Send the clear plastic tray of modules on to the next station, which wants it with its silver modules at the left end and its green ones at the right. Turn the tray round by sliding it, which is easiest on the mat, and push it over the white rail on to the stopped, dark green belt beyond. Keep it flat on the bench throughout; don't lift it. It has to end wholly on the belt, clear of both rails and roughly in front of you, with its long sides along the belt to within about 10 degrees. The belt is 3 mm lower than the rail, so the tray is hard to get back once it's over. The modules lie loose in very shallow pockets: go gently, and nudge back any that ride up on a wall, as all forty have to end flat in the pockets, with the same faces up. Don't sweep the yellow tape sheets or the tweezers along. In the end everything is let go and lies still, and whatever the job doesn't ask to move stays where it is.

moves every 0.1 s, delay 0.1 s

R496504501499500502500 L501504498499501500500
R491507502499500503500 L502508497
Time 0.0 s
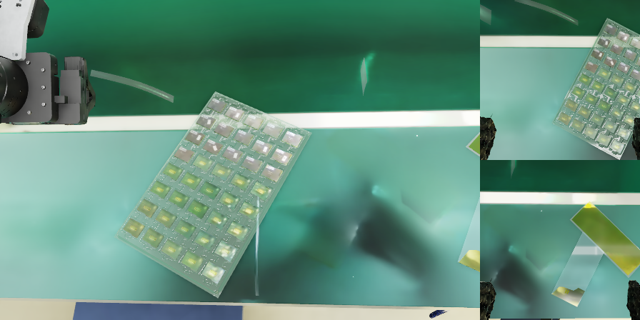C563 R577608319501589546600500498094 L439606325503588547600499496094

R477520504496501508500 L504522491496505499500
R464530507494502513500 L506532486496507499500
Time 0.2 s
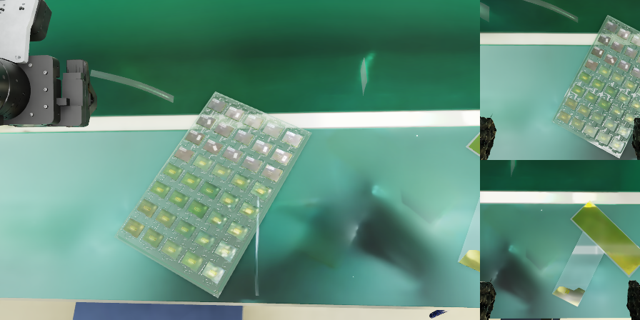C563 R576609319500589545600501498094 L439608324503589545600499495094

R447542511490503519500 L510543480496511498500
R438548515488506522500 L513548477496514496500
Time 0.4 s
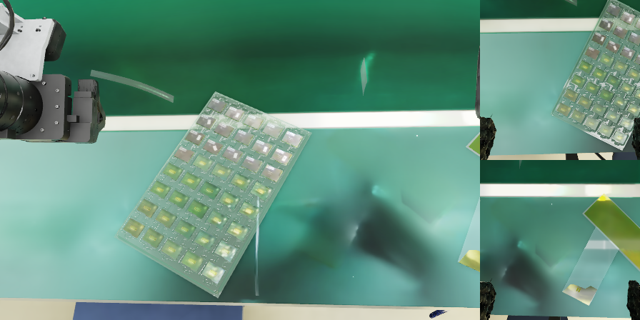C563 R570615320495591540600506498094 L440616321505592539600498492094

R431555519485508524500 L514553478497516494500
R428558520482510525500 L514556480498517493500
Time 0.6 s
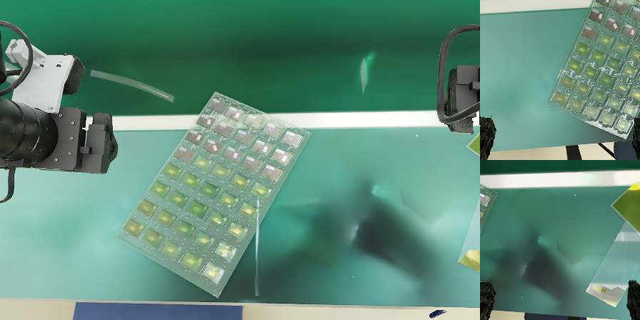C563 R561624322487593533599515497094 L441626316508594533599496487094

R427558522480512524500 L514559482499518492500
R427557522479513522500 L515558484500518491500
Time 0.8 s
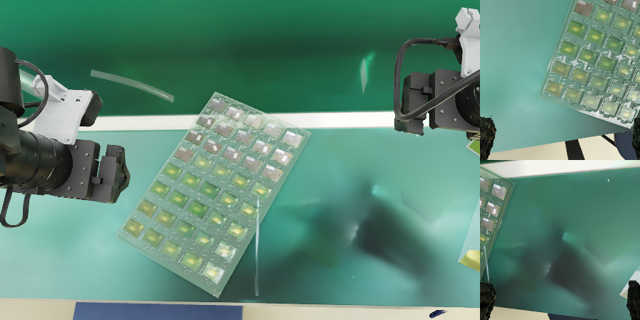C563 R550634325477595523597525492094 L442637311513595527598492481094

R427557521477513520500 L514557487501517490500
R429557519475513518500 L514556488502517489500
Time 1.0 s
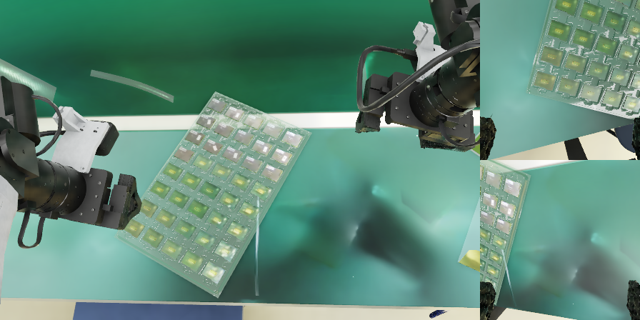C563 R539644329470594514593532485094 L444649307519596521596487474094

R435553518475513515500 L512553493504516489500
R438546519476512512500 L511552496504515489500
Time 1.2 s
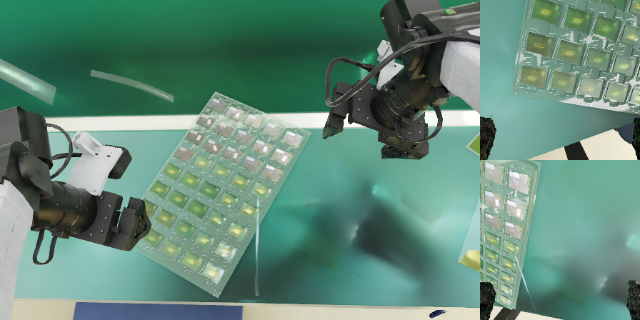C563 R529656331464593502590536475094 L445659304525595518593482469094

R446535521480511510500 L506541509504513489500
R452529520481510508500 L502530520504511490500
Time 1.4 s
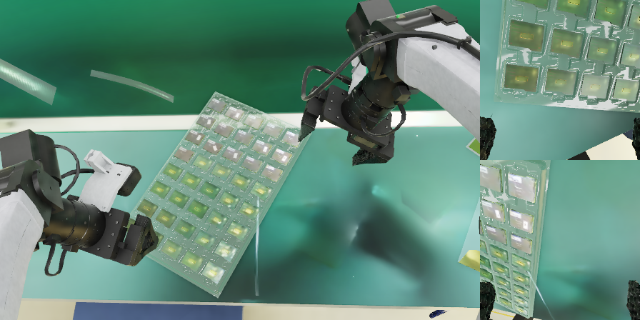C563 R520665336460591493587536467094 L446668302530594515590477463094

R465519518484509505500 L499512529507509491500
R473511516486507502500 L498500530509507492500
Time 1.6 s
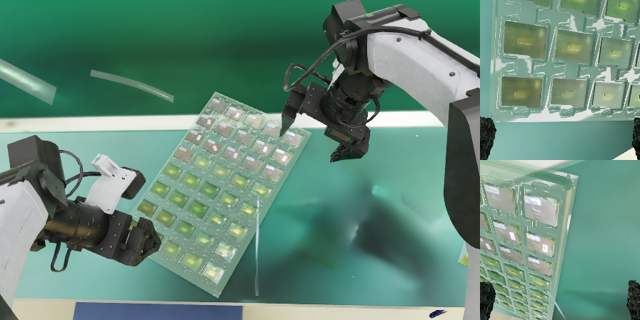C563 R514670341456589489585537461094 L446674304534593512587473459094

R483503506488505500500 L498490526509505493500
R489499497489504498500 L500489521508504494500
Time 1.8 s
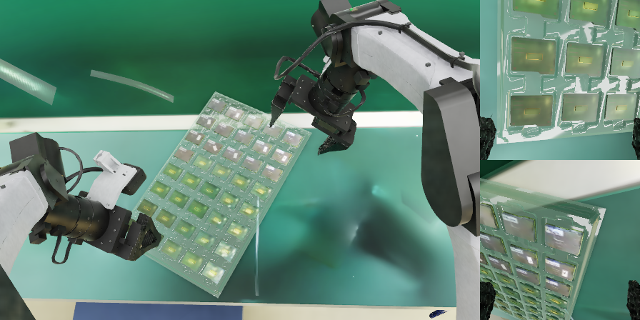C563 R510672347455589489583537458094 L445675308536592514586473456094

R493500488489502498500 L504492511505503494500
R495501486490502498500 L505493505503502494500
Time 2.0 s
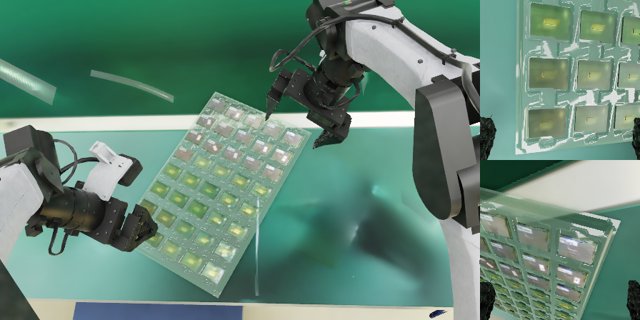C563 R509672349455588489582537456094 L444674311537591517585474454094

R497502486490501498500 L505493504502501494500
R498503486491501498500 L504493504501501495500
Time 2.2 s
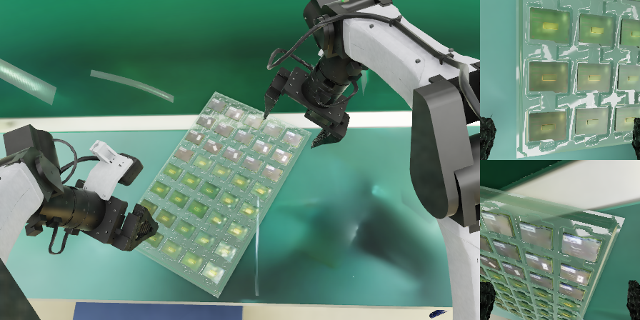C563 R508672348455589488582536456094 L444674312538591517584474453094

R498503487492501498500 L504494504501501495500
R498503487492501498500 L504493504501501495500
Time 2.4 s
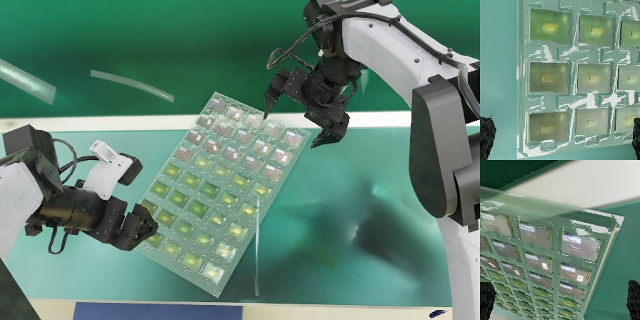C563 R508672348455589488582536455094 L444674312538591517584474453094

R497503488492500498500 L504494504501501495500
R497503490493500498500 L504493504501501495500
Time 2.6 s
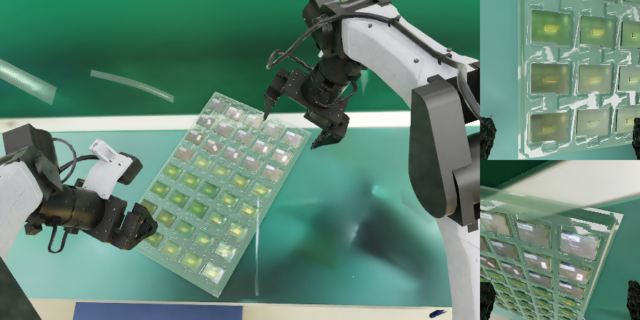C563 R508672348455589487582534454094 L444674312538591517584474453094

R498502493495500499500 L504493504501501494500
R500500494496501499500 L505493504501501494500
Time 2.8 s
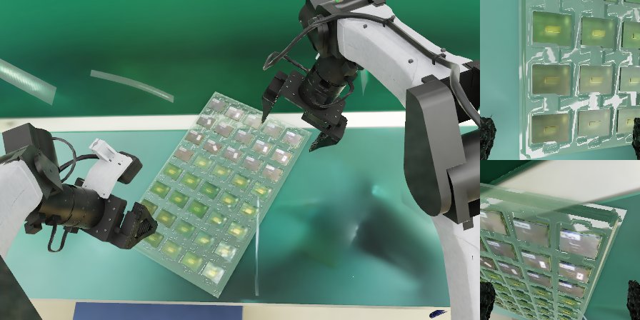C563 R507672347456589485582533454094 L444674312538591517584474453094

R500500496497501499500 L505494503501500494500
R500500496497501499500 L505494502501500495500
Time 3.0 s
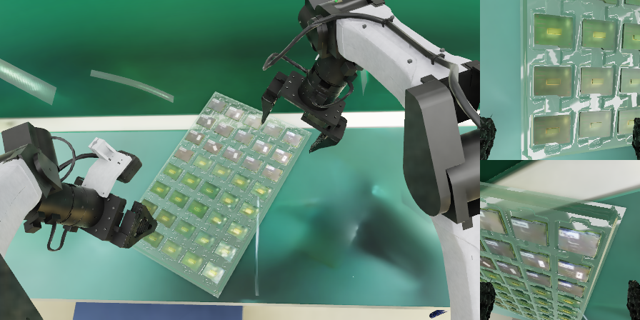C563 R507673347456589484582532453094 L444674313538591518584474452094

R499500497 L505494503501500495500
R499501497 L504494503501501496500
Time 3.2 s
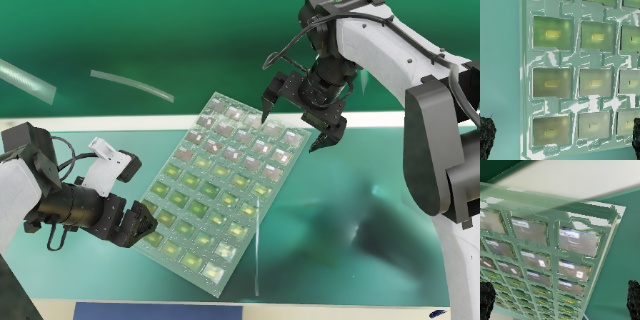C563 R507672347456589484582532453094 L444674313539590518584473452094

R499501498 L503496501500501496500
R500501497 L503498497
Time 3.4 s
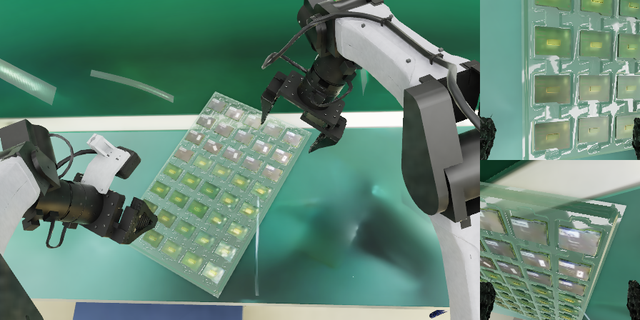C563 R507672347457588483582531452094 L444673315541589520583473451094

R500500498 L503500495
L503500495
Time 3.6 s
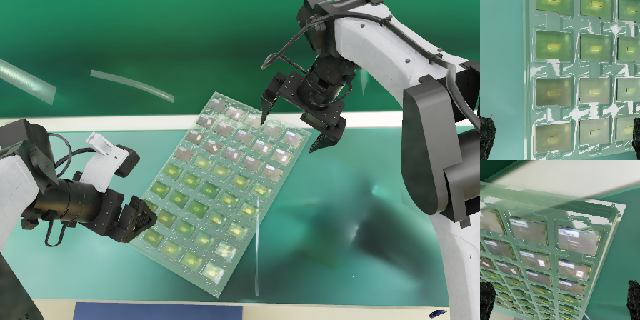C563 R507673347457588483582531452094 L444673315542589520583472451094

L502500496
L501500497
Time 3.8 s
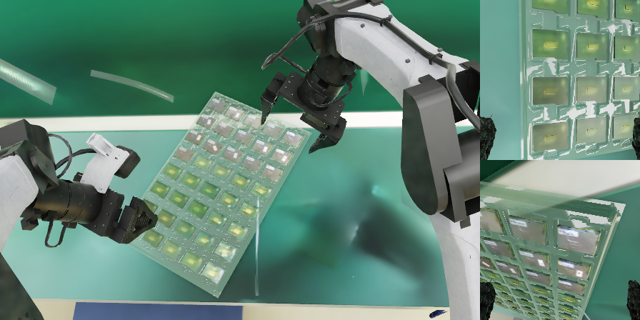C563 R507673346457588483582531452094 L445673314542589519582471451094

hold
hold
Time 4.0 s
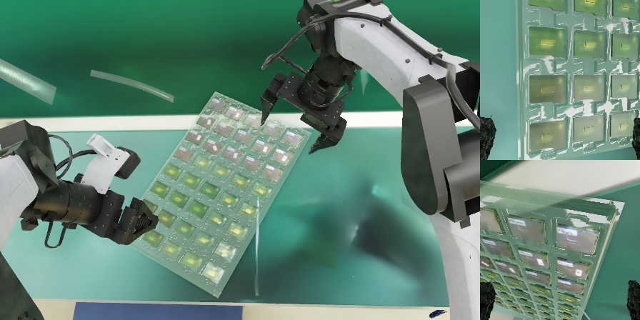C563 R507672346457588482582530452094 L445673314543588518582470451094

hold
hold
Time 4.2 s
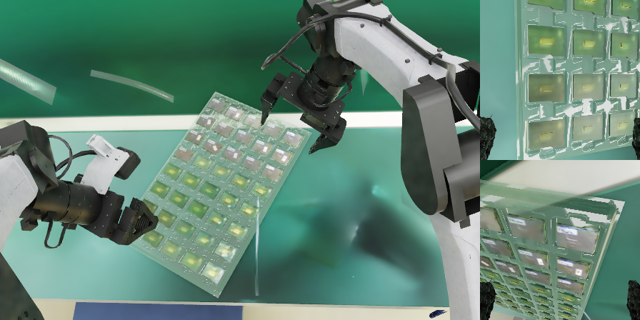C563 R507673346457588482582530452094 L445673314543588518582470451094

hold
R499510500 L501509496
R497519501501500501500 L502518492499500500500
R496522500 L504521491498499500500
R495523500 L505522491
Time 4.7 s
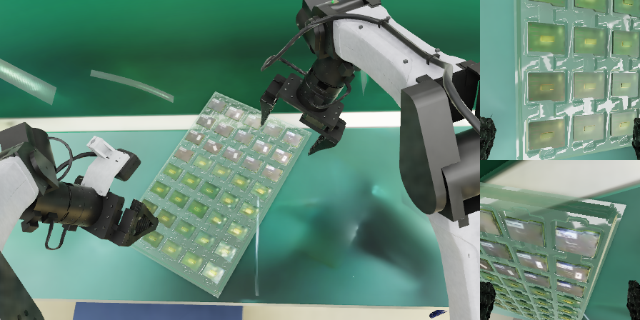C563 R507674346457588482582530452094 L445674313543588517582469452094

R494516505 L504516496500499502500
R492508511504499502500 L504511498501498503500
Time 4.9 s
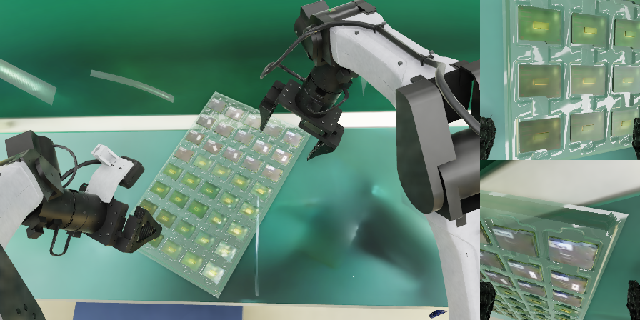C563 R506677345457588481582529452094 L446677311544588516582468452094

R494506508503497501500 L504510496500496505500
R495505505503495500500 L504511493498494506500
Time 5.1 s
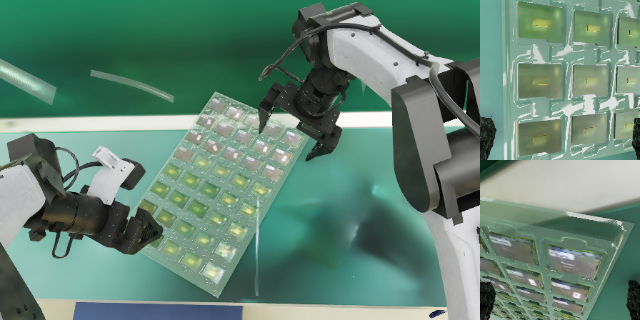C563 R506678346457588481583529452094 L446678311544588517582468453094

R496505504503491499500 L509511487495489507500
R497506504504487498500 L513512482492484508500
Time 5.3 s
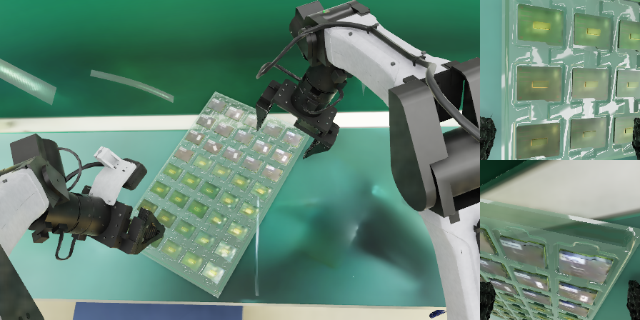C563 R505678347457588481583530453094 L447678311542589519584470455094

R498506508507483497500 L520512475490478508500
R499507510509479496500 L524512472488473508500
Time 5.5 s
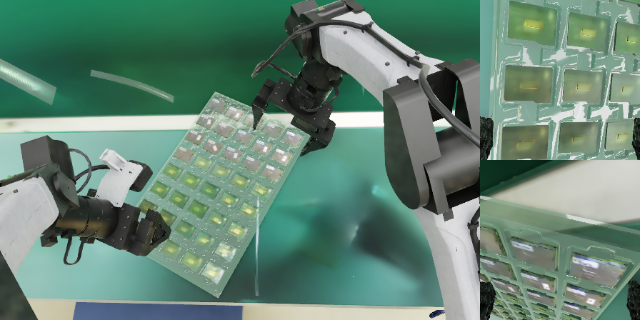C563 R503678348458589480585531457094 L449678310538590520587473459094

R499507513512477495500 L531511470488469506500
R496506518515474497500 L535510472489465504500
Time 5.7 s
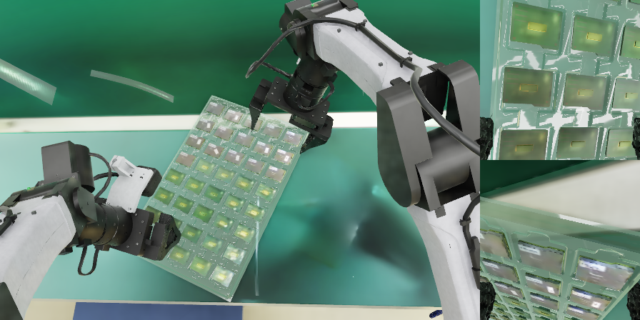C563 R503679349462590479589529464094 L453679307531593521592476469094

R494506521518473499500 L537508477492463501500
R492505523519472500500 L537507482495461500500
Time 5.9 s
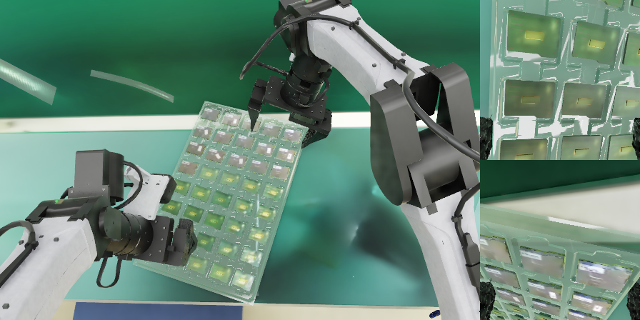C563 R503679350466592479593528475094 L460679303526594520596478480094

R488505526522472502500 L540501492499460497500
R484505529524472504500 L543496500503460495500
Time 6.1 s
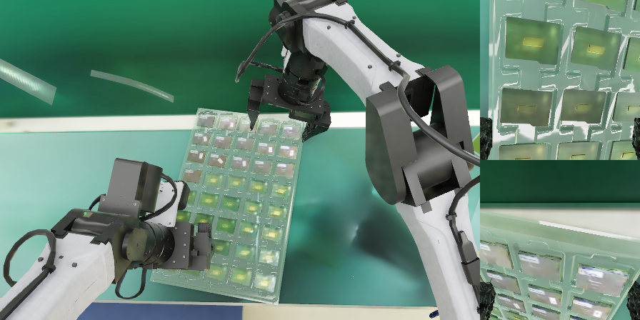C563 R503679353469593481595529487094 L466679300521595521598480493094

R483504527523472505500 L543494505507460494500
R480504529524472506500 L544491511511459493500
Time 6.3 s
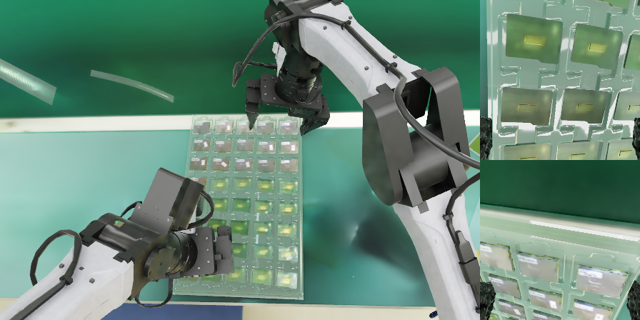C563 R503679354471594484596529500094 L473680296517596521598481506094

R477503529524471507500 L546489517514460492500
R476503527523471507500 L549488520515460491500
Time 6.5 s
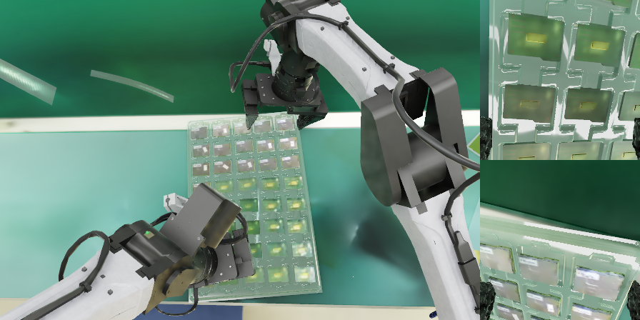C563 R502679356472595488595530513094 L479680295512596525597483519094

R473503524522472508500 L549487521517463490500
R472503519519473508500 L548487521518465491500
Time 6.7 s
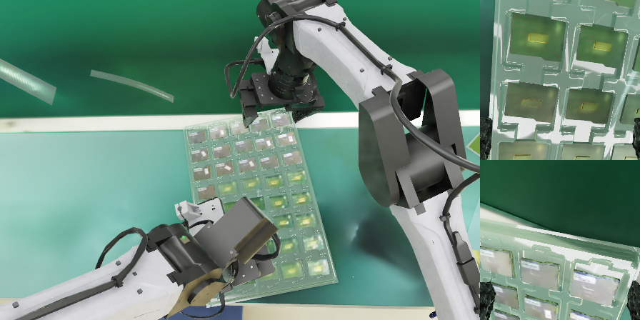C563 R500679359471595492592530526094 L485680294506596528594485532094

R474502515516476508500 L541488521518470493500
R475501512513479509500 L536489521517475494500
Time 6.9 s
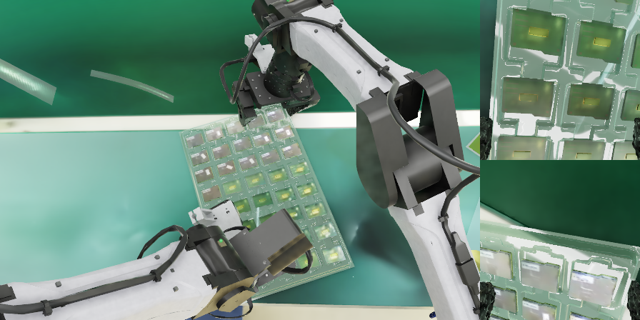C563 R498679361470595496588529538094 L491680294501595532589484542094

R487501508508484507500 L518489513515482495500
R498500505503488506500 L503490505513488496500
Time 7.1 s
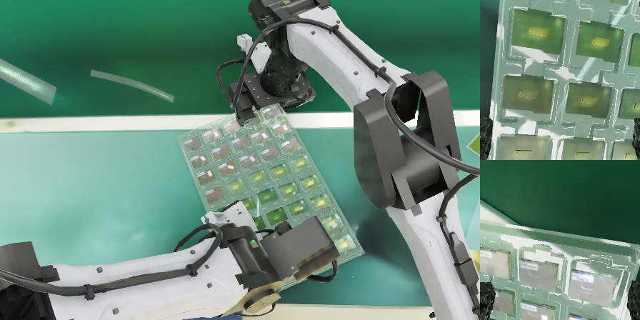C563 R497680362469595498584528545094 L495680295497593536585483550094

R509496509502491504500 L493486497509494496500
R519493516502494502500 L487482492505500497500
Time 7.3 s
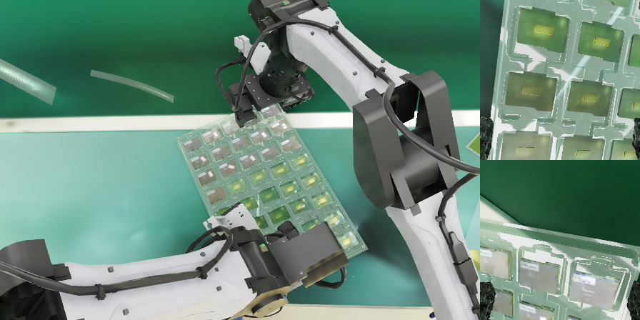C563 R496680362468595497582529550094 L496679295497593538583481553094

R518475519507496501500 L473478487494507505500
R517458520512498499500 L459480481483514515500
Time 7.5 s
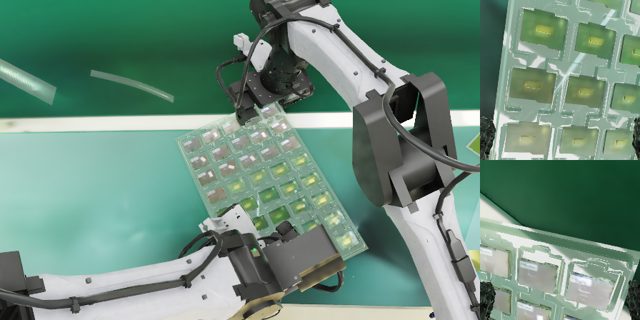C563 R497679364468595497580529552094 L495676294501592539582478552094

R524455499515501493500 L448483495471519516500
R530450482517502488500 L445482511464521512500
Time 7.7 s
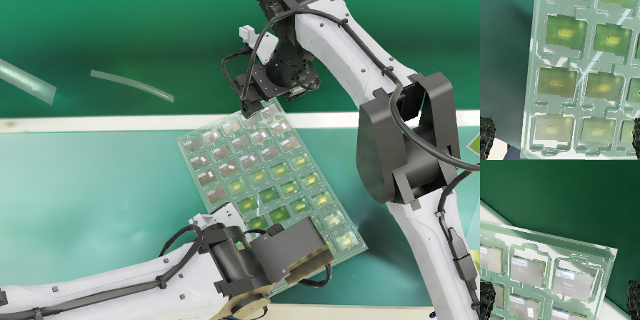C563 R500677365469595498581528552094 L490673292497596529586488550094

R535451460521504486500 L447486527462520501500
R527454453526505486500 L453494531461521493500
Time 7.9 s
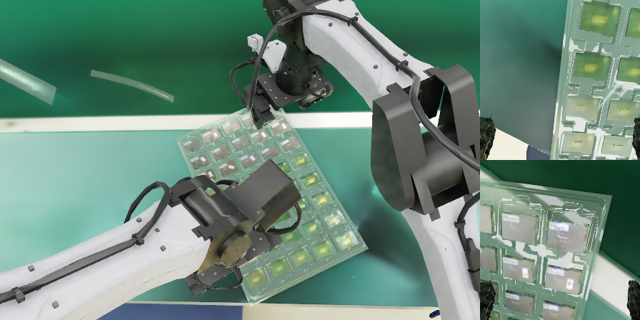C563 R506673357477597498583521551094 L481670298494599512587499550094

R518471443528506487500 L461502532465519483500
R513483441529507489500 L468504534470515476500
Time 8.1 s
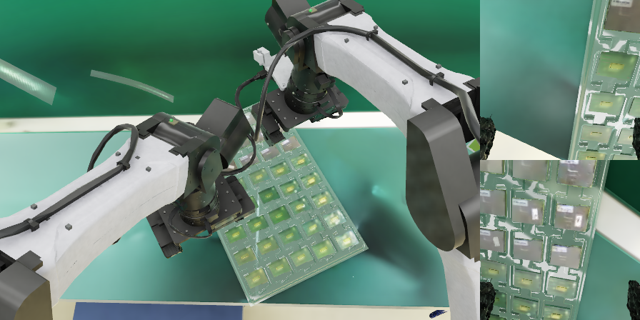C563 R510667343485599504584511553094 L473670306498600492588505547094

R509492442530510492500 L477505533478511472500
R506494443532512495500 L482506532483507470500
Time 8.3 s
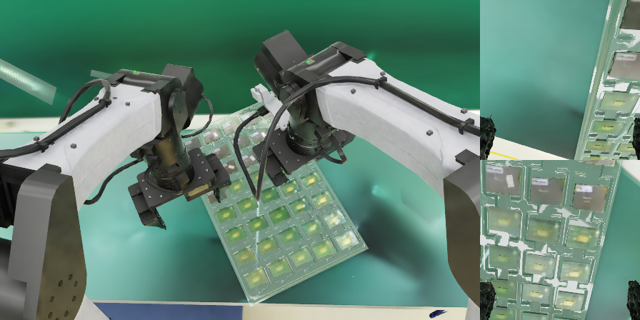C563 R512667328493599512584500554094 L466671315510597478589501545094

R499495444533512500500 L490504528489504473500
R495497444533512503500 L495503526492501475500
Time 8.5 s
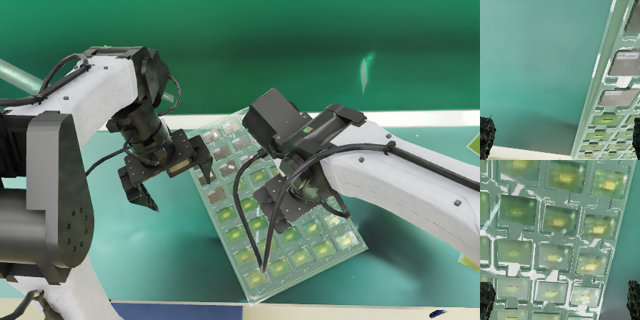C563 R513669313499598521584490553094 L462673323524593471589491545094

R488504450531509505500 L500499520495502483500
R484510455528507505500 L501498515497502489500
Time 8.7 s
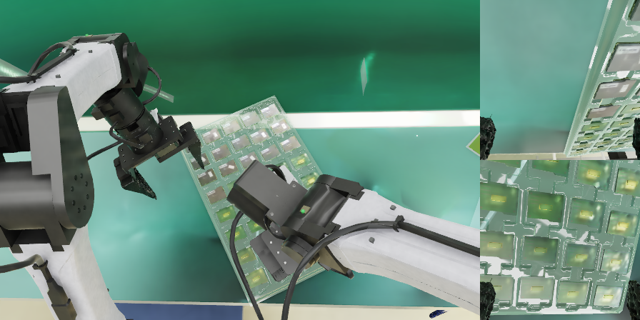C563 R511671299501595532583482553094 L461674329535589470587482546094

R471501481524507508500 L502497506497502494500
R460490503521507510500 L501498500497501497500
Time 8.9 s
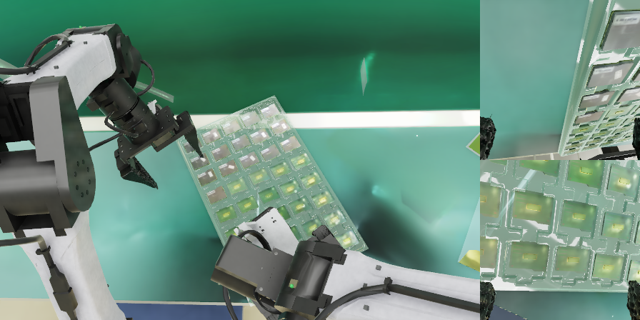C563 R508674289500591541581476553094 L461674333540587470586476545094

R465486519517508510500 L500500495496501499500
R471483520514506509500 L499502494495501500500
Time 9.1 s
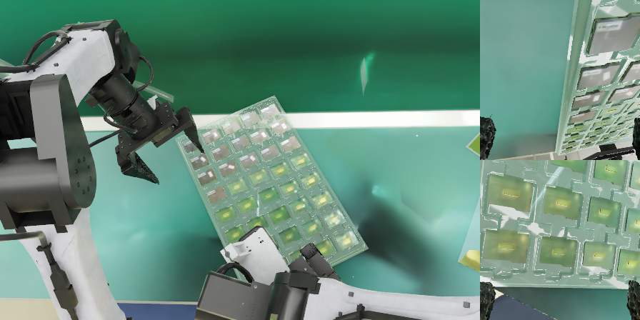C563 R503675287500589546582474550094 L461673335541586471586474545094

R483485515511503507500 L499502494495501500500
R490488513509502505500 L499503494496500500500
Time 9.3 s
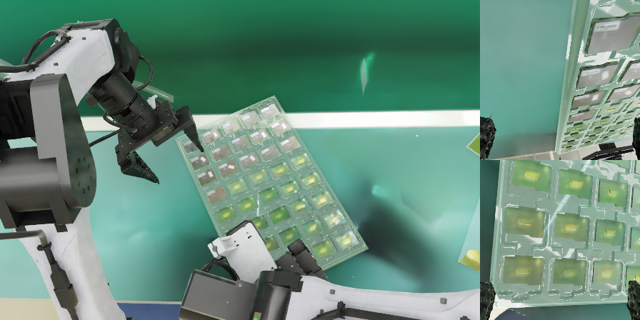C563 R499673289499587549584474548094 L461673335542586470586474545094

R493490512508502505500 L499502493496500500500
R493490511508502505500 L499502493496500500500
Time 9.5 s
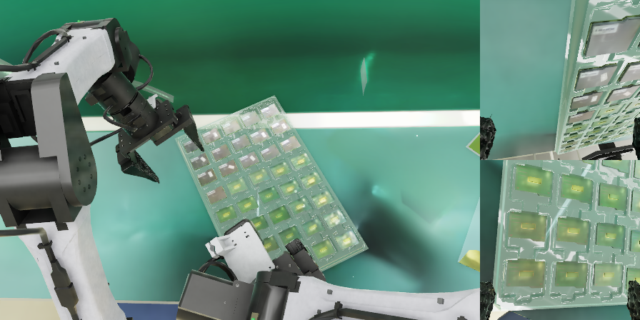C563 R499673289499587550584474547094 L461673335542586470585474545094

R493490511508502504500 L499502493496501500500
R492490512508502504500 L499502494496501500500
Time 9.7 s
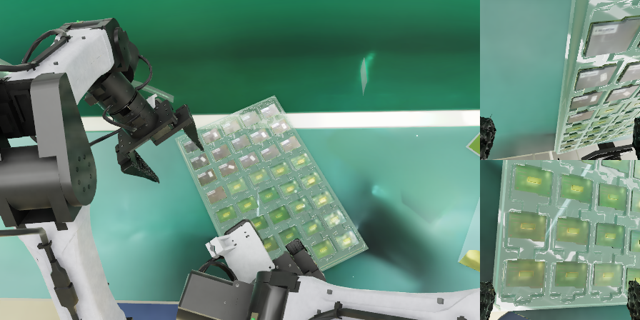C563 R499673289499587550584474547094 L461673335542586470585473545094

R494493509506502503500 L499502497498500500500
R497497505504501501500 L499501502500500500500
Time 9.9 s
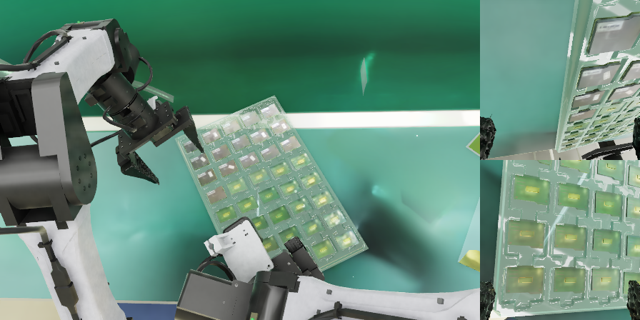C563 R498672291498585552585474546094 L461673334542585469585474545094

R500500502502501500500 L499500505502500500500
R501501500501500499500 L499499508504500500500
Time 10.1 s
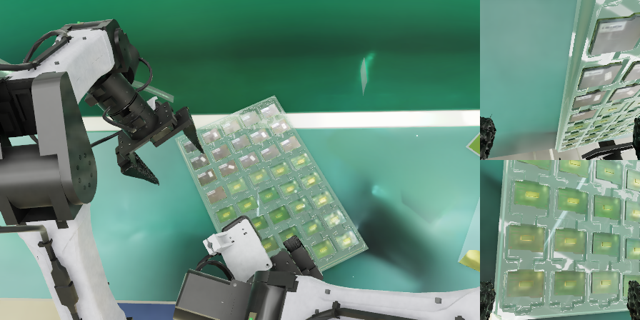C563 R498672291498585553585473545094 L461673335543585469585474545094

R502501500500500499500 L500500509504500500500
R503502499499500498500 L500500511505500500500
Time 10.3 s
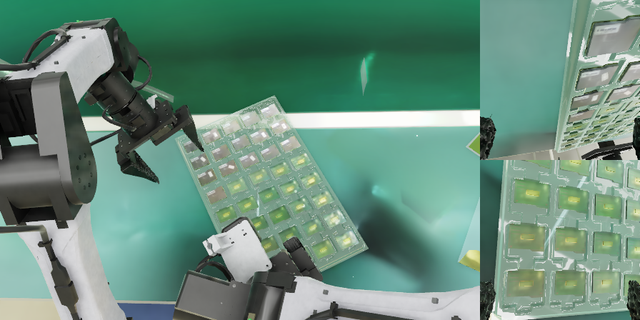C563 R498673291499585553585473545094 L461673335543585470585473545094

R502501499 L499501510505500500500
L499502509504500500500
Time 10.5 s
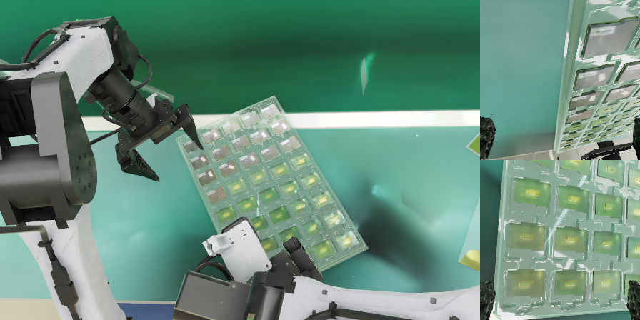C563 R498673291499585553585473545094 L461673336543585470585473545094

L499502507504500500500
L499502507504500500500
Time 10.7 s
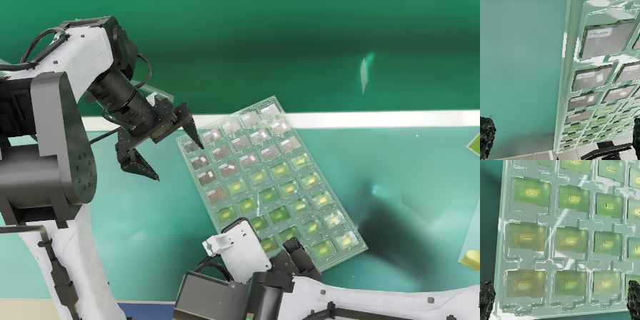C563 R498673291499585553585473545094 L461673336543585471585472545094

L499502507503500501500
L499502506503500501500
L499502505
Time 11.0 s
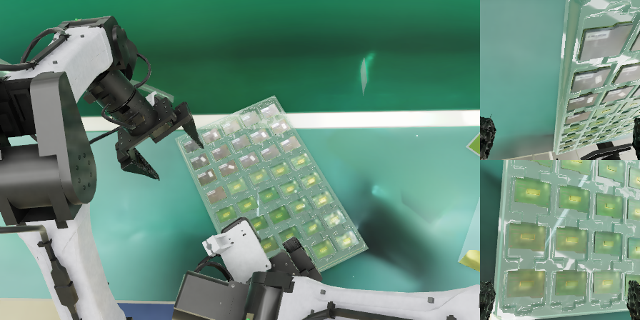C563 R498673291499585553585473545094 L461673337543585472585472544094

L500502504
L500501502
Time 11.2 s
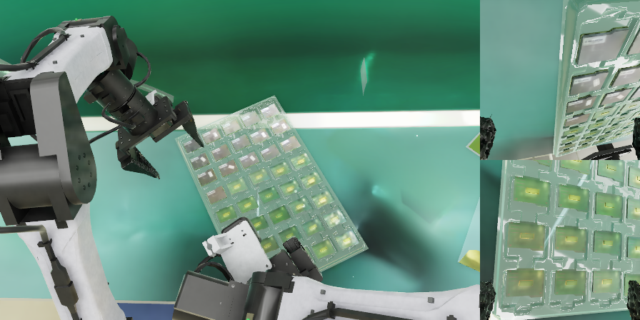C563 R498673291500585553585472545094 L461673337543586473585471544094

hold
hold
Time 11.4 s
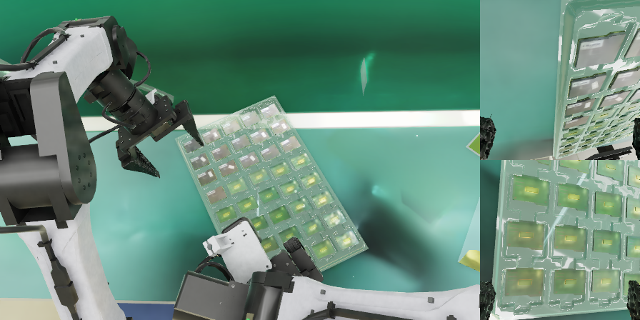C563 R498673291500585553585472545094 L461673338543586473585471544094

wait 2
R497499500501501501500 L497501499500502501500
R494499500501503502500 L495501500500503502500
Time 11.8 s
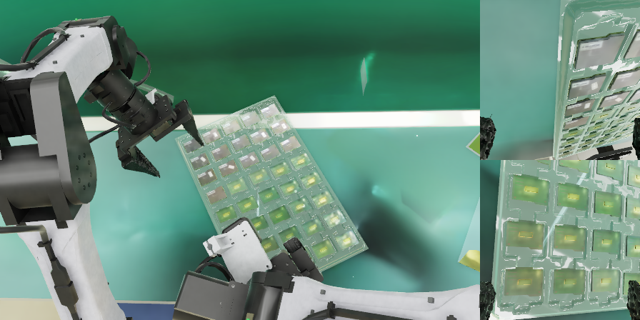C563 R498673291500585553585472545094 L461673338543586474585471544094

R490505500502504502500 L493508503501505503500
R489512501502504501500 L492514507501506503500
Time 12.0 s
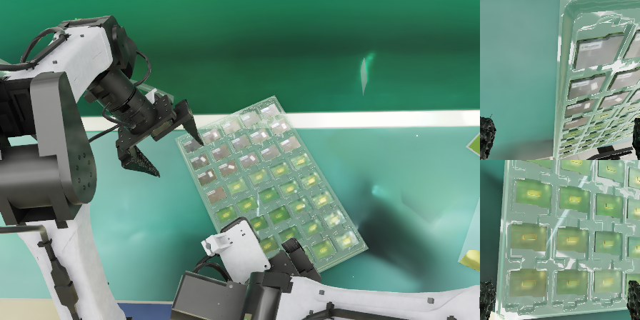C563 R497672291499585553586473544094 L461673338543586474585471543094

R496518501502504498500 L496518508501506503500
R500519502502503498500 L500518509502505502500
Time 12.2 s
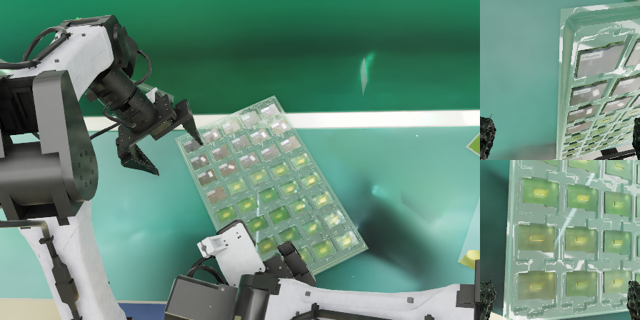C563 R496675290501585552586472543094 L460675339542587473586471541094

R502512504502501500500 L505513508501503502500
R503507506503499501500 L508509508501500501500
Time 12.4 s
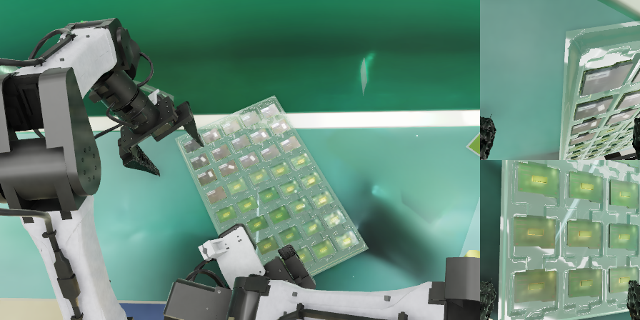C563 R496678290504586552586471542094 L460678340541587473587471541094

R505506506501497502500 L513504505501499500500
R507507505500495502500 L516502501500497500500
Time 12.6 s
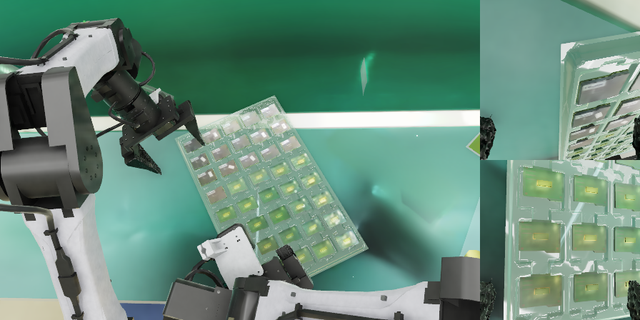C563 R495678290502585552587472542094 L461678342541587473587471541094

R513507506499490501500 L519498504502494499500
R519507509498487500500 L522494506504491498500
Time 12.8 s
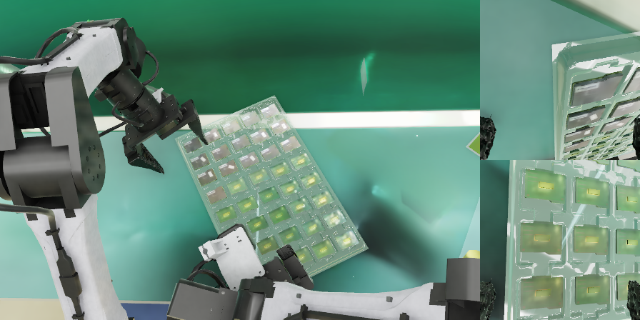C563 R495678290499585553586474543094 L462678342541587474586472542094

R527507512498482498500 L526494508504487498500
R531507514498478498500 L528494509505484497500
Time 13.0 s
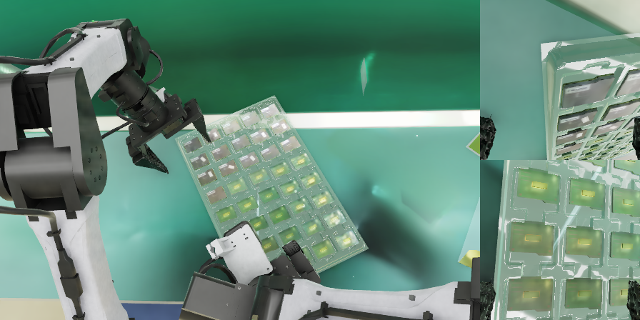C563 R498678292495585552585476547094 L464678342541588476585473545094

R536506518499473497500 L529494510504481497500
R539505521501470496500 L528493510504478496500
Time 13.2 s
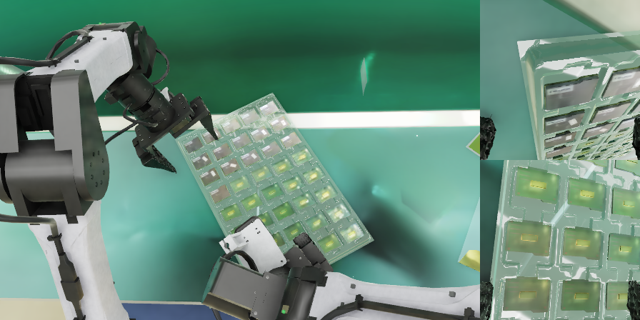C563 R502679294489586550581478555094 L468678343543588480581472551094

R538503524503467496500 L526493511504476496500
R535502526504465497500 L525492511504475496500
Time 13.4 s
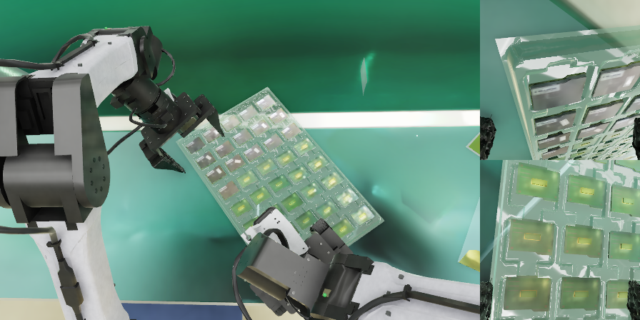C563 R509679298484586549575479563094 L471678344545588485575471559094

R533501529505464498500 L524492513505475496500
R529500532506463498500 L524491514505475496500
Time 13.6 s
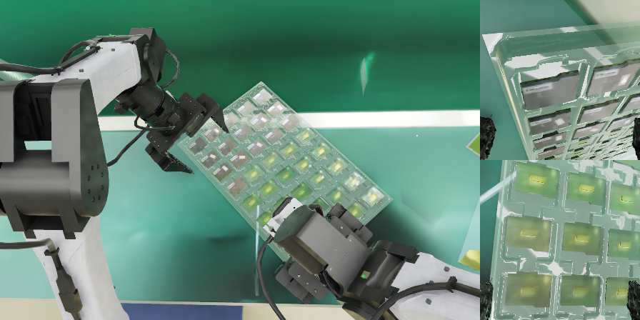C563 R516679303479586546567478571094 L473678344547588491568471568094

R526497535508464499500 L521491516505475497500
R524495537509464500500 L519491517505475498500
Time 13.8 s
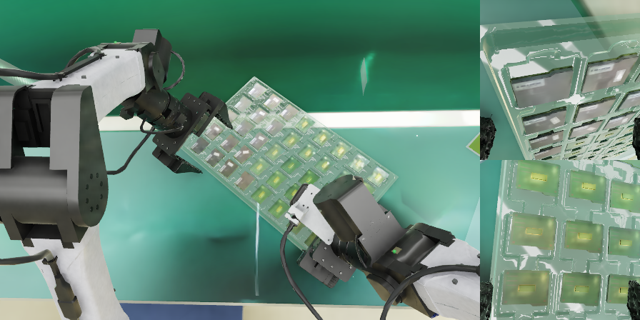C563 R523679308474586544558478578094 L476678345548588497559470575094

R523496536508465501500 L517491519506475498500
R523496536507467501500 L515490519506475499500
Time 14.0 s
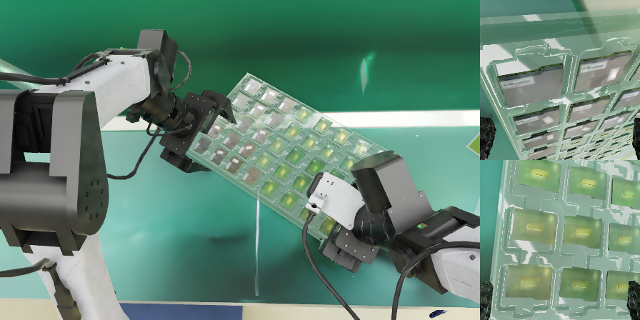C563 R528679314467586540549479585094 L479678347549587503550469581094

R522496538507468502500 L514490520506475499500
R521496538506469503500 L512489521506475499500
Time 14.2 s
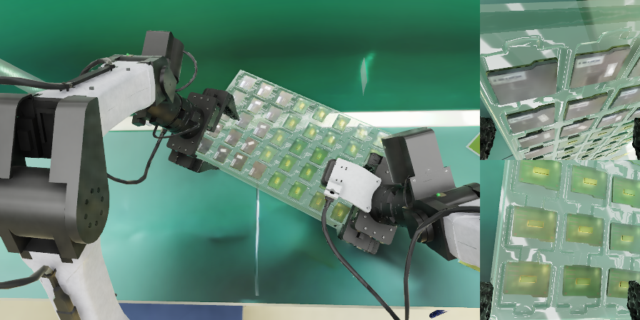C563 R533679320462585537540479589094 L481678348549587508540469586094

R518496539506470504500 L511488521507474499500
R516496540506471505500 L511487521507474499500
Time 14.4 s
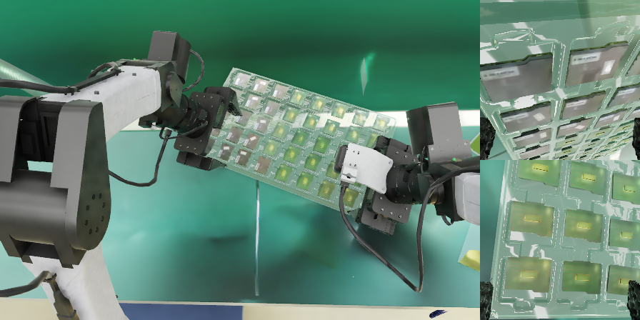C563 R538679327458585532530479593094 L483678350548587514530469590094

R513497540505472506500 L511489522506475499500
R512497541505474507500 L511491524506476499500
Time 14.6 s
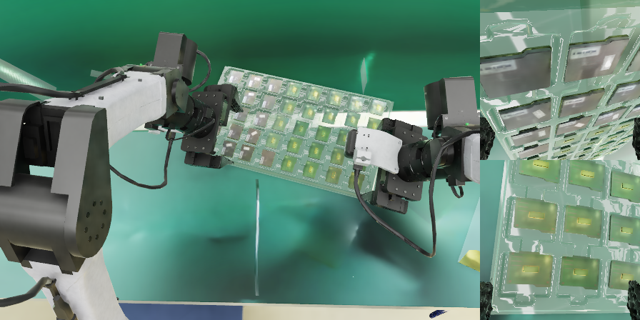C563 R541679334454584528520479596094 L485678351546587519519469593094

R508497543504478508500 L506494524504480500500
R505497544503482508500 L501498524502483501500
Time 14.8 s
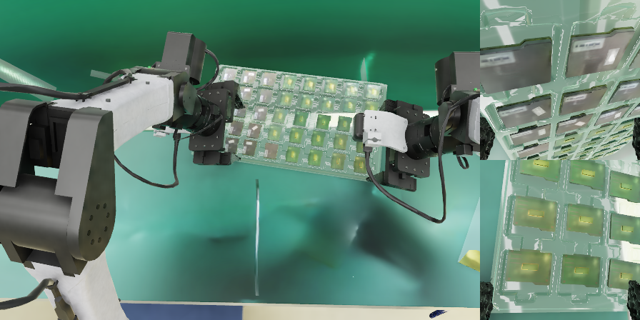C563 R544679343449583523510479597094 L487678353544587523510470595094

R496498545502488508500 L496500533501491501500
R489498546502493508500 L494502543501498501500
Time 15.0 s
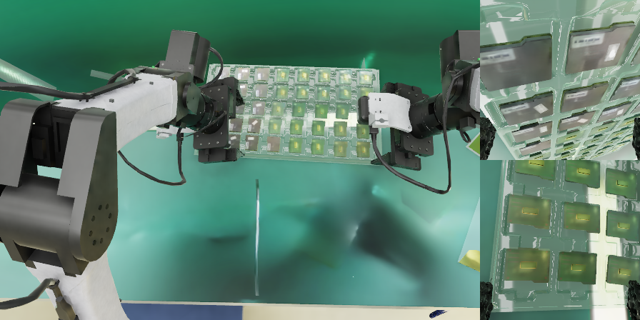C563 R545679351447582519504480598094 L487678355543587525503470595094

R485499543501496509500 L493501550
R485501543501497508500 L490500553504501500500
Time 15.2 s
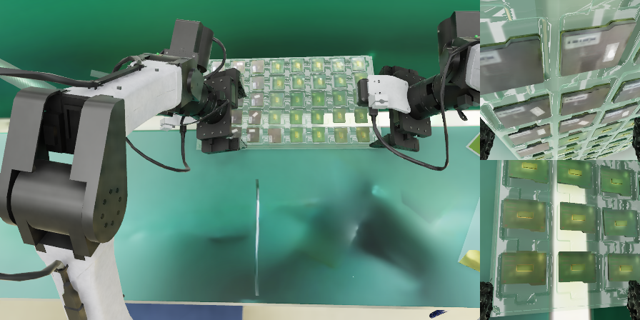C563 R546679359445581519503479598094 L488679361543587523502473596094

R483503539500496508500 L487502552504500501500
R483505536499496508500 L486503549504500502500
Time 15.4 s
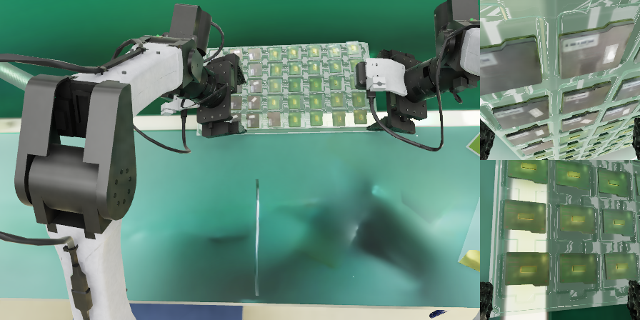C563 R545679367444580520502478597094 L488679369544587523502473596094

R484507533499497508500 L486505546504500502500
R486507531499498508500 L486505544505500503500
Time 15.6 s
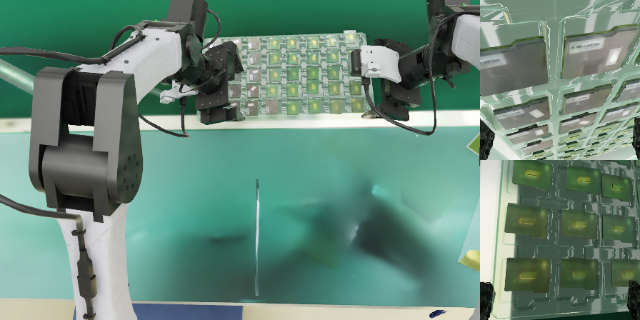C563 R543679374443580519501478598095 L487679375545586523502474596094

R487508526499498507500 L486506539505500503500
R487508522499498506500 L487505534504500503500
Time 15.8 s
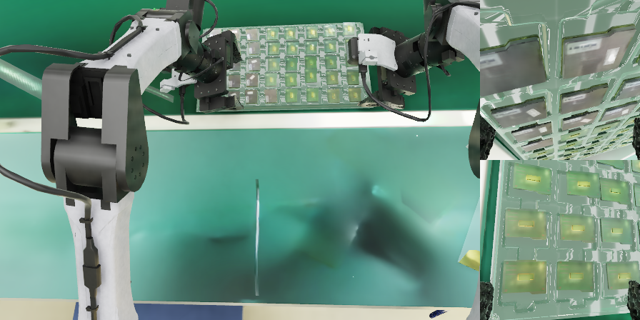C563 R543679380442579520501476597095 L486679381545586524501473596094

R488502517501498506500 L488499530506500503500
R489499516503498506500 L489494529508499503500
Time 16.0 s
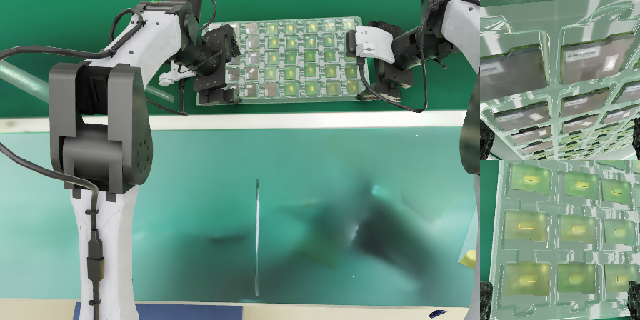C563 R542679384441578520502477597095 L485679385546586523501473596094

R491489509506498505500 L490485521511499503500
R492480504509498505500 L492476515514499503500
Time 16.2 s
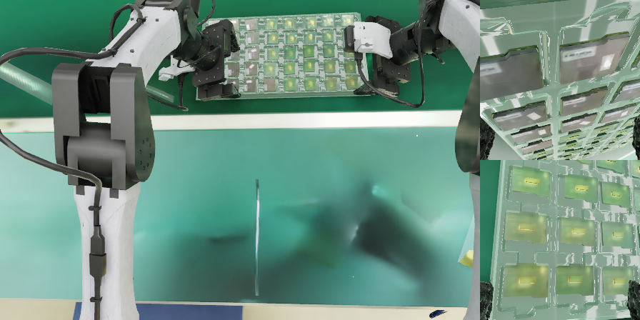C563 R542679386441578521501475597095 L485679387546586524501472596094

R493480489507497505500 L491479499510497505500
R493476479506497505500 L489479485506496507500
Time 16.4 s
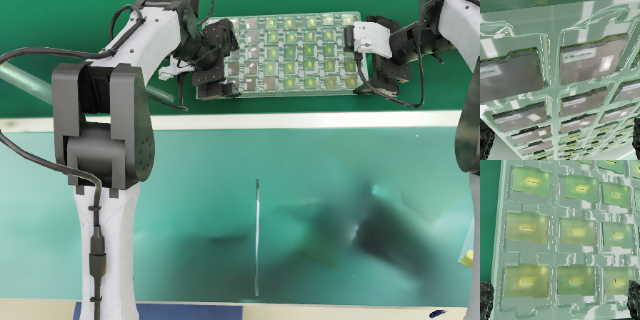C563 R541679386441578521501475597094 L485679387545585526501471596094

R496468474503497505500 L486469480504493514500
R498460475503497505500 L485458482504491520500
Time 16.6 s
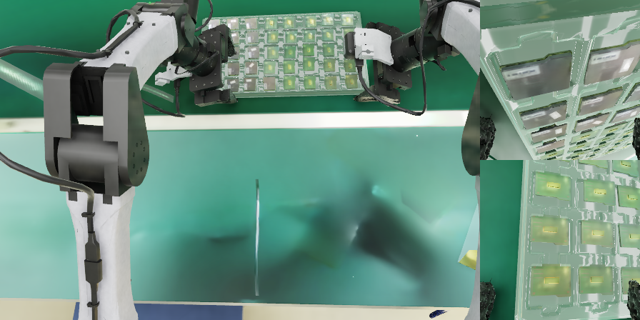C563 R541678381441578520502477597094 L483679383542587525501472596094

R502454479504497504500 L485445486505491522500
R505454478503498503500 L488440483505491523500
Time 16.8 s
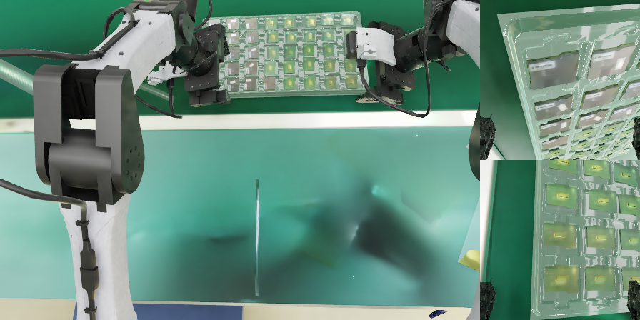C563 R541673378441578520501476597094 L480674382533590528500470595094

R506458477502498502500 L487445480503492522500
R508462476 L485448479502492522500
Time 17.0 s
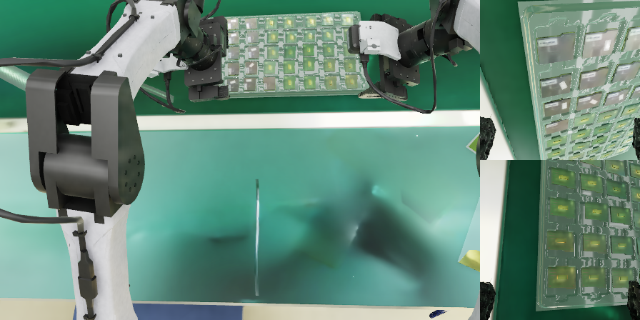C563 R541667376441578521501474597094 L480667379524592530501469595094

R511467478501499501500 L484453480501492521500
R513470480501499500500 L485456480501493519500
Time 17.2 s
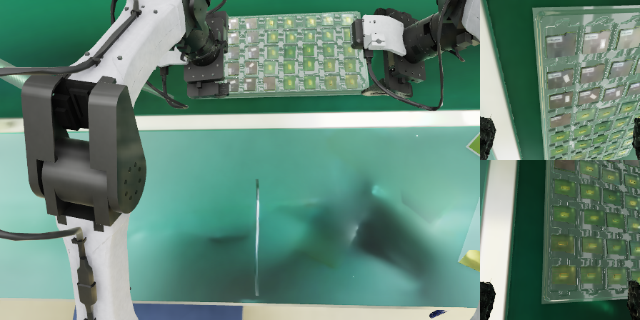C563 R542661374441578522501474596094 L479662376514594530502470595094

R512476483 L486462483501494517500
R511480485501499499500 L487467484501495514500
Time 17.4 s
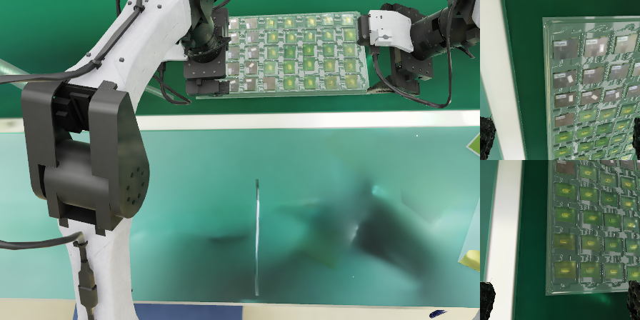C563 R543658372441578522501473596094 L478658374506596528502471596094

R509486490502499498500 L489473488501496511500
R508489493502499498500 L491479490501497508500
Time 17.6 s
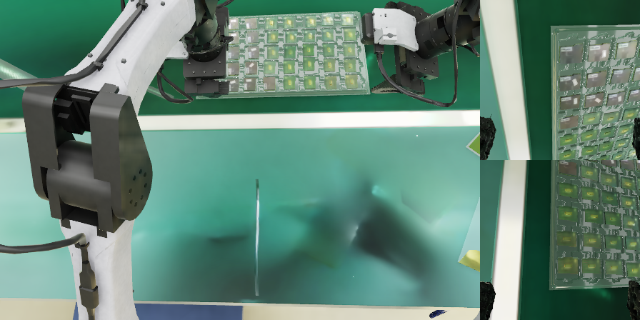C563 R544656371442579522501474597094 L477656372501596527502473596094

R507491495 L493480494503498506500
R506491495 L495481497504498505500
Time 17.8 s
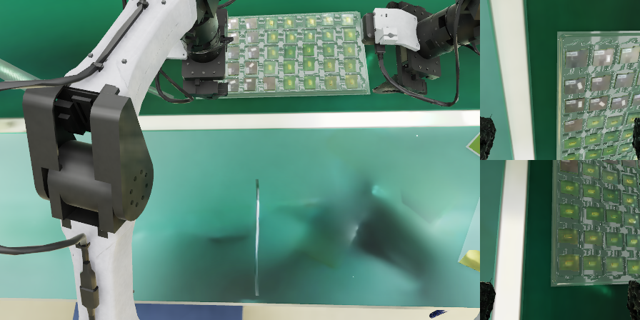C563 R545656370443579521501475597094 L476656370498597525502475597094

R505490496503499500500 L496481499504499504500
R505490497503499501500 L497481499505499503500
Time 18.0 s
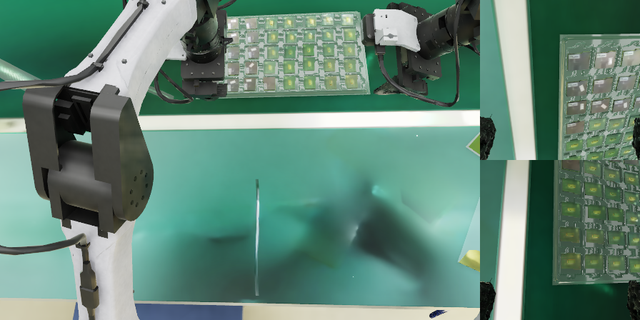C563 R545656370444580521501475597094 L476656370497597524502476597094

R504491497503499501500 L497481500505499503500
R502495497 L497481500505499503500
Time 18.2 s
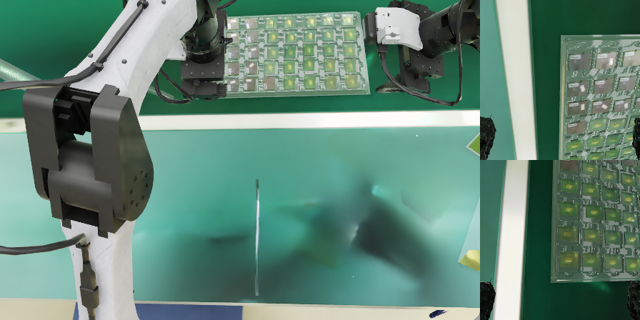C563 R546654370444580523501473596094 L475656370497597524502476597094

R500500497 L498483500505499502500
R498502498 L498486500504499501500
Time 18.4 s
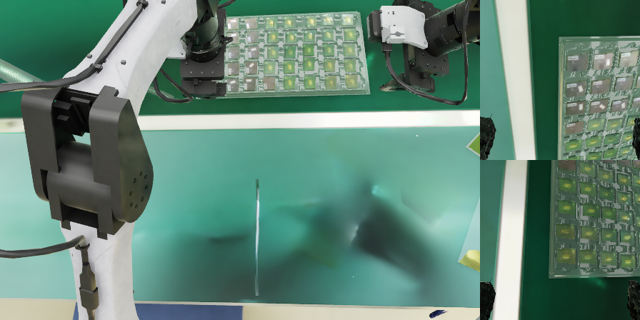C563 R547653369444580524500472596094 L475654370495596526502474597094

R497501499 L499492500
R498500500
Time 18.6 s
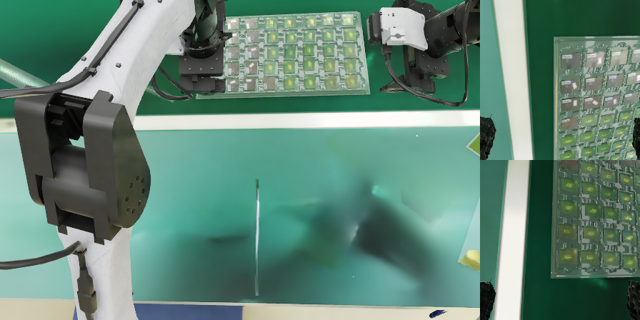C563 R547653369444580523500472596094 L475651370495596529502471596094

R498500500 L500504500
R498500500 L500504500
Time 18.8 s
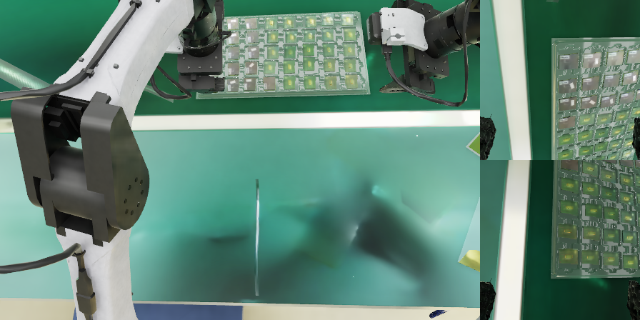C563 R546653369444580523500472596094 L475650370495595529502471596094

L501504500
L501504500
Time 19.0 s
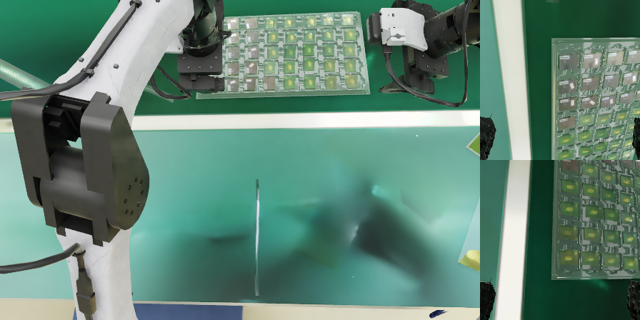C563 R546653369443579523500472596094 L475650370495595529502471596094

L501504500
L501504500
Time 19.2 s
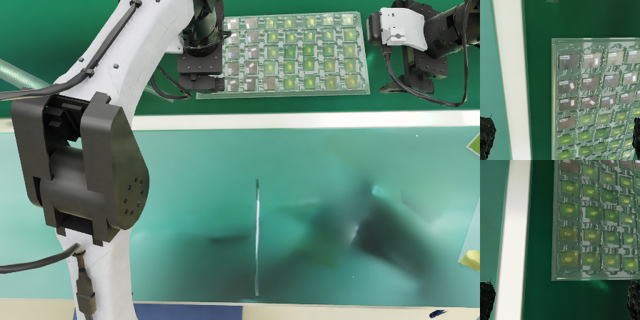C563 R546653369443579523500472596094 L475650370495595529502471596094

L500504500
L500504500
L501504500
R498502503498503499460 L500504500
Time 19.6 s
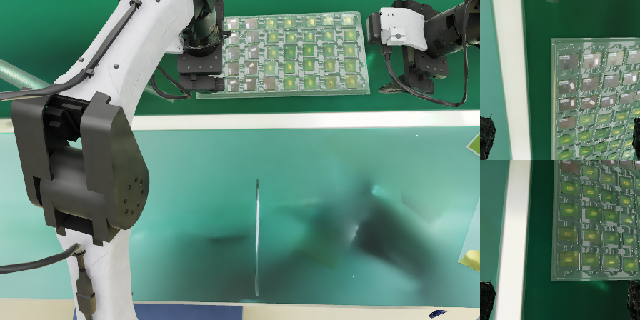C563 R546653369443579523500472596094 L475650370495595529502471596094

R496504504496506498460 L500504500
R490509509490517497460 L500504500
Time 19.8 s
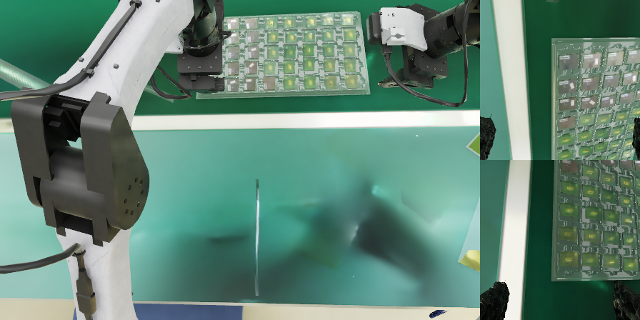C563 R546653369443579523501473596065 L475650370495595529502471596094

R486515514485526494478 L501503500
R478523519481538492488 L501503500
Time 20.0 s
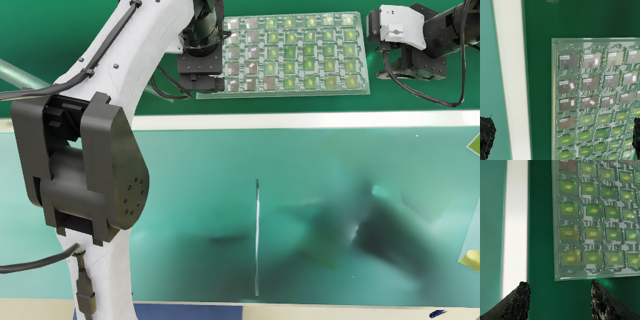C563 R545654369444580523508478597040 L475650370495595529502471596094

R474528524480547491500 L500503500
R476534530482557491500 L500503500
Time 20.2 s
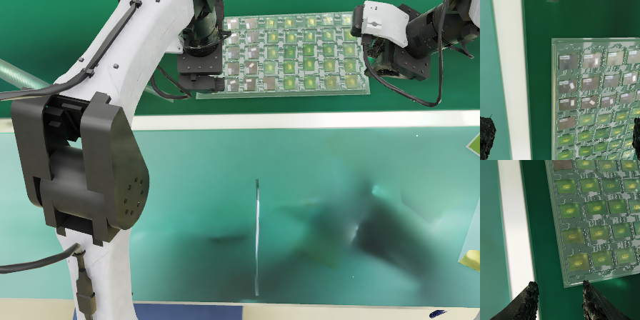C563 R540655370450584522521487597034 L475650370494595529502471596094

R480538534484563492500 L500503500
R484539537489567494500 L500503500
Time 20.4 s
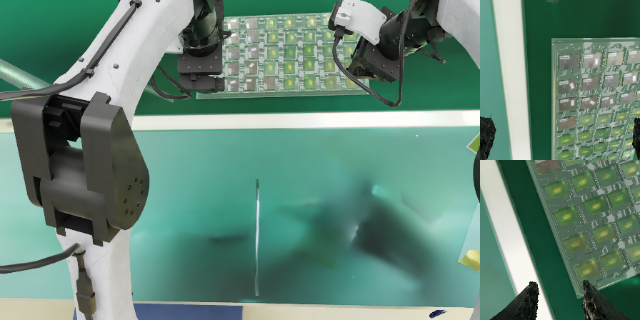C563 R535659371458588524543496590034 L475650370495595529502471596094

R486538539493569496500 L500503500
R487533541500568498500 L500503500
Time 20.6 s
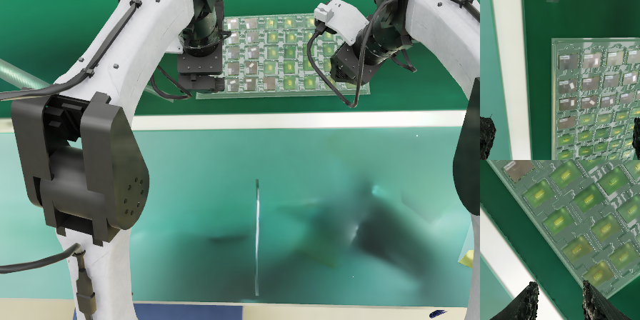C563 R531665374468591526567502574034 L475650370495595529502471596094

R487528543505566500500 L500503500
R489518544509559501500 L501503500
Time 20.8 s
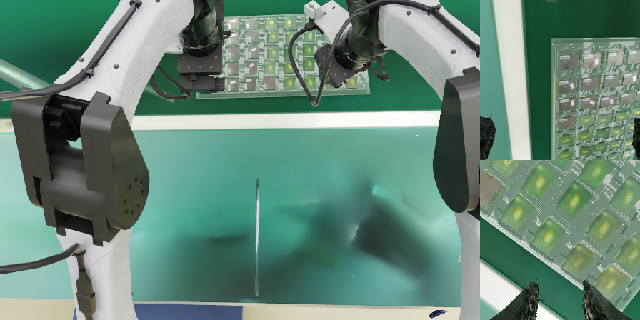C563 R527670377478593531586504551034 L475650370494595529502471596094

R490510545511552502500 L501503500
R494503541511538500500
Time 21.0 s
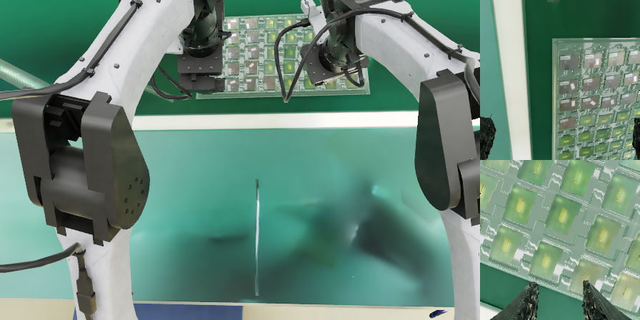C563 R524673381485592536596504528034 L475651370494596529502471596094

R496501536510527498500
R499503526507517497500
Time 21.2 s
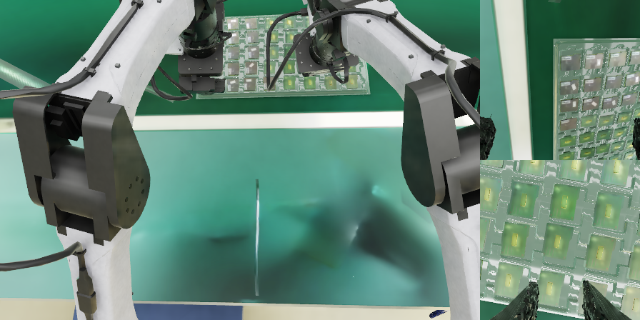C563 R523673386490591541599506512034 L475651370494596529502471596094

R501506518505512495500
R502510510502508495500
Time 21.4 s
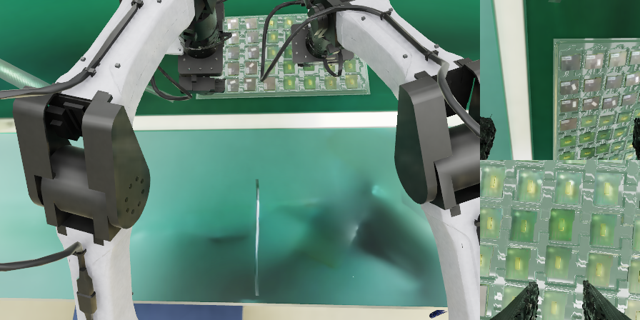C563 R522672389492589545600506505034 L475651370494596529502471596094

R501511508502506494500
R500511508502505494500
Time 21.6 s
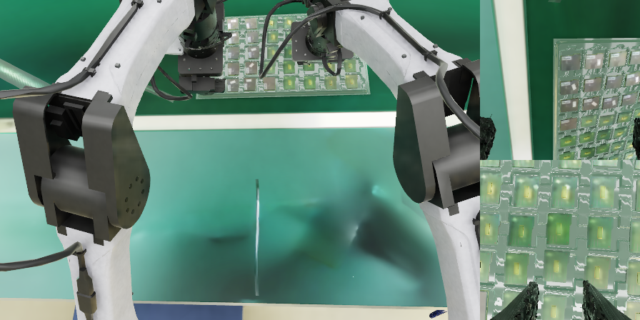C563 R522672390493589545600506503034 L475651370494596529502471596094

R500510508502505494500
R500509508502504494500
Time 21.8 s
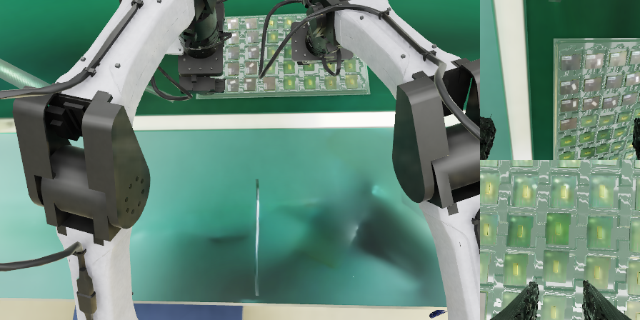C563 R522672390493589545600506502034 L475651370494596529502471596094

R500509508502504495500
R500510507502504495500
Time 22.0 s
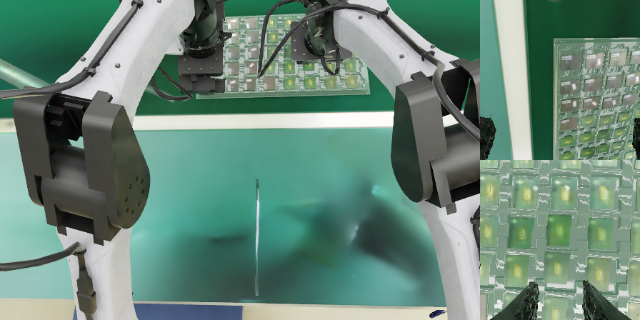C563 R522672390494589545600506502034 L475651370494596529502471596094

R500510508502504494500
R500510506502504495500
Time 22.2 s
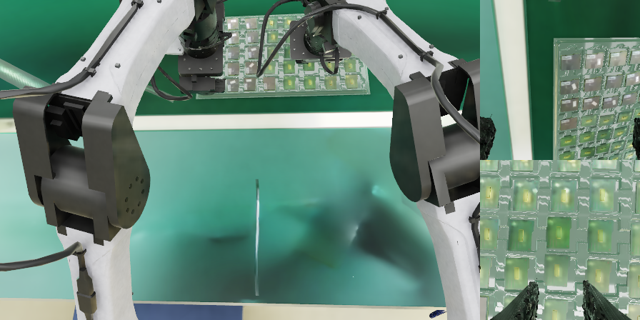C563 R522672391495589546600505501034 L475651370495596529502471596094

R501505505502503496500
R502500505502503497500
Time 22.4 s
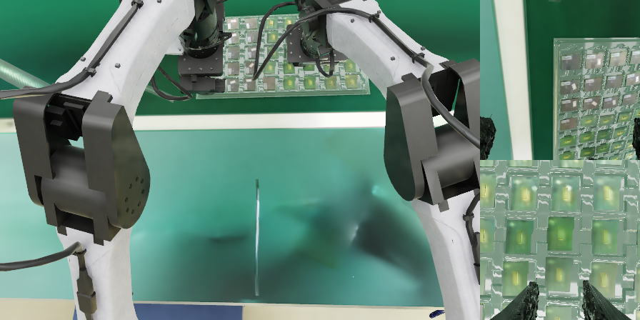C563 R521674391497589545600504501034 L475651370495596529502471596094

R503499506502503497500
R502500505502502497500
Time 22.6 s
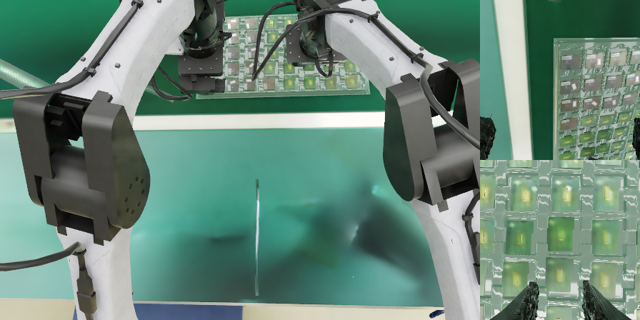C563 R521674392497589546600503500034 L475651370495596529502471596094

R502502504501502497500
R502503503501502497500
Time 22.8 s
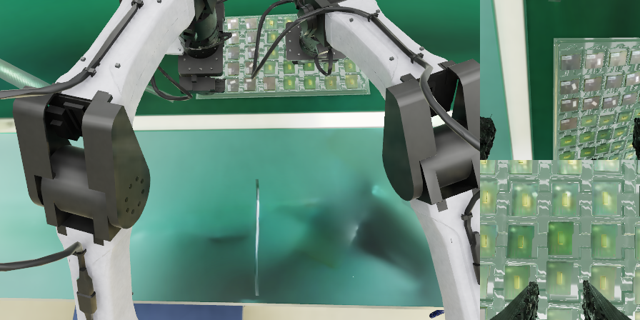C563 R521673392497589546600503500034 L475651370495596529502471596094

R502503503501502497500
R502503501
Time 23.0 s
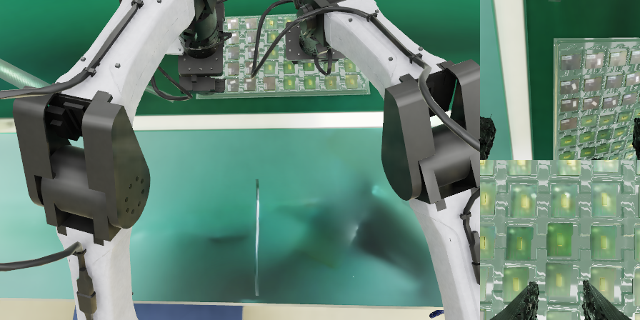C563 R521674393498589547600502499034 L475651370495596529502471596094

R501501501
R501499502
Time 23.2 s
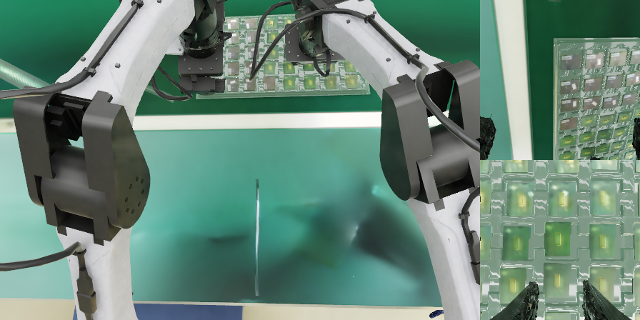C563 R522675392500589546600501498034 L475651370495596529502471596094

R501499502
hold
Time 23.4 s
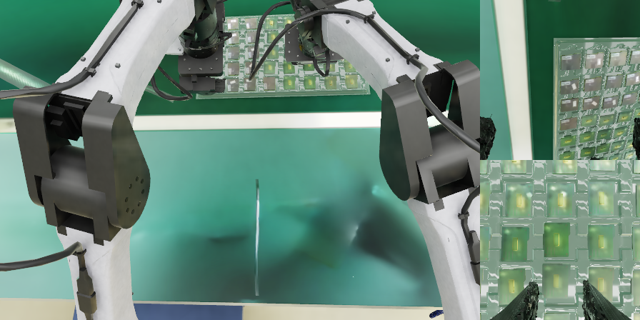C563 R522674393501588547600500498034 L475651370495596529502471596094

hold
hold
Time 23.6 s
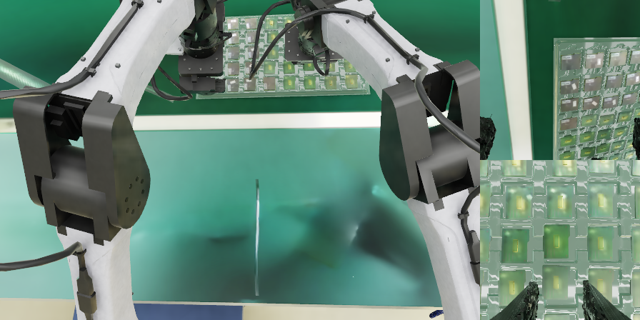C563 R522674393501588547600500498034 L475651370495596529502471596094

R498503500
R496506500
R497508500
R497509500
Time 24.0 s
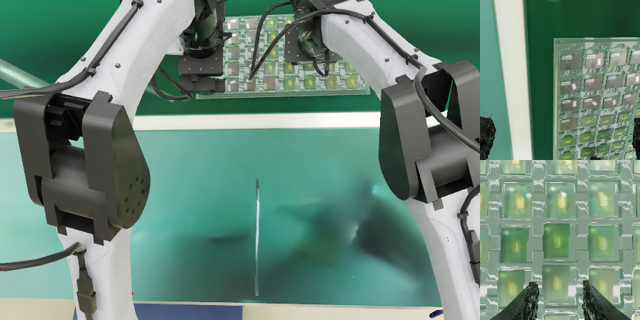C563 R522675393501588547600500498034 L475651370495596529502471596094

R498508501
R498510501
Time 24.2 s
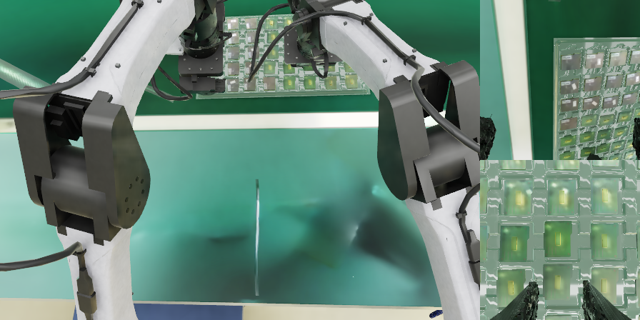C563 R521676393501589546600500498034 L475651370495596529502471596094

R499511500
R499513499
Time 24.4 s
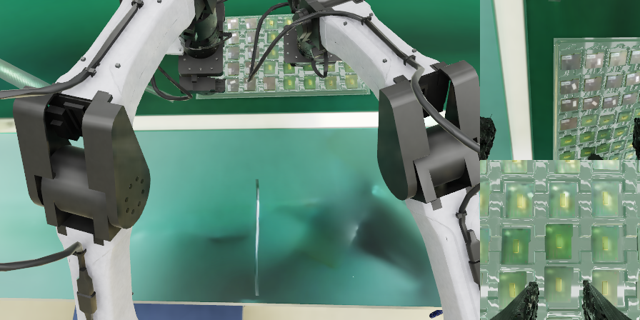C563 R521676393501588547600500498034 L475651370495596529502471596094

R499512499
R499511499
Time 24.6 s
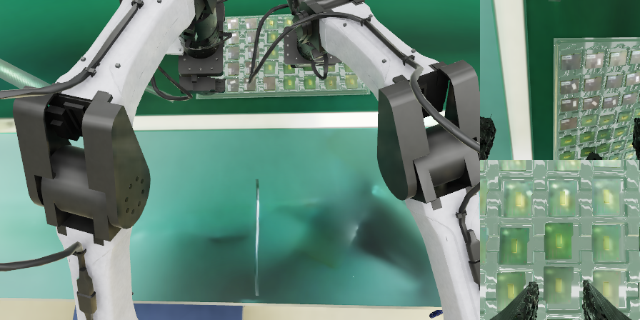C563 R521677393501588547600500498034 L475651370495596529502471596094

R499510499
R499510499
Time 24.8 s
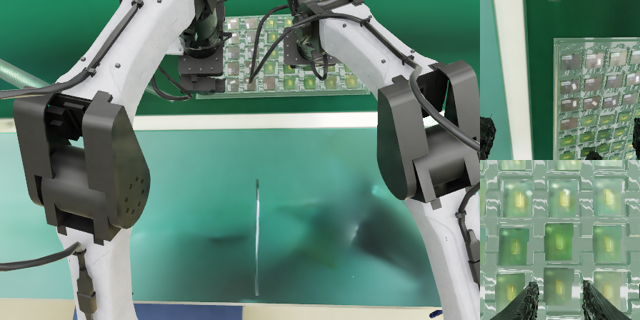C563 R521677393501588547600500498034 L475651370495596529502471596094

R499509499
R499509499
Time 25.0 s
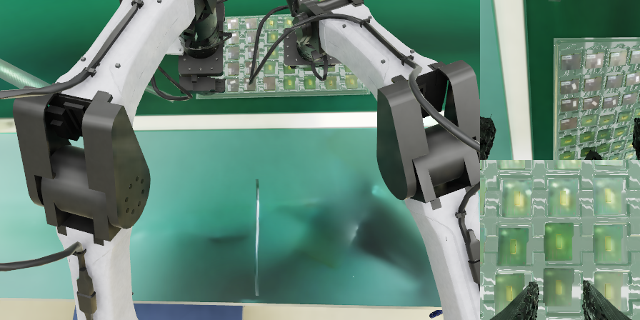C563 R521678393501588547600500498034 L475651370495596529502471596094

R499509499
R499510498
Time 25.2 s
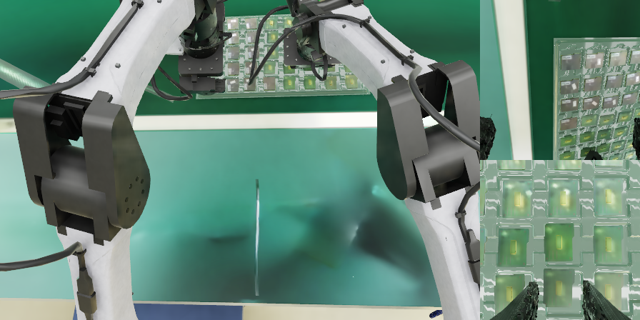C563 R521678393501588547600500498034 L475651370495596529502471596094

R499509498
R499505499
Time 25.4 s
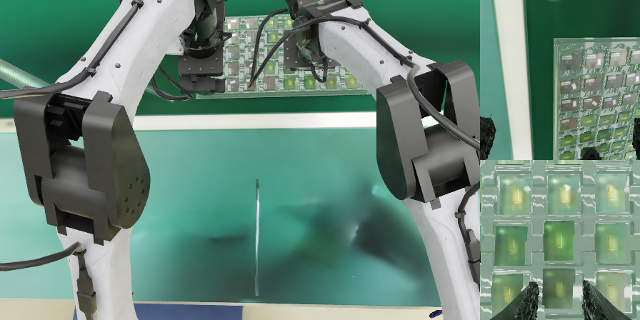C563 R521679393501588547600500498034 L475651370495596529502471596094

R499502501
R500502501
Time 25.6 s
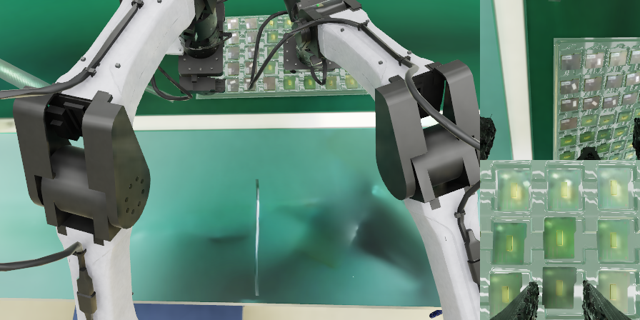C563 R521680393501588547600500498034 L475651370495596529502471596094

R500502501
R500503500
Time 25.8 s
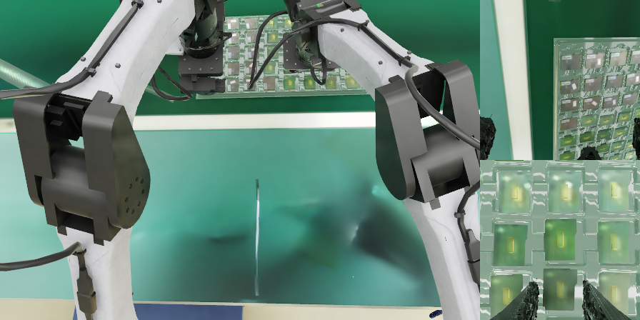C563 R521680393501588547600500498034 L475651370495596529502471596094

R500503500
R500503500
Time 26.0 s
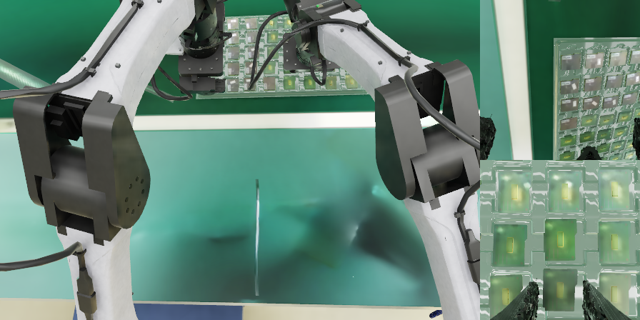C563 R521680393501588547600500498034 L475651370495596529502471596094

R500503500
R500503500
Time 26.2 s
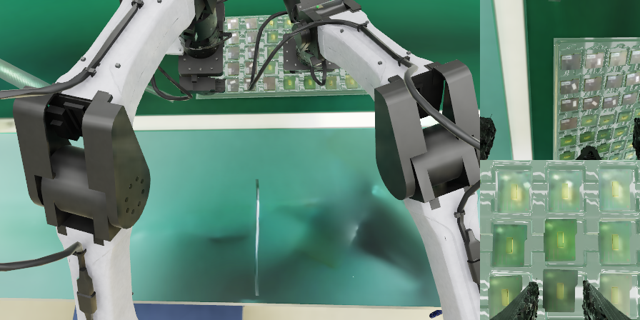C563 R521681393501588547600500498034 L475651370495596529502471596094

R500502499
hold
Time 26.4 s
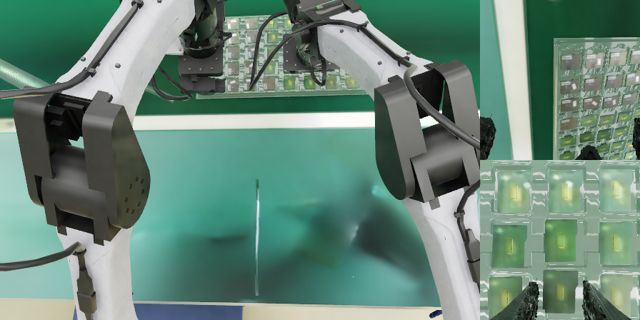C563 R521681393501588547600500498034 L475651370495596529502471596094

hold
hold
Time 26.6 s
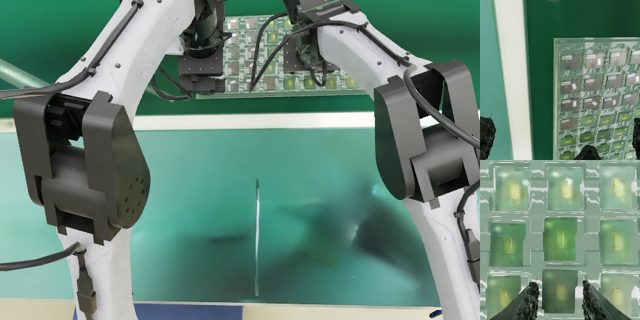C563 R521681393501588547600500498034 L475651370495596529502471596094

hold
R500499500500500501495
R500499500500500501495
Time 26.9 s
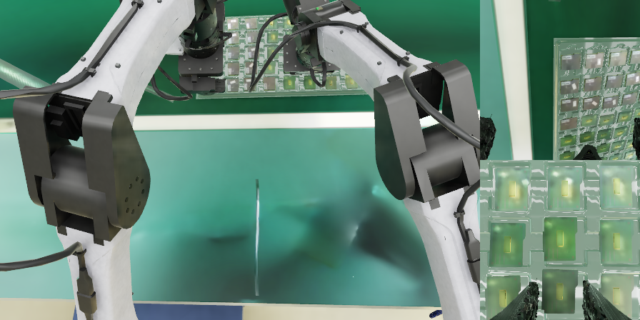C563 R521681393501588547600500498032 L475651370495596529502471596094

hold
hold
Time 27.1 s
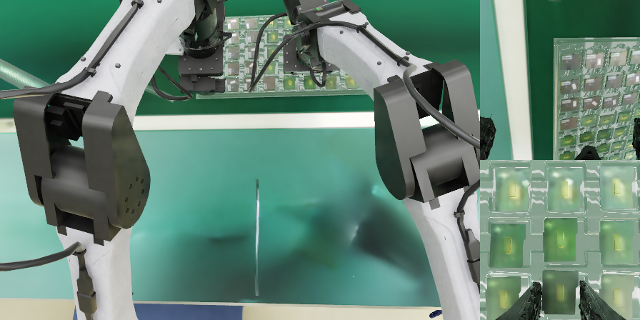C563 R521681393501588547600500498029 L475651370495596529502471596094

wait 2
R500499500500500500493
R500499500500500500493
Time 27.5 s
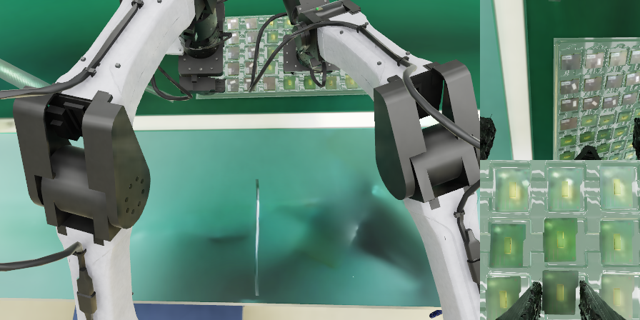C563 R521681393501588547600501498028 L475651370495596529502471596094

hold
hold
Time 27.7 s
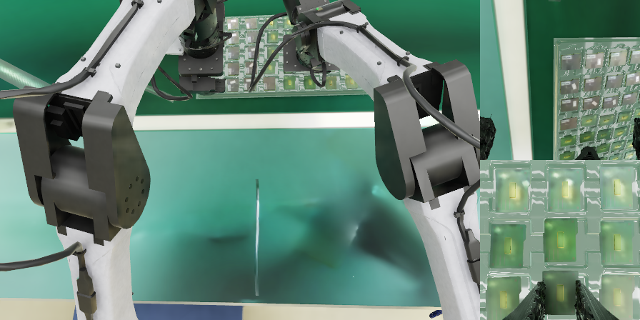C563 R521681393501588547600501498024 L475651370495596529502471596094

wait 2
R500499499500500500495
R500499499500500500495
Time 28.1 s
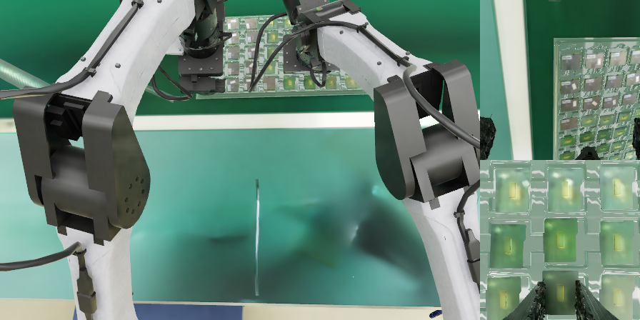C563 R521681393501588547600501498023 L475651370495596529502471596094

R500499499500500500495
R500499499500500500506
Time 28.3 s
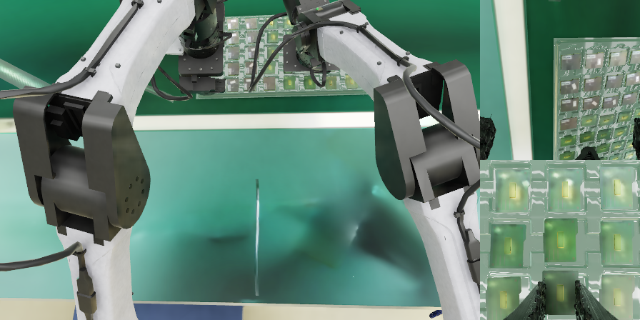C563 R521681393501588547600501498023 L475651370495596529502471596094

hold
hold
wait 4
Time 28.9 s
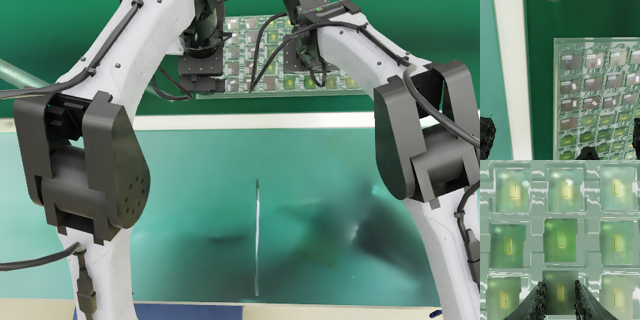C563 R521681393501588548600501498023 L475651370495596529502471596094

R500499498
R501499498
R501499497
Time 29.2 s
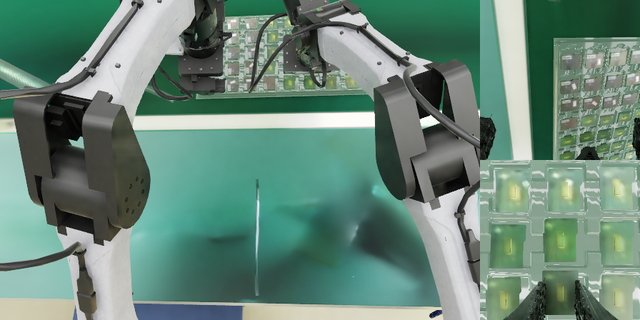C563 R521681393501588548600501498023 L475651370495596529502471596094

R501499497
R501499496
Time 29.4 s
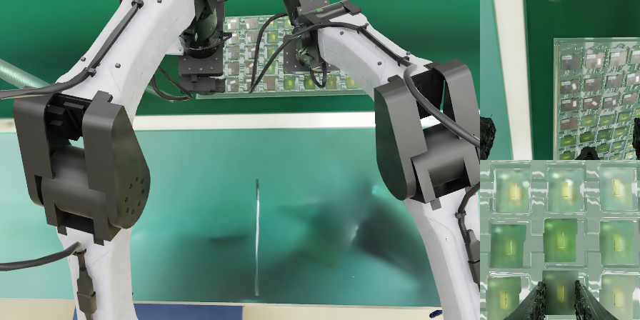C563 R521681393500588548600501498023 L475651370495596529502471596094

R501499496
R501499496
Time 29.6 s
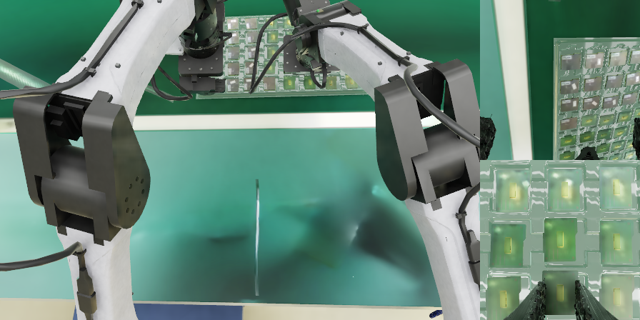C563 R521681393500588548600501498023 L475651370495596529502471596094

R501499496
R501499495
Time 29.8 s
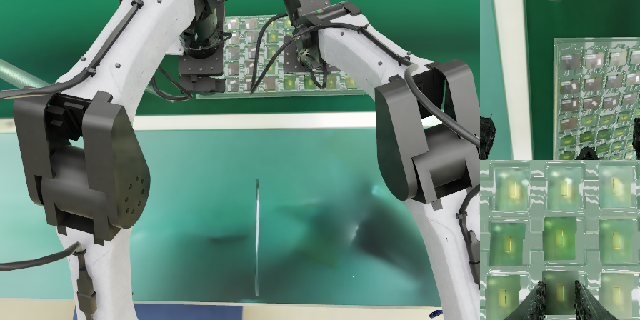C563 R521681393500588548600501498023 L475651370495596529502471596094

R501499495
R501499496
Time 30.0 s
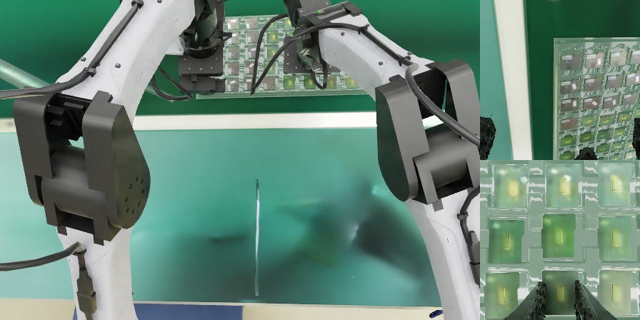C563 R521681392501588548600501497023 L475651370495596529502471596094

R500499497
R500499498
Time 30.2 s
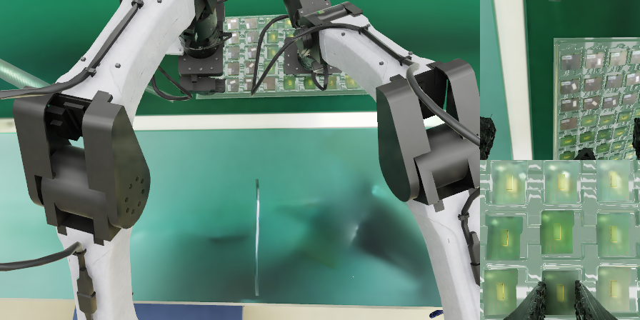C563 R521681391501588548600501497023 L475651370495596529502471596094

R500499498
R500499498
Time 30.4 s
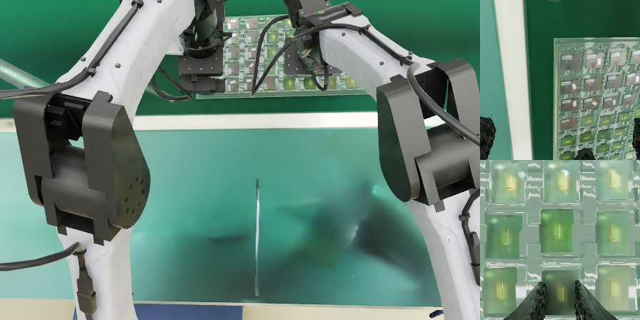C563 R522681391501588547600501497023 L475651370495596529502471596094

R500499498
hold
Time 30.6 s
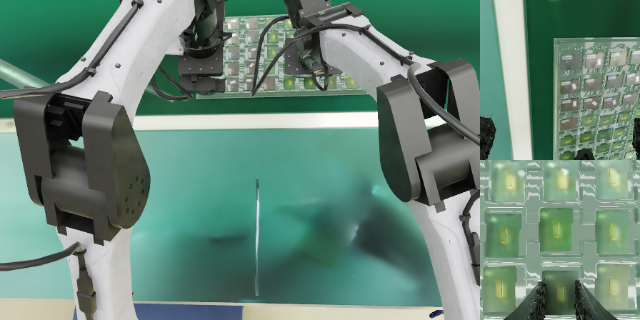C563 R522681391501588548600501497023 L475651370495596529502471596094

hold
hold
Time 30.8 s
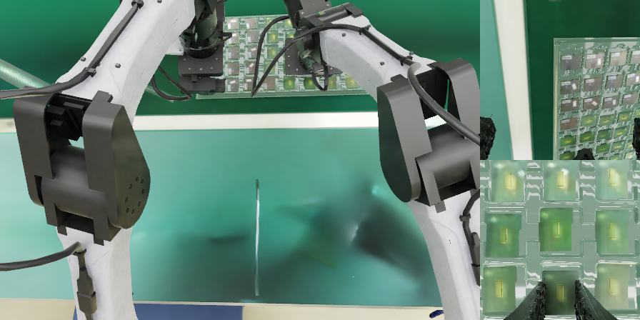C563 R522681391501588548600501497023 L475651370495596529502471596094

hold
R500499499499499500514
R499498499500499500514
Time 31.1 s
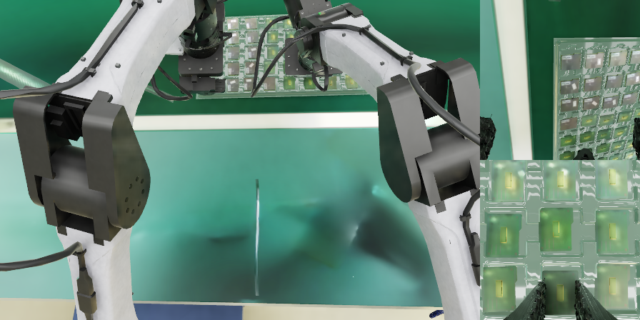C563 R522681391501588548600501497025 L475651370495596529502471596094

R499498500500499500509
hold
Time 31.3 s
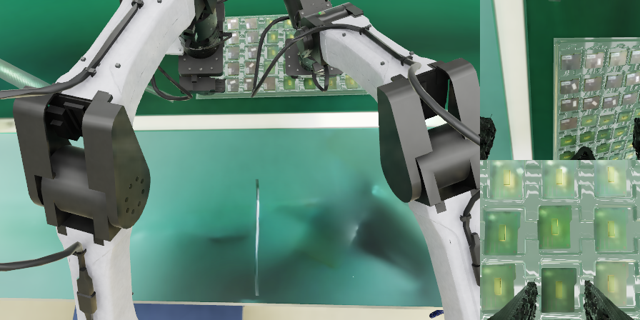C563 R522681391501588547600500497036 L475651370495596529502471596094

hold
R498499501
R499495501
R499493501
R498489502
R498485502
R498482502
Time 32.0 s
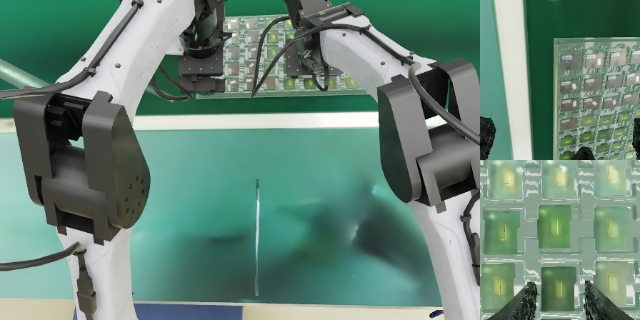C563 R522681390501588547600500497036 L475651370495596529502471596094

R498479503
R498478504
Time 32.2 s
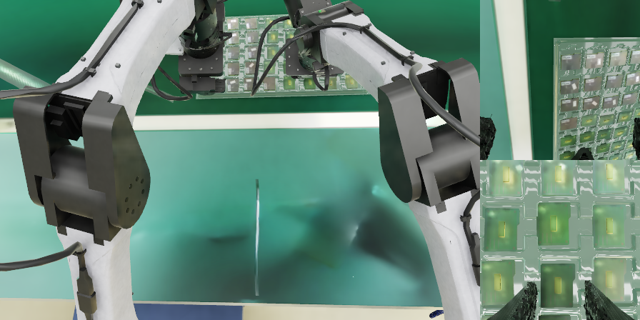C563 R522681390501589545600500497036 L475651370495596529502471596094

R498479506503500502500
R497479509504500502500
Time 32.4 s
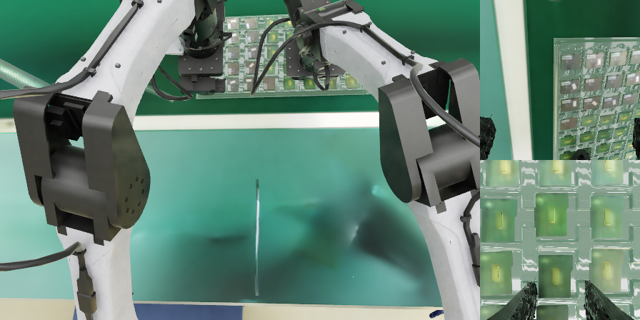C563 R522681388502590543600499497036 L475651370495596529502471596094

R496479510505500502500
R496480511506500503500
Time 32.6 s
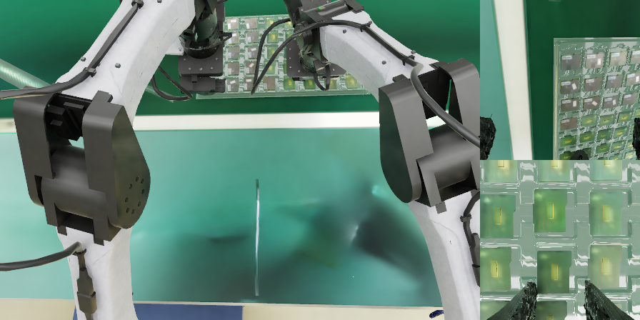C563 R523680388502591542600498497036 L475651370495596529502471596094

R496481511506500503500
R496481512506500503500
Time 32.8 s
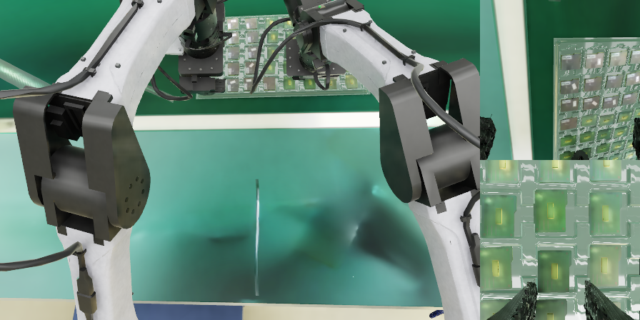C563 R522680388502591542600499498036 L475651370495596529502471596094

R496482511506500502500
R497486510505500502500
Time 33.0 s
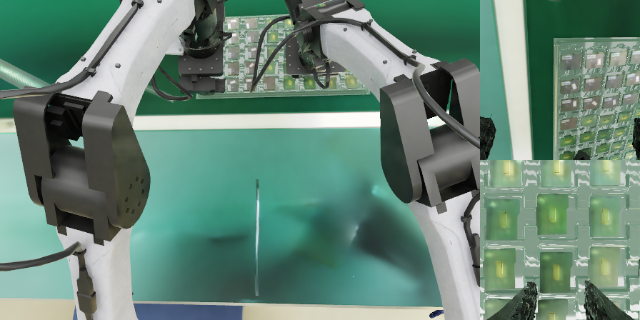C563 R522678388502590543600499498036 L475651370495596529502471596094

R498491507504500501500
R499496505
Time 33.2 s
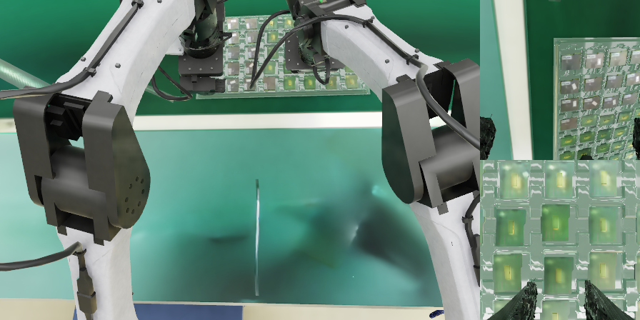C563 R522676389501589545600500498036 L475651370495596529502471596094

R499499504
R500500503
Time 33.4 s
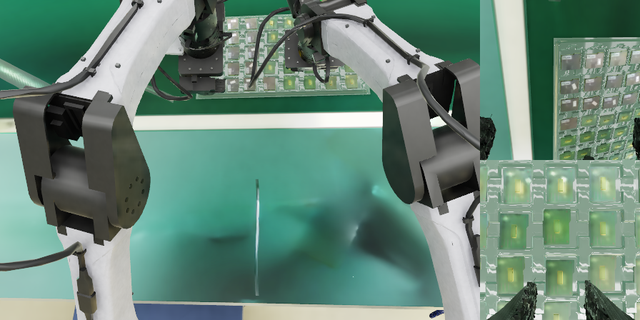C563 R521675390501589546600500498036 L475651370495596529502471596094

hold
hold
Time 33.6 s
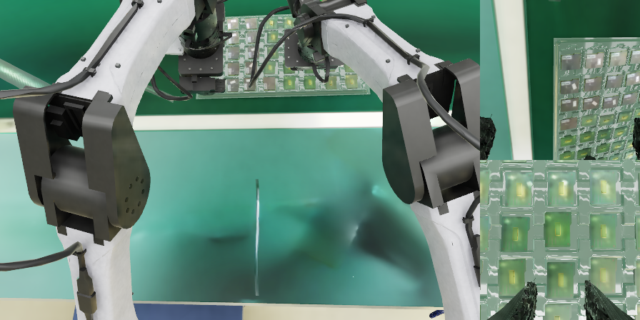C563 R521675390500588547600501498036 L475651370495596529502471596094

hold
R501502499
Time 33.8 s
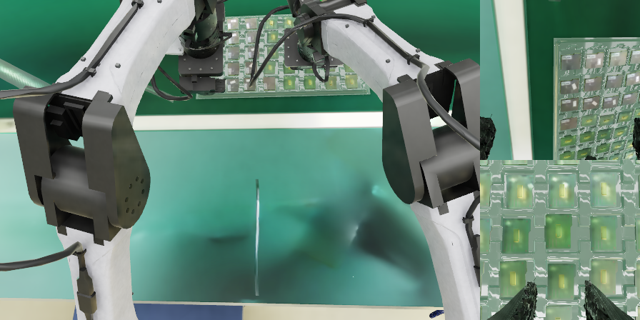C563 R521675391500588547600501498036 L475651370495596529502471596094

R501502499
R501502499
R501502499
R501502499
R501502499
R501500498
R501497497
R501490493499500500510
R501482490499500500510
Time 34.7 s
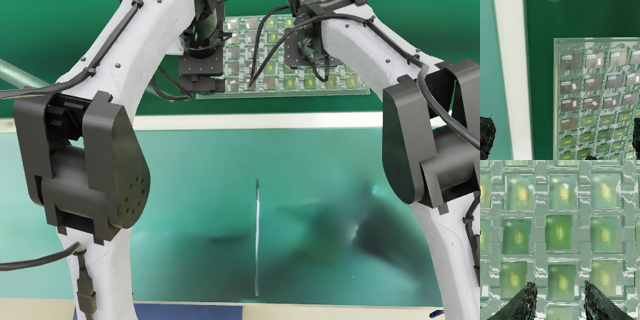C563 R521675391500588548600501498038 L475651370495596529502471596094

R501476485499500500515
R501475480497500499510
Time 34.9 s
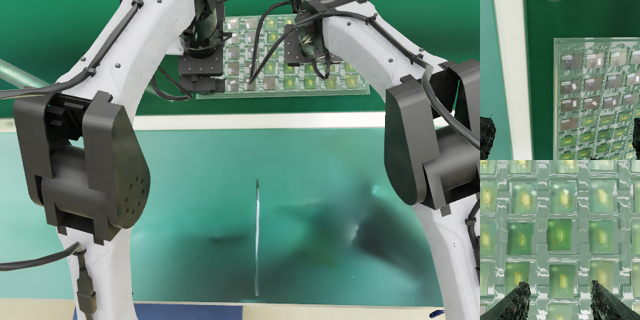C563 R521671391500587549600502498048 L475651370495596529502471596094

R501479476496500499515
R501484473495500498510
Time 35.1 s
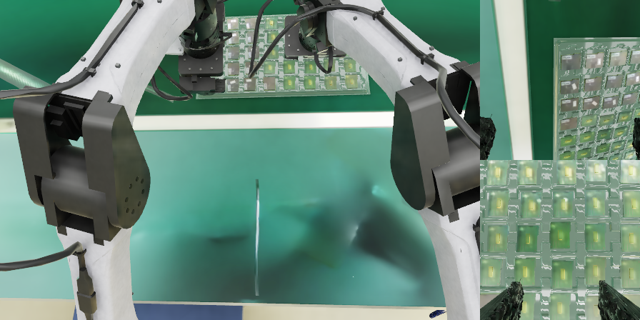C563 R521665390499586551600503498057 L475651370495596529502471596094

R502487471494501498515
R503487471494501498510
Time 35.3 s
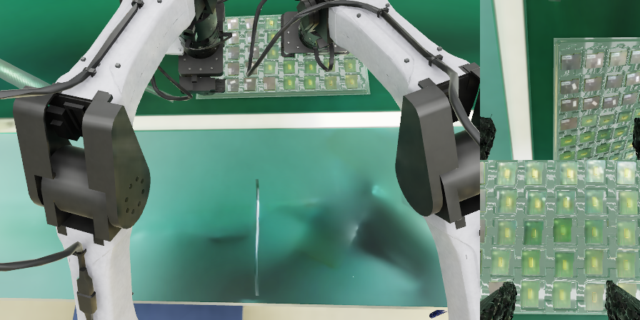C563 R520661387498586551600503499067 L475651370495596529502471596094

R504488472495502498515
R504489472495502498510
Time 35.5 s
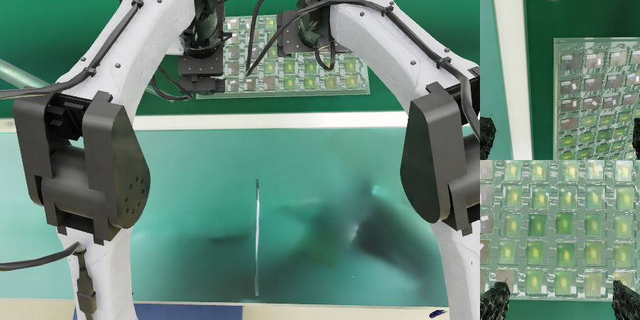C563 R520657384498586551600502500077 L475651370495596529502471596094

R504495476495503498515
R505499481495503498510
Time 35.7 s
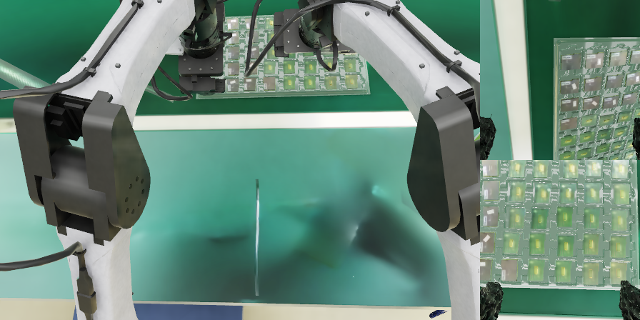C563 R520653381497586551600503500086 L475651370495596529502471596094

R506506485495503498505
R506510488495503497500
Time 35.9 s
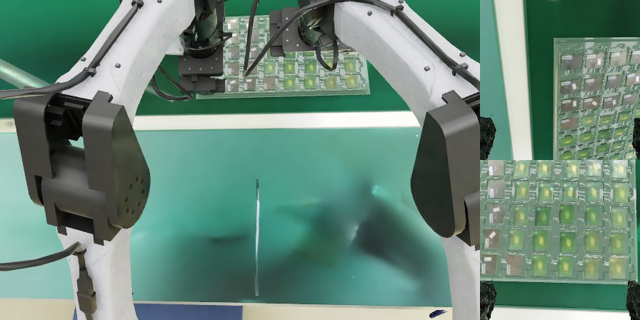C563 R519651380497586551600503501093 L475651370495596529502471596094

R506510489495503497500
R506509491496503498500
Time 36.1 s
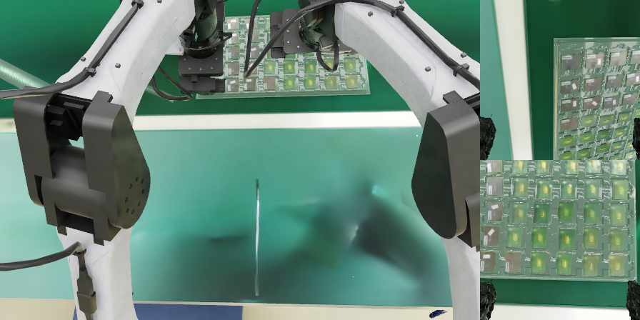C563 R519652379497586550600503501093 L475651370495596529502471596094

R505508491496503498500
R505508491496503498500
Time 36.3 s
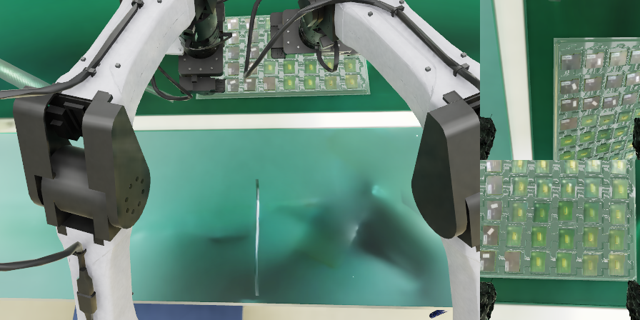C563 R520652379498587550600503500093 L475651370495596529502471596094

R504506493497503498500
R503504495498502498500
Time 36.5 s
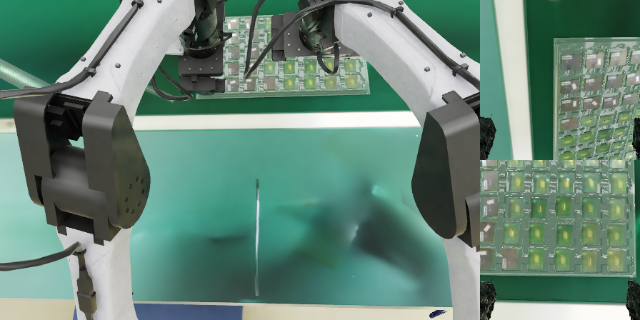C563 R520653378499588548600502499093 L475651370495596529502471596094

R502502497
R502501498
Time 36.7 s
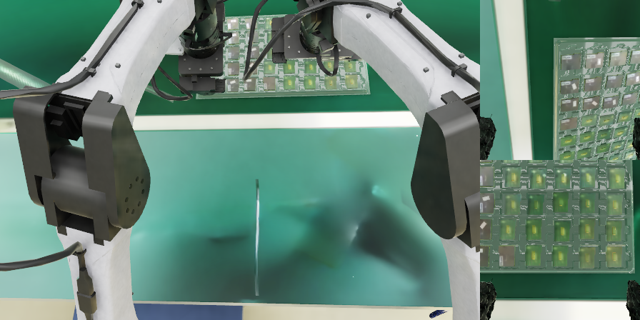C563 R520654377500588547600501498093 L475651370495596529502471596094

R501501500
hold
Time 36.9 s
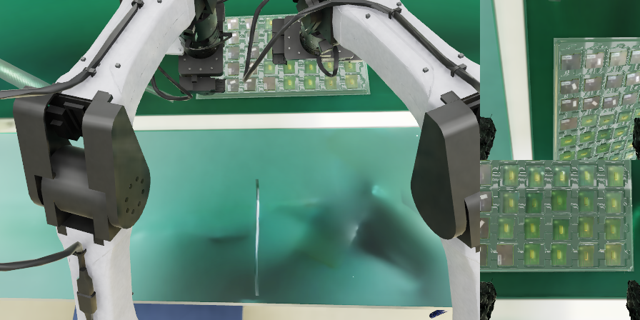C563 R521654377501588547600500498093 L475651370495596529502471596094

hold
hold
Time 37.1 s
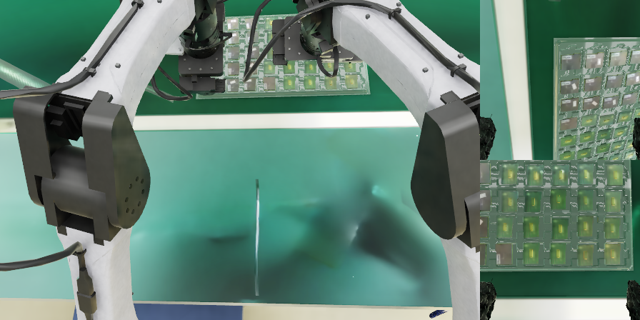C563 R521654377501588547600500498093 L475651370495596529502471596094

hold
hold
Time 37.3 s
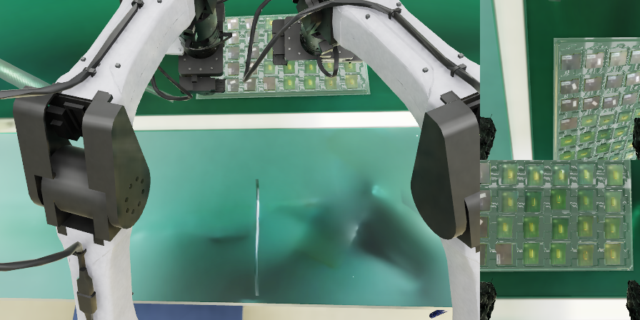C563 R521654377501588547600500498093 L475651370495596529502471596094

hold
hold
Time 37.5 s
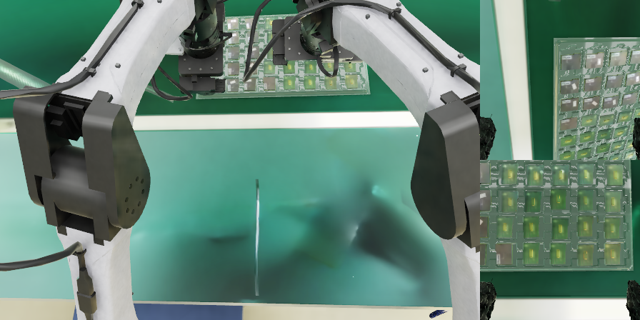C563 R521654377501588547600500498093 L475651370495596529502471596094

hold
hold
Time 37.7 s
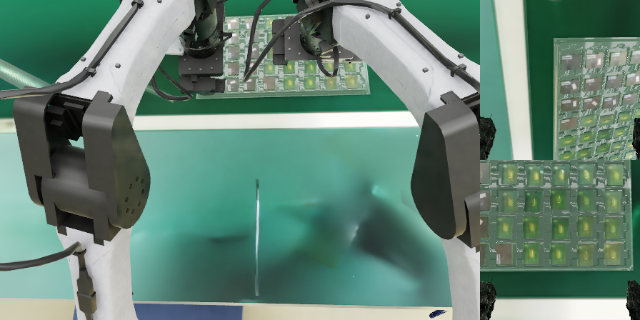C563 R521654377501588547600500498093 L475651370495596529502471596094

hold
hold
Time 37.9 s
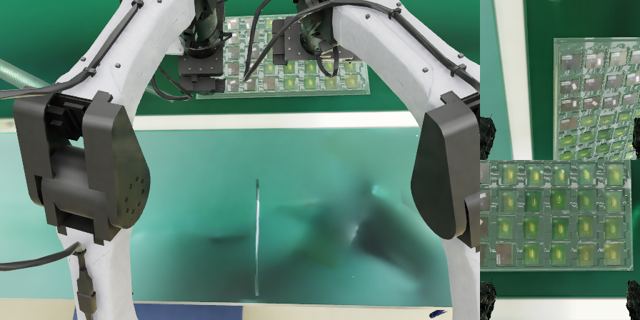C563 R521654377501588547600500498093 L475651370495596529502471596094

hold
hold
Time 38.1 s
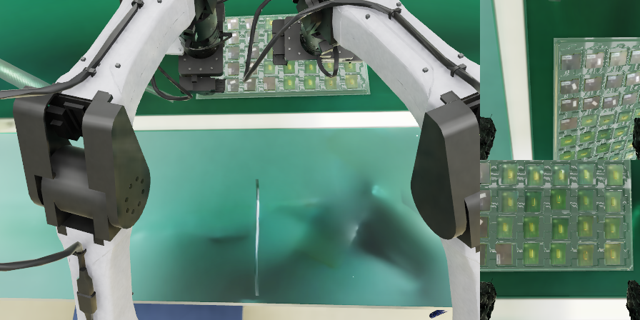C563 R521654377501588547600500498093 L475651370495596529502471596094

done
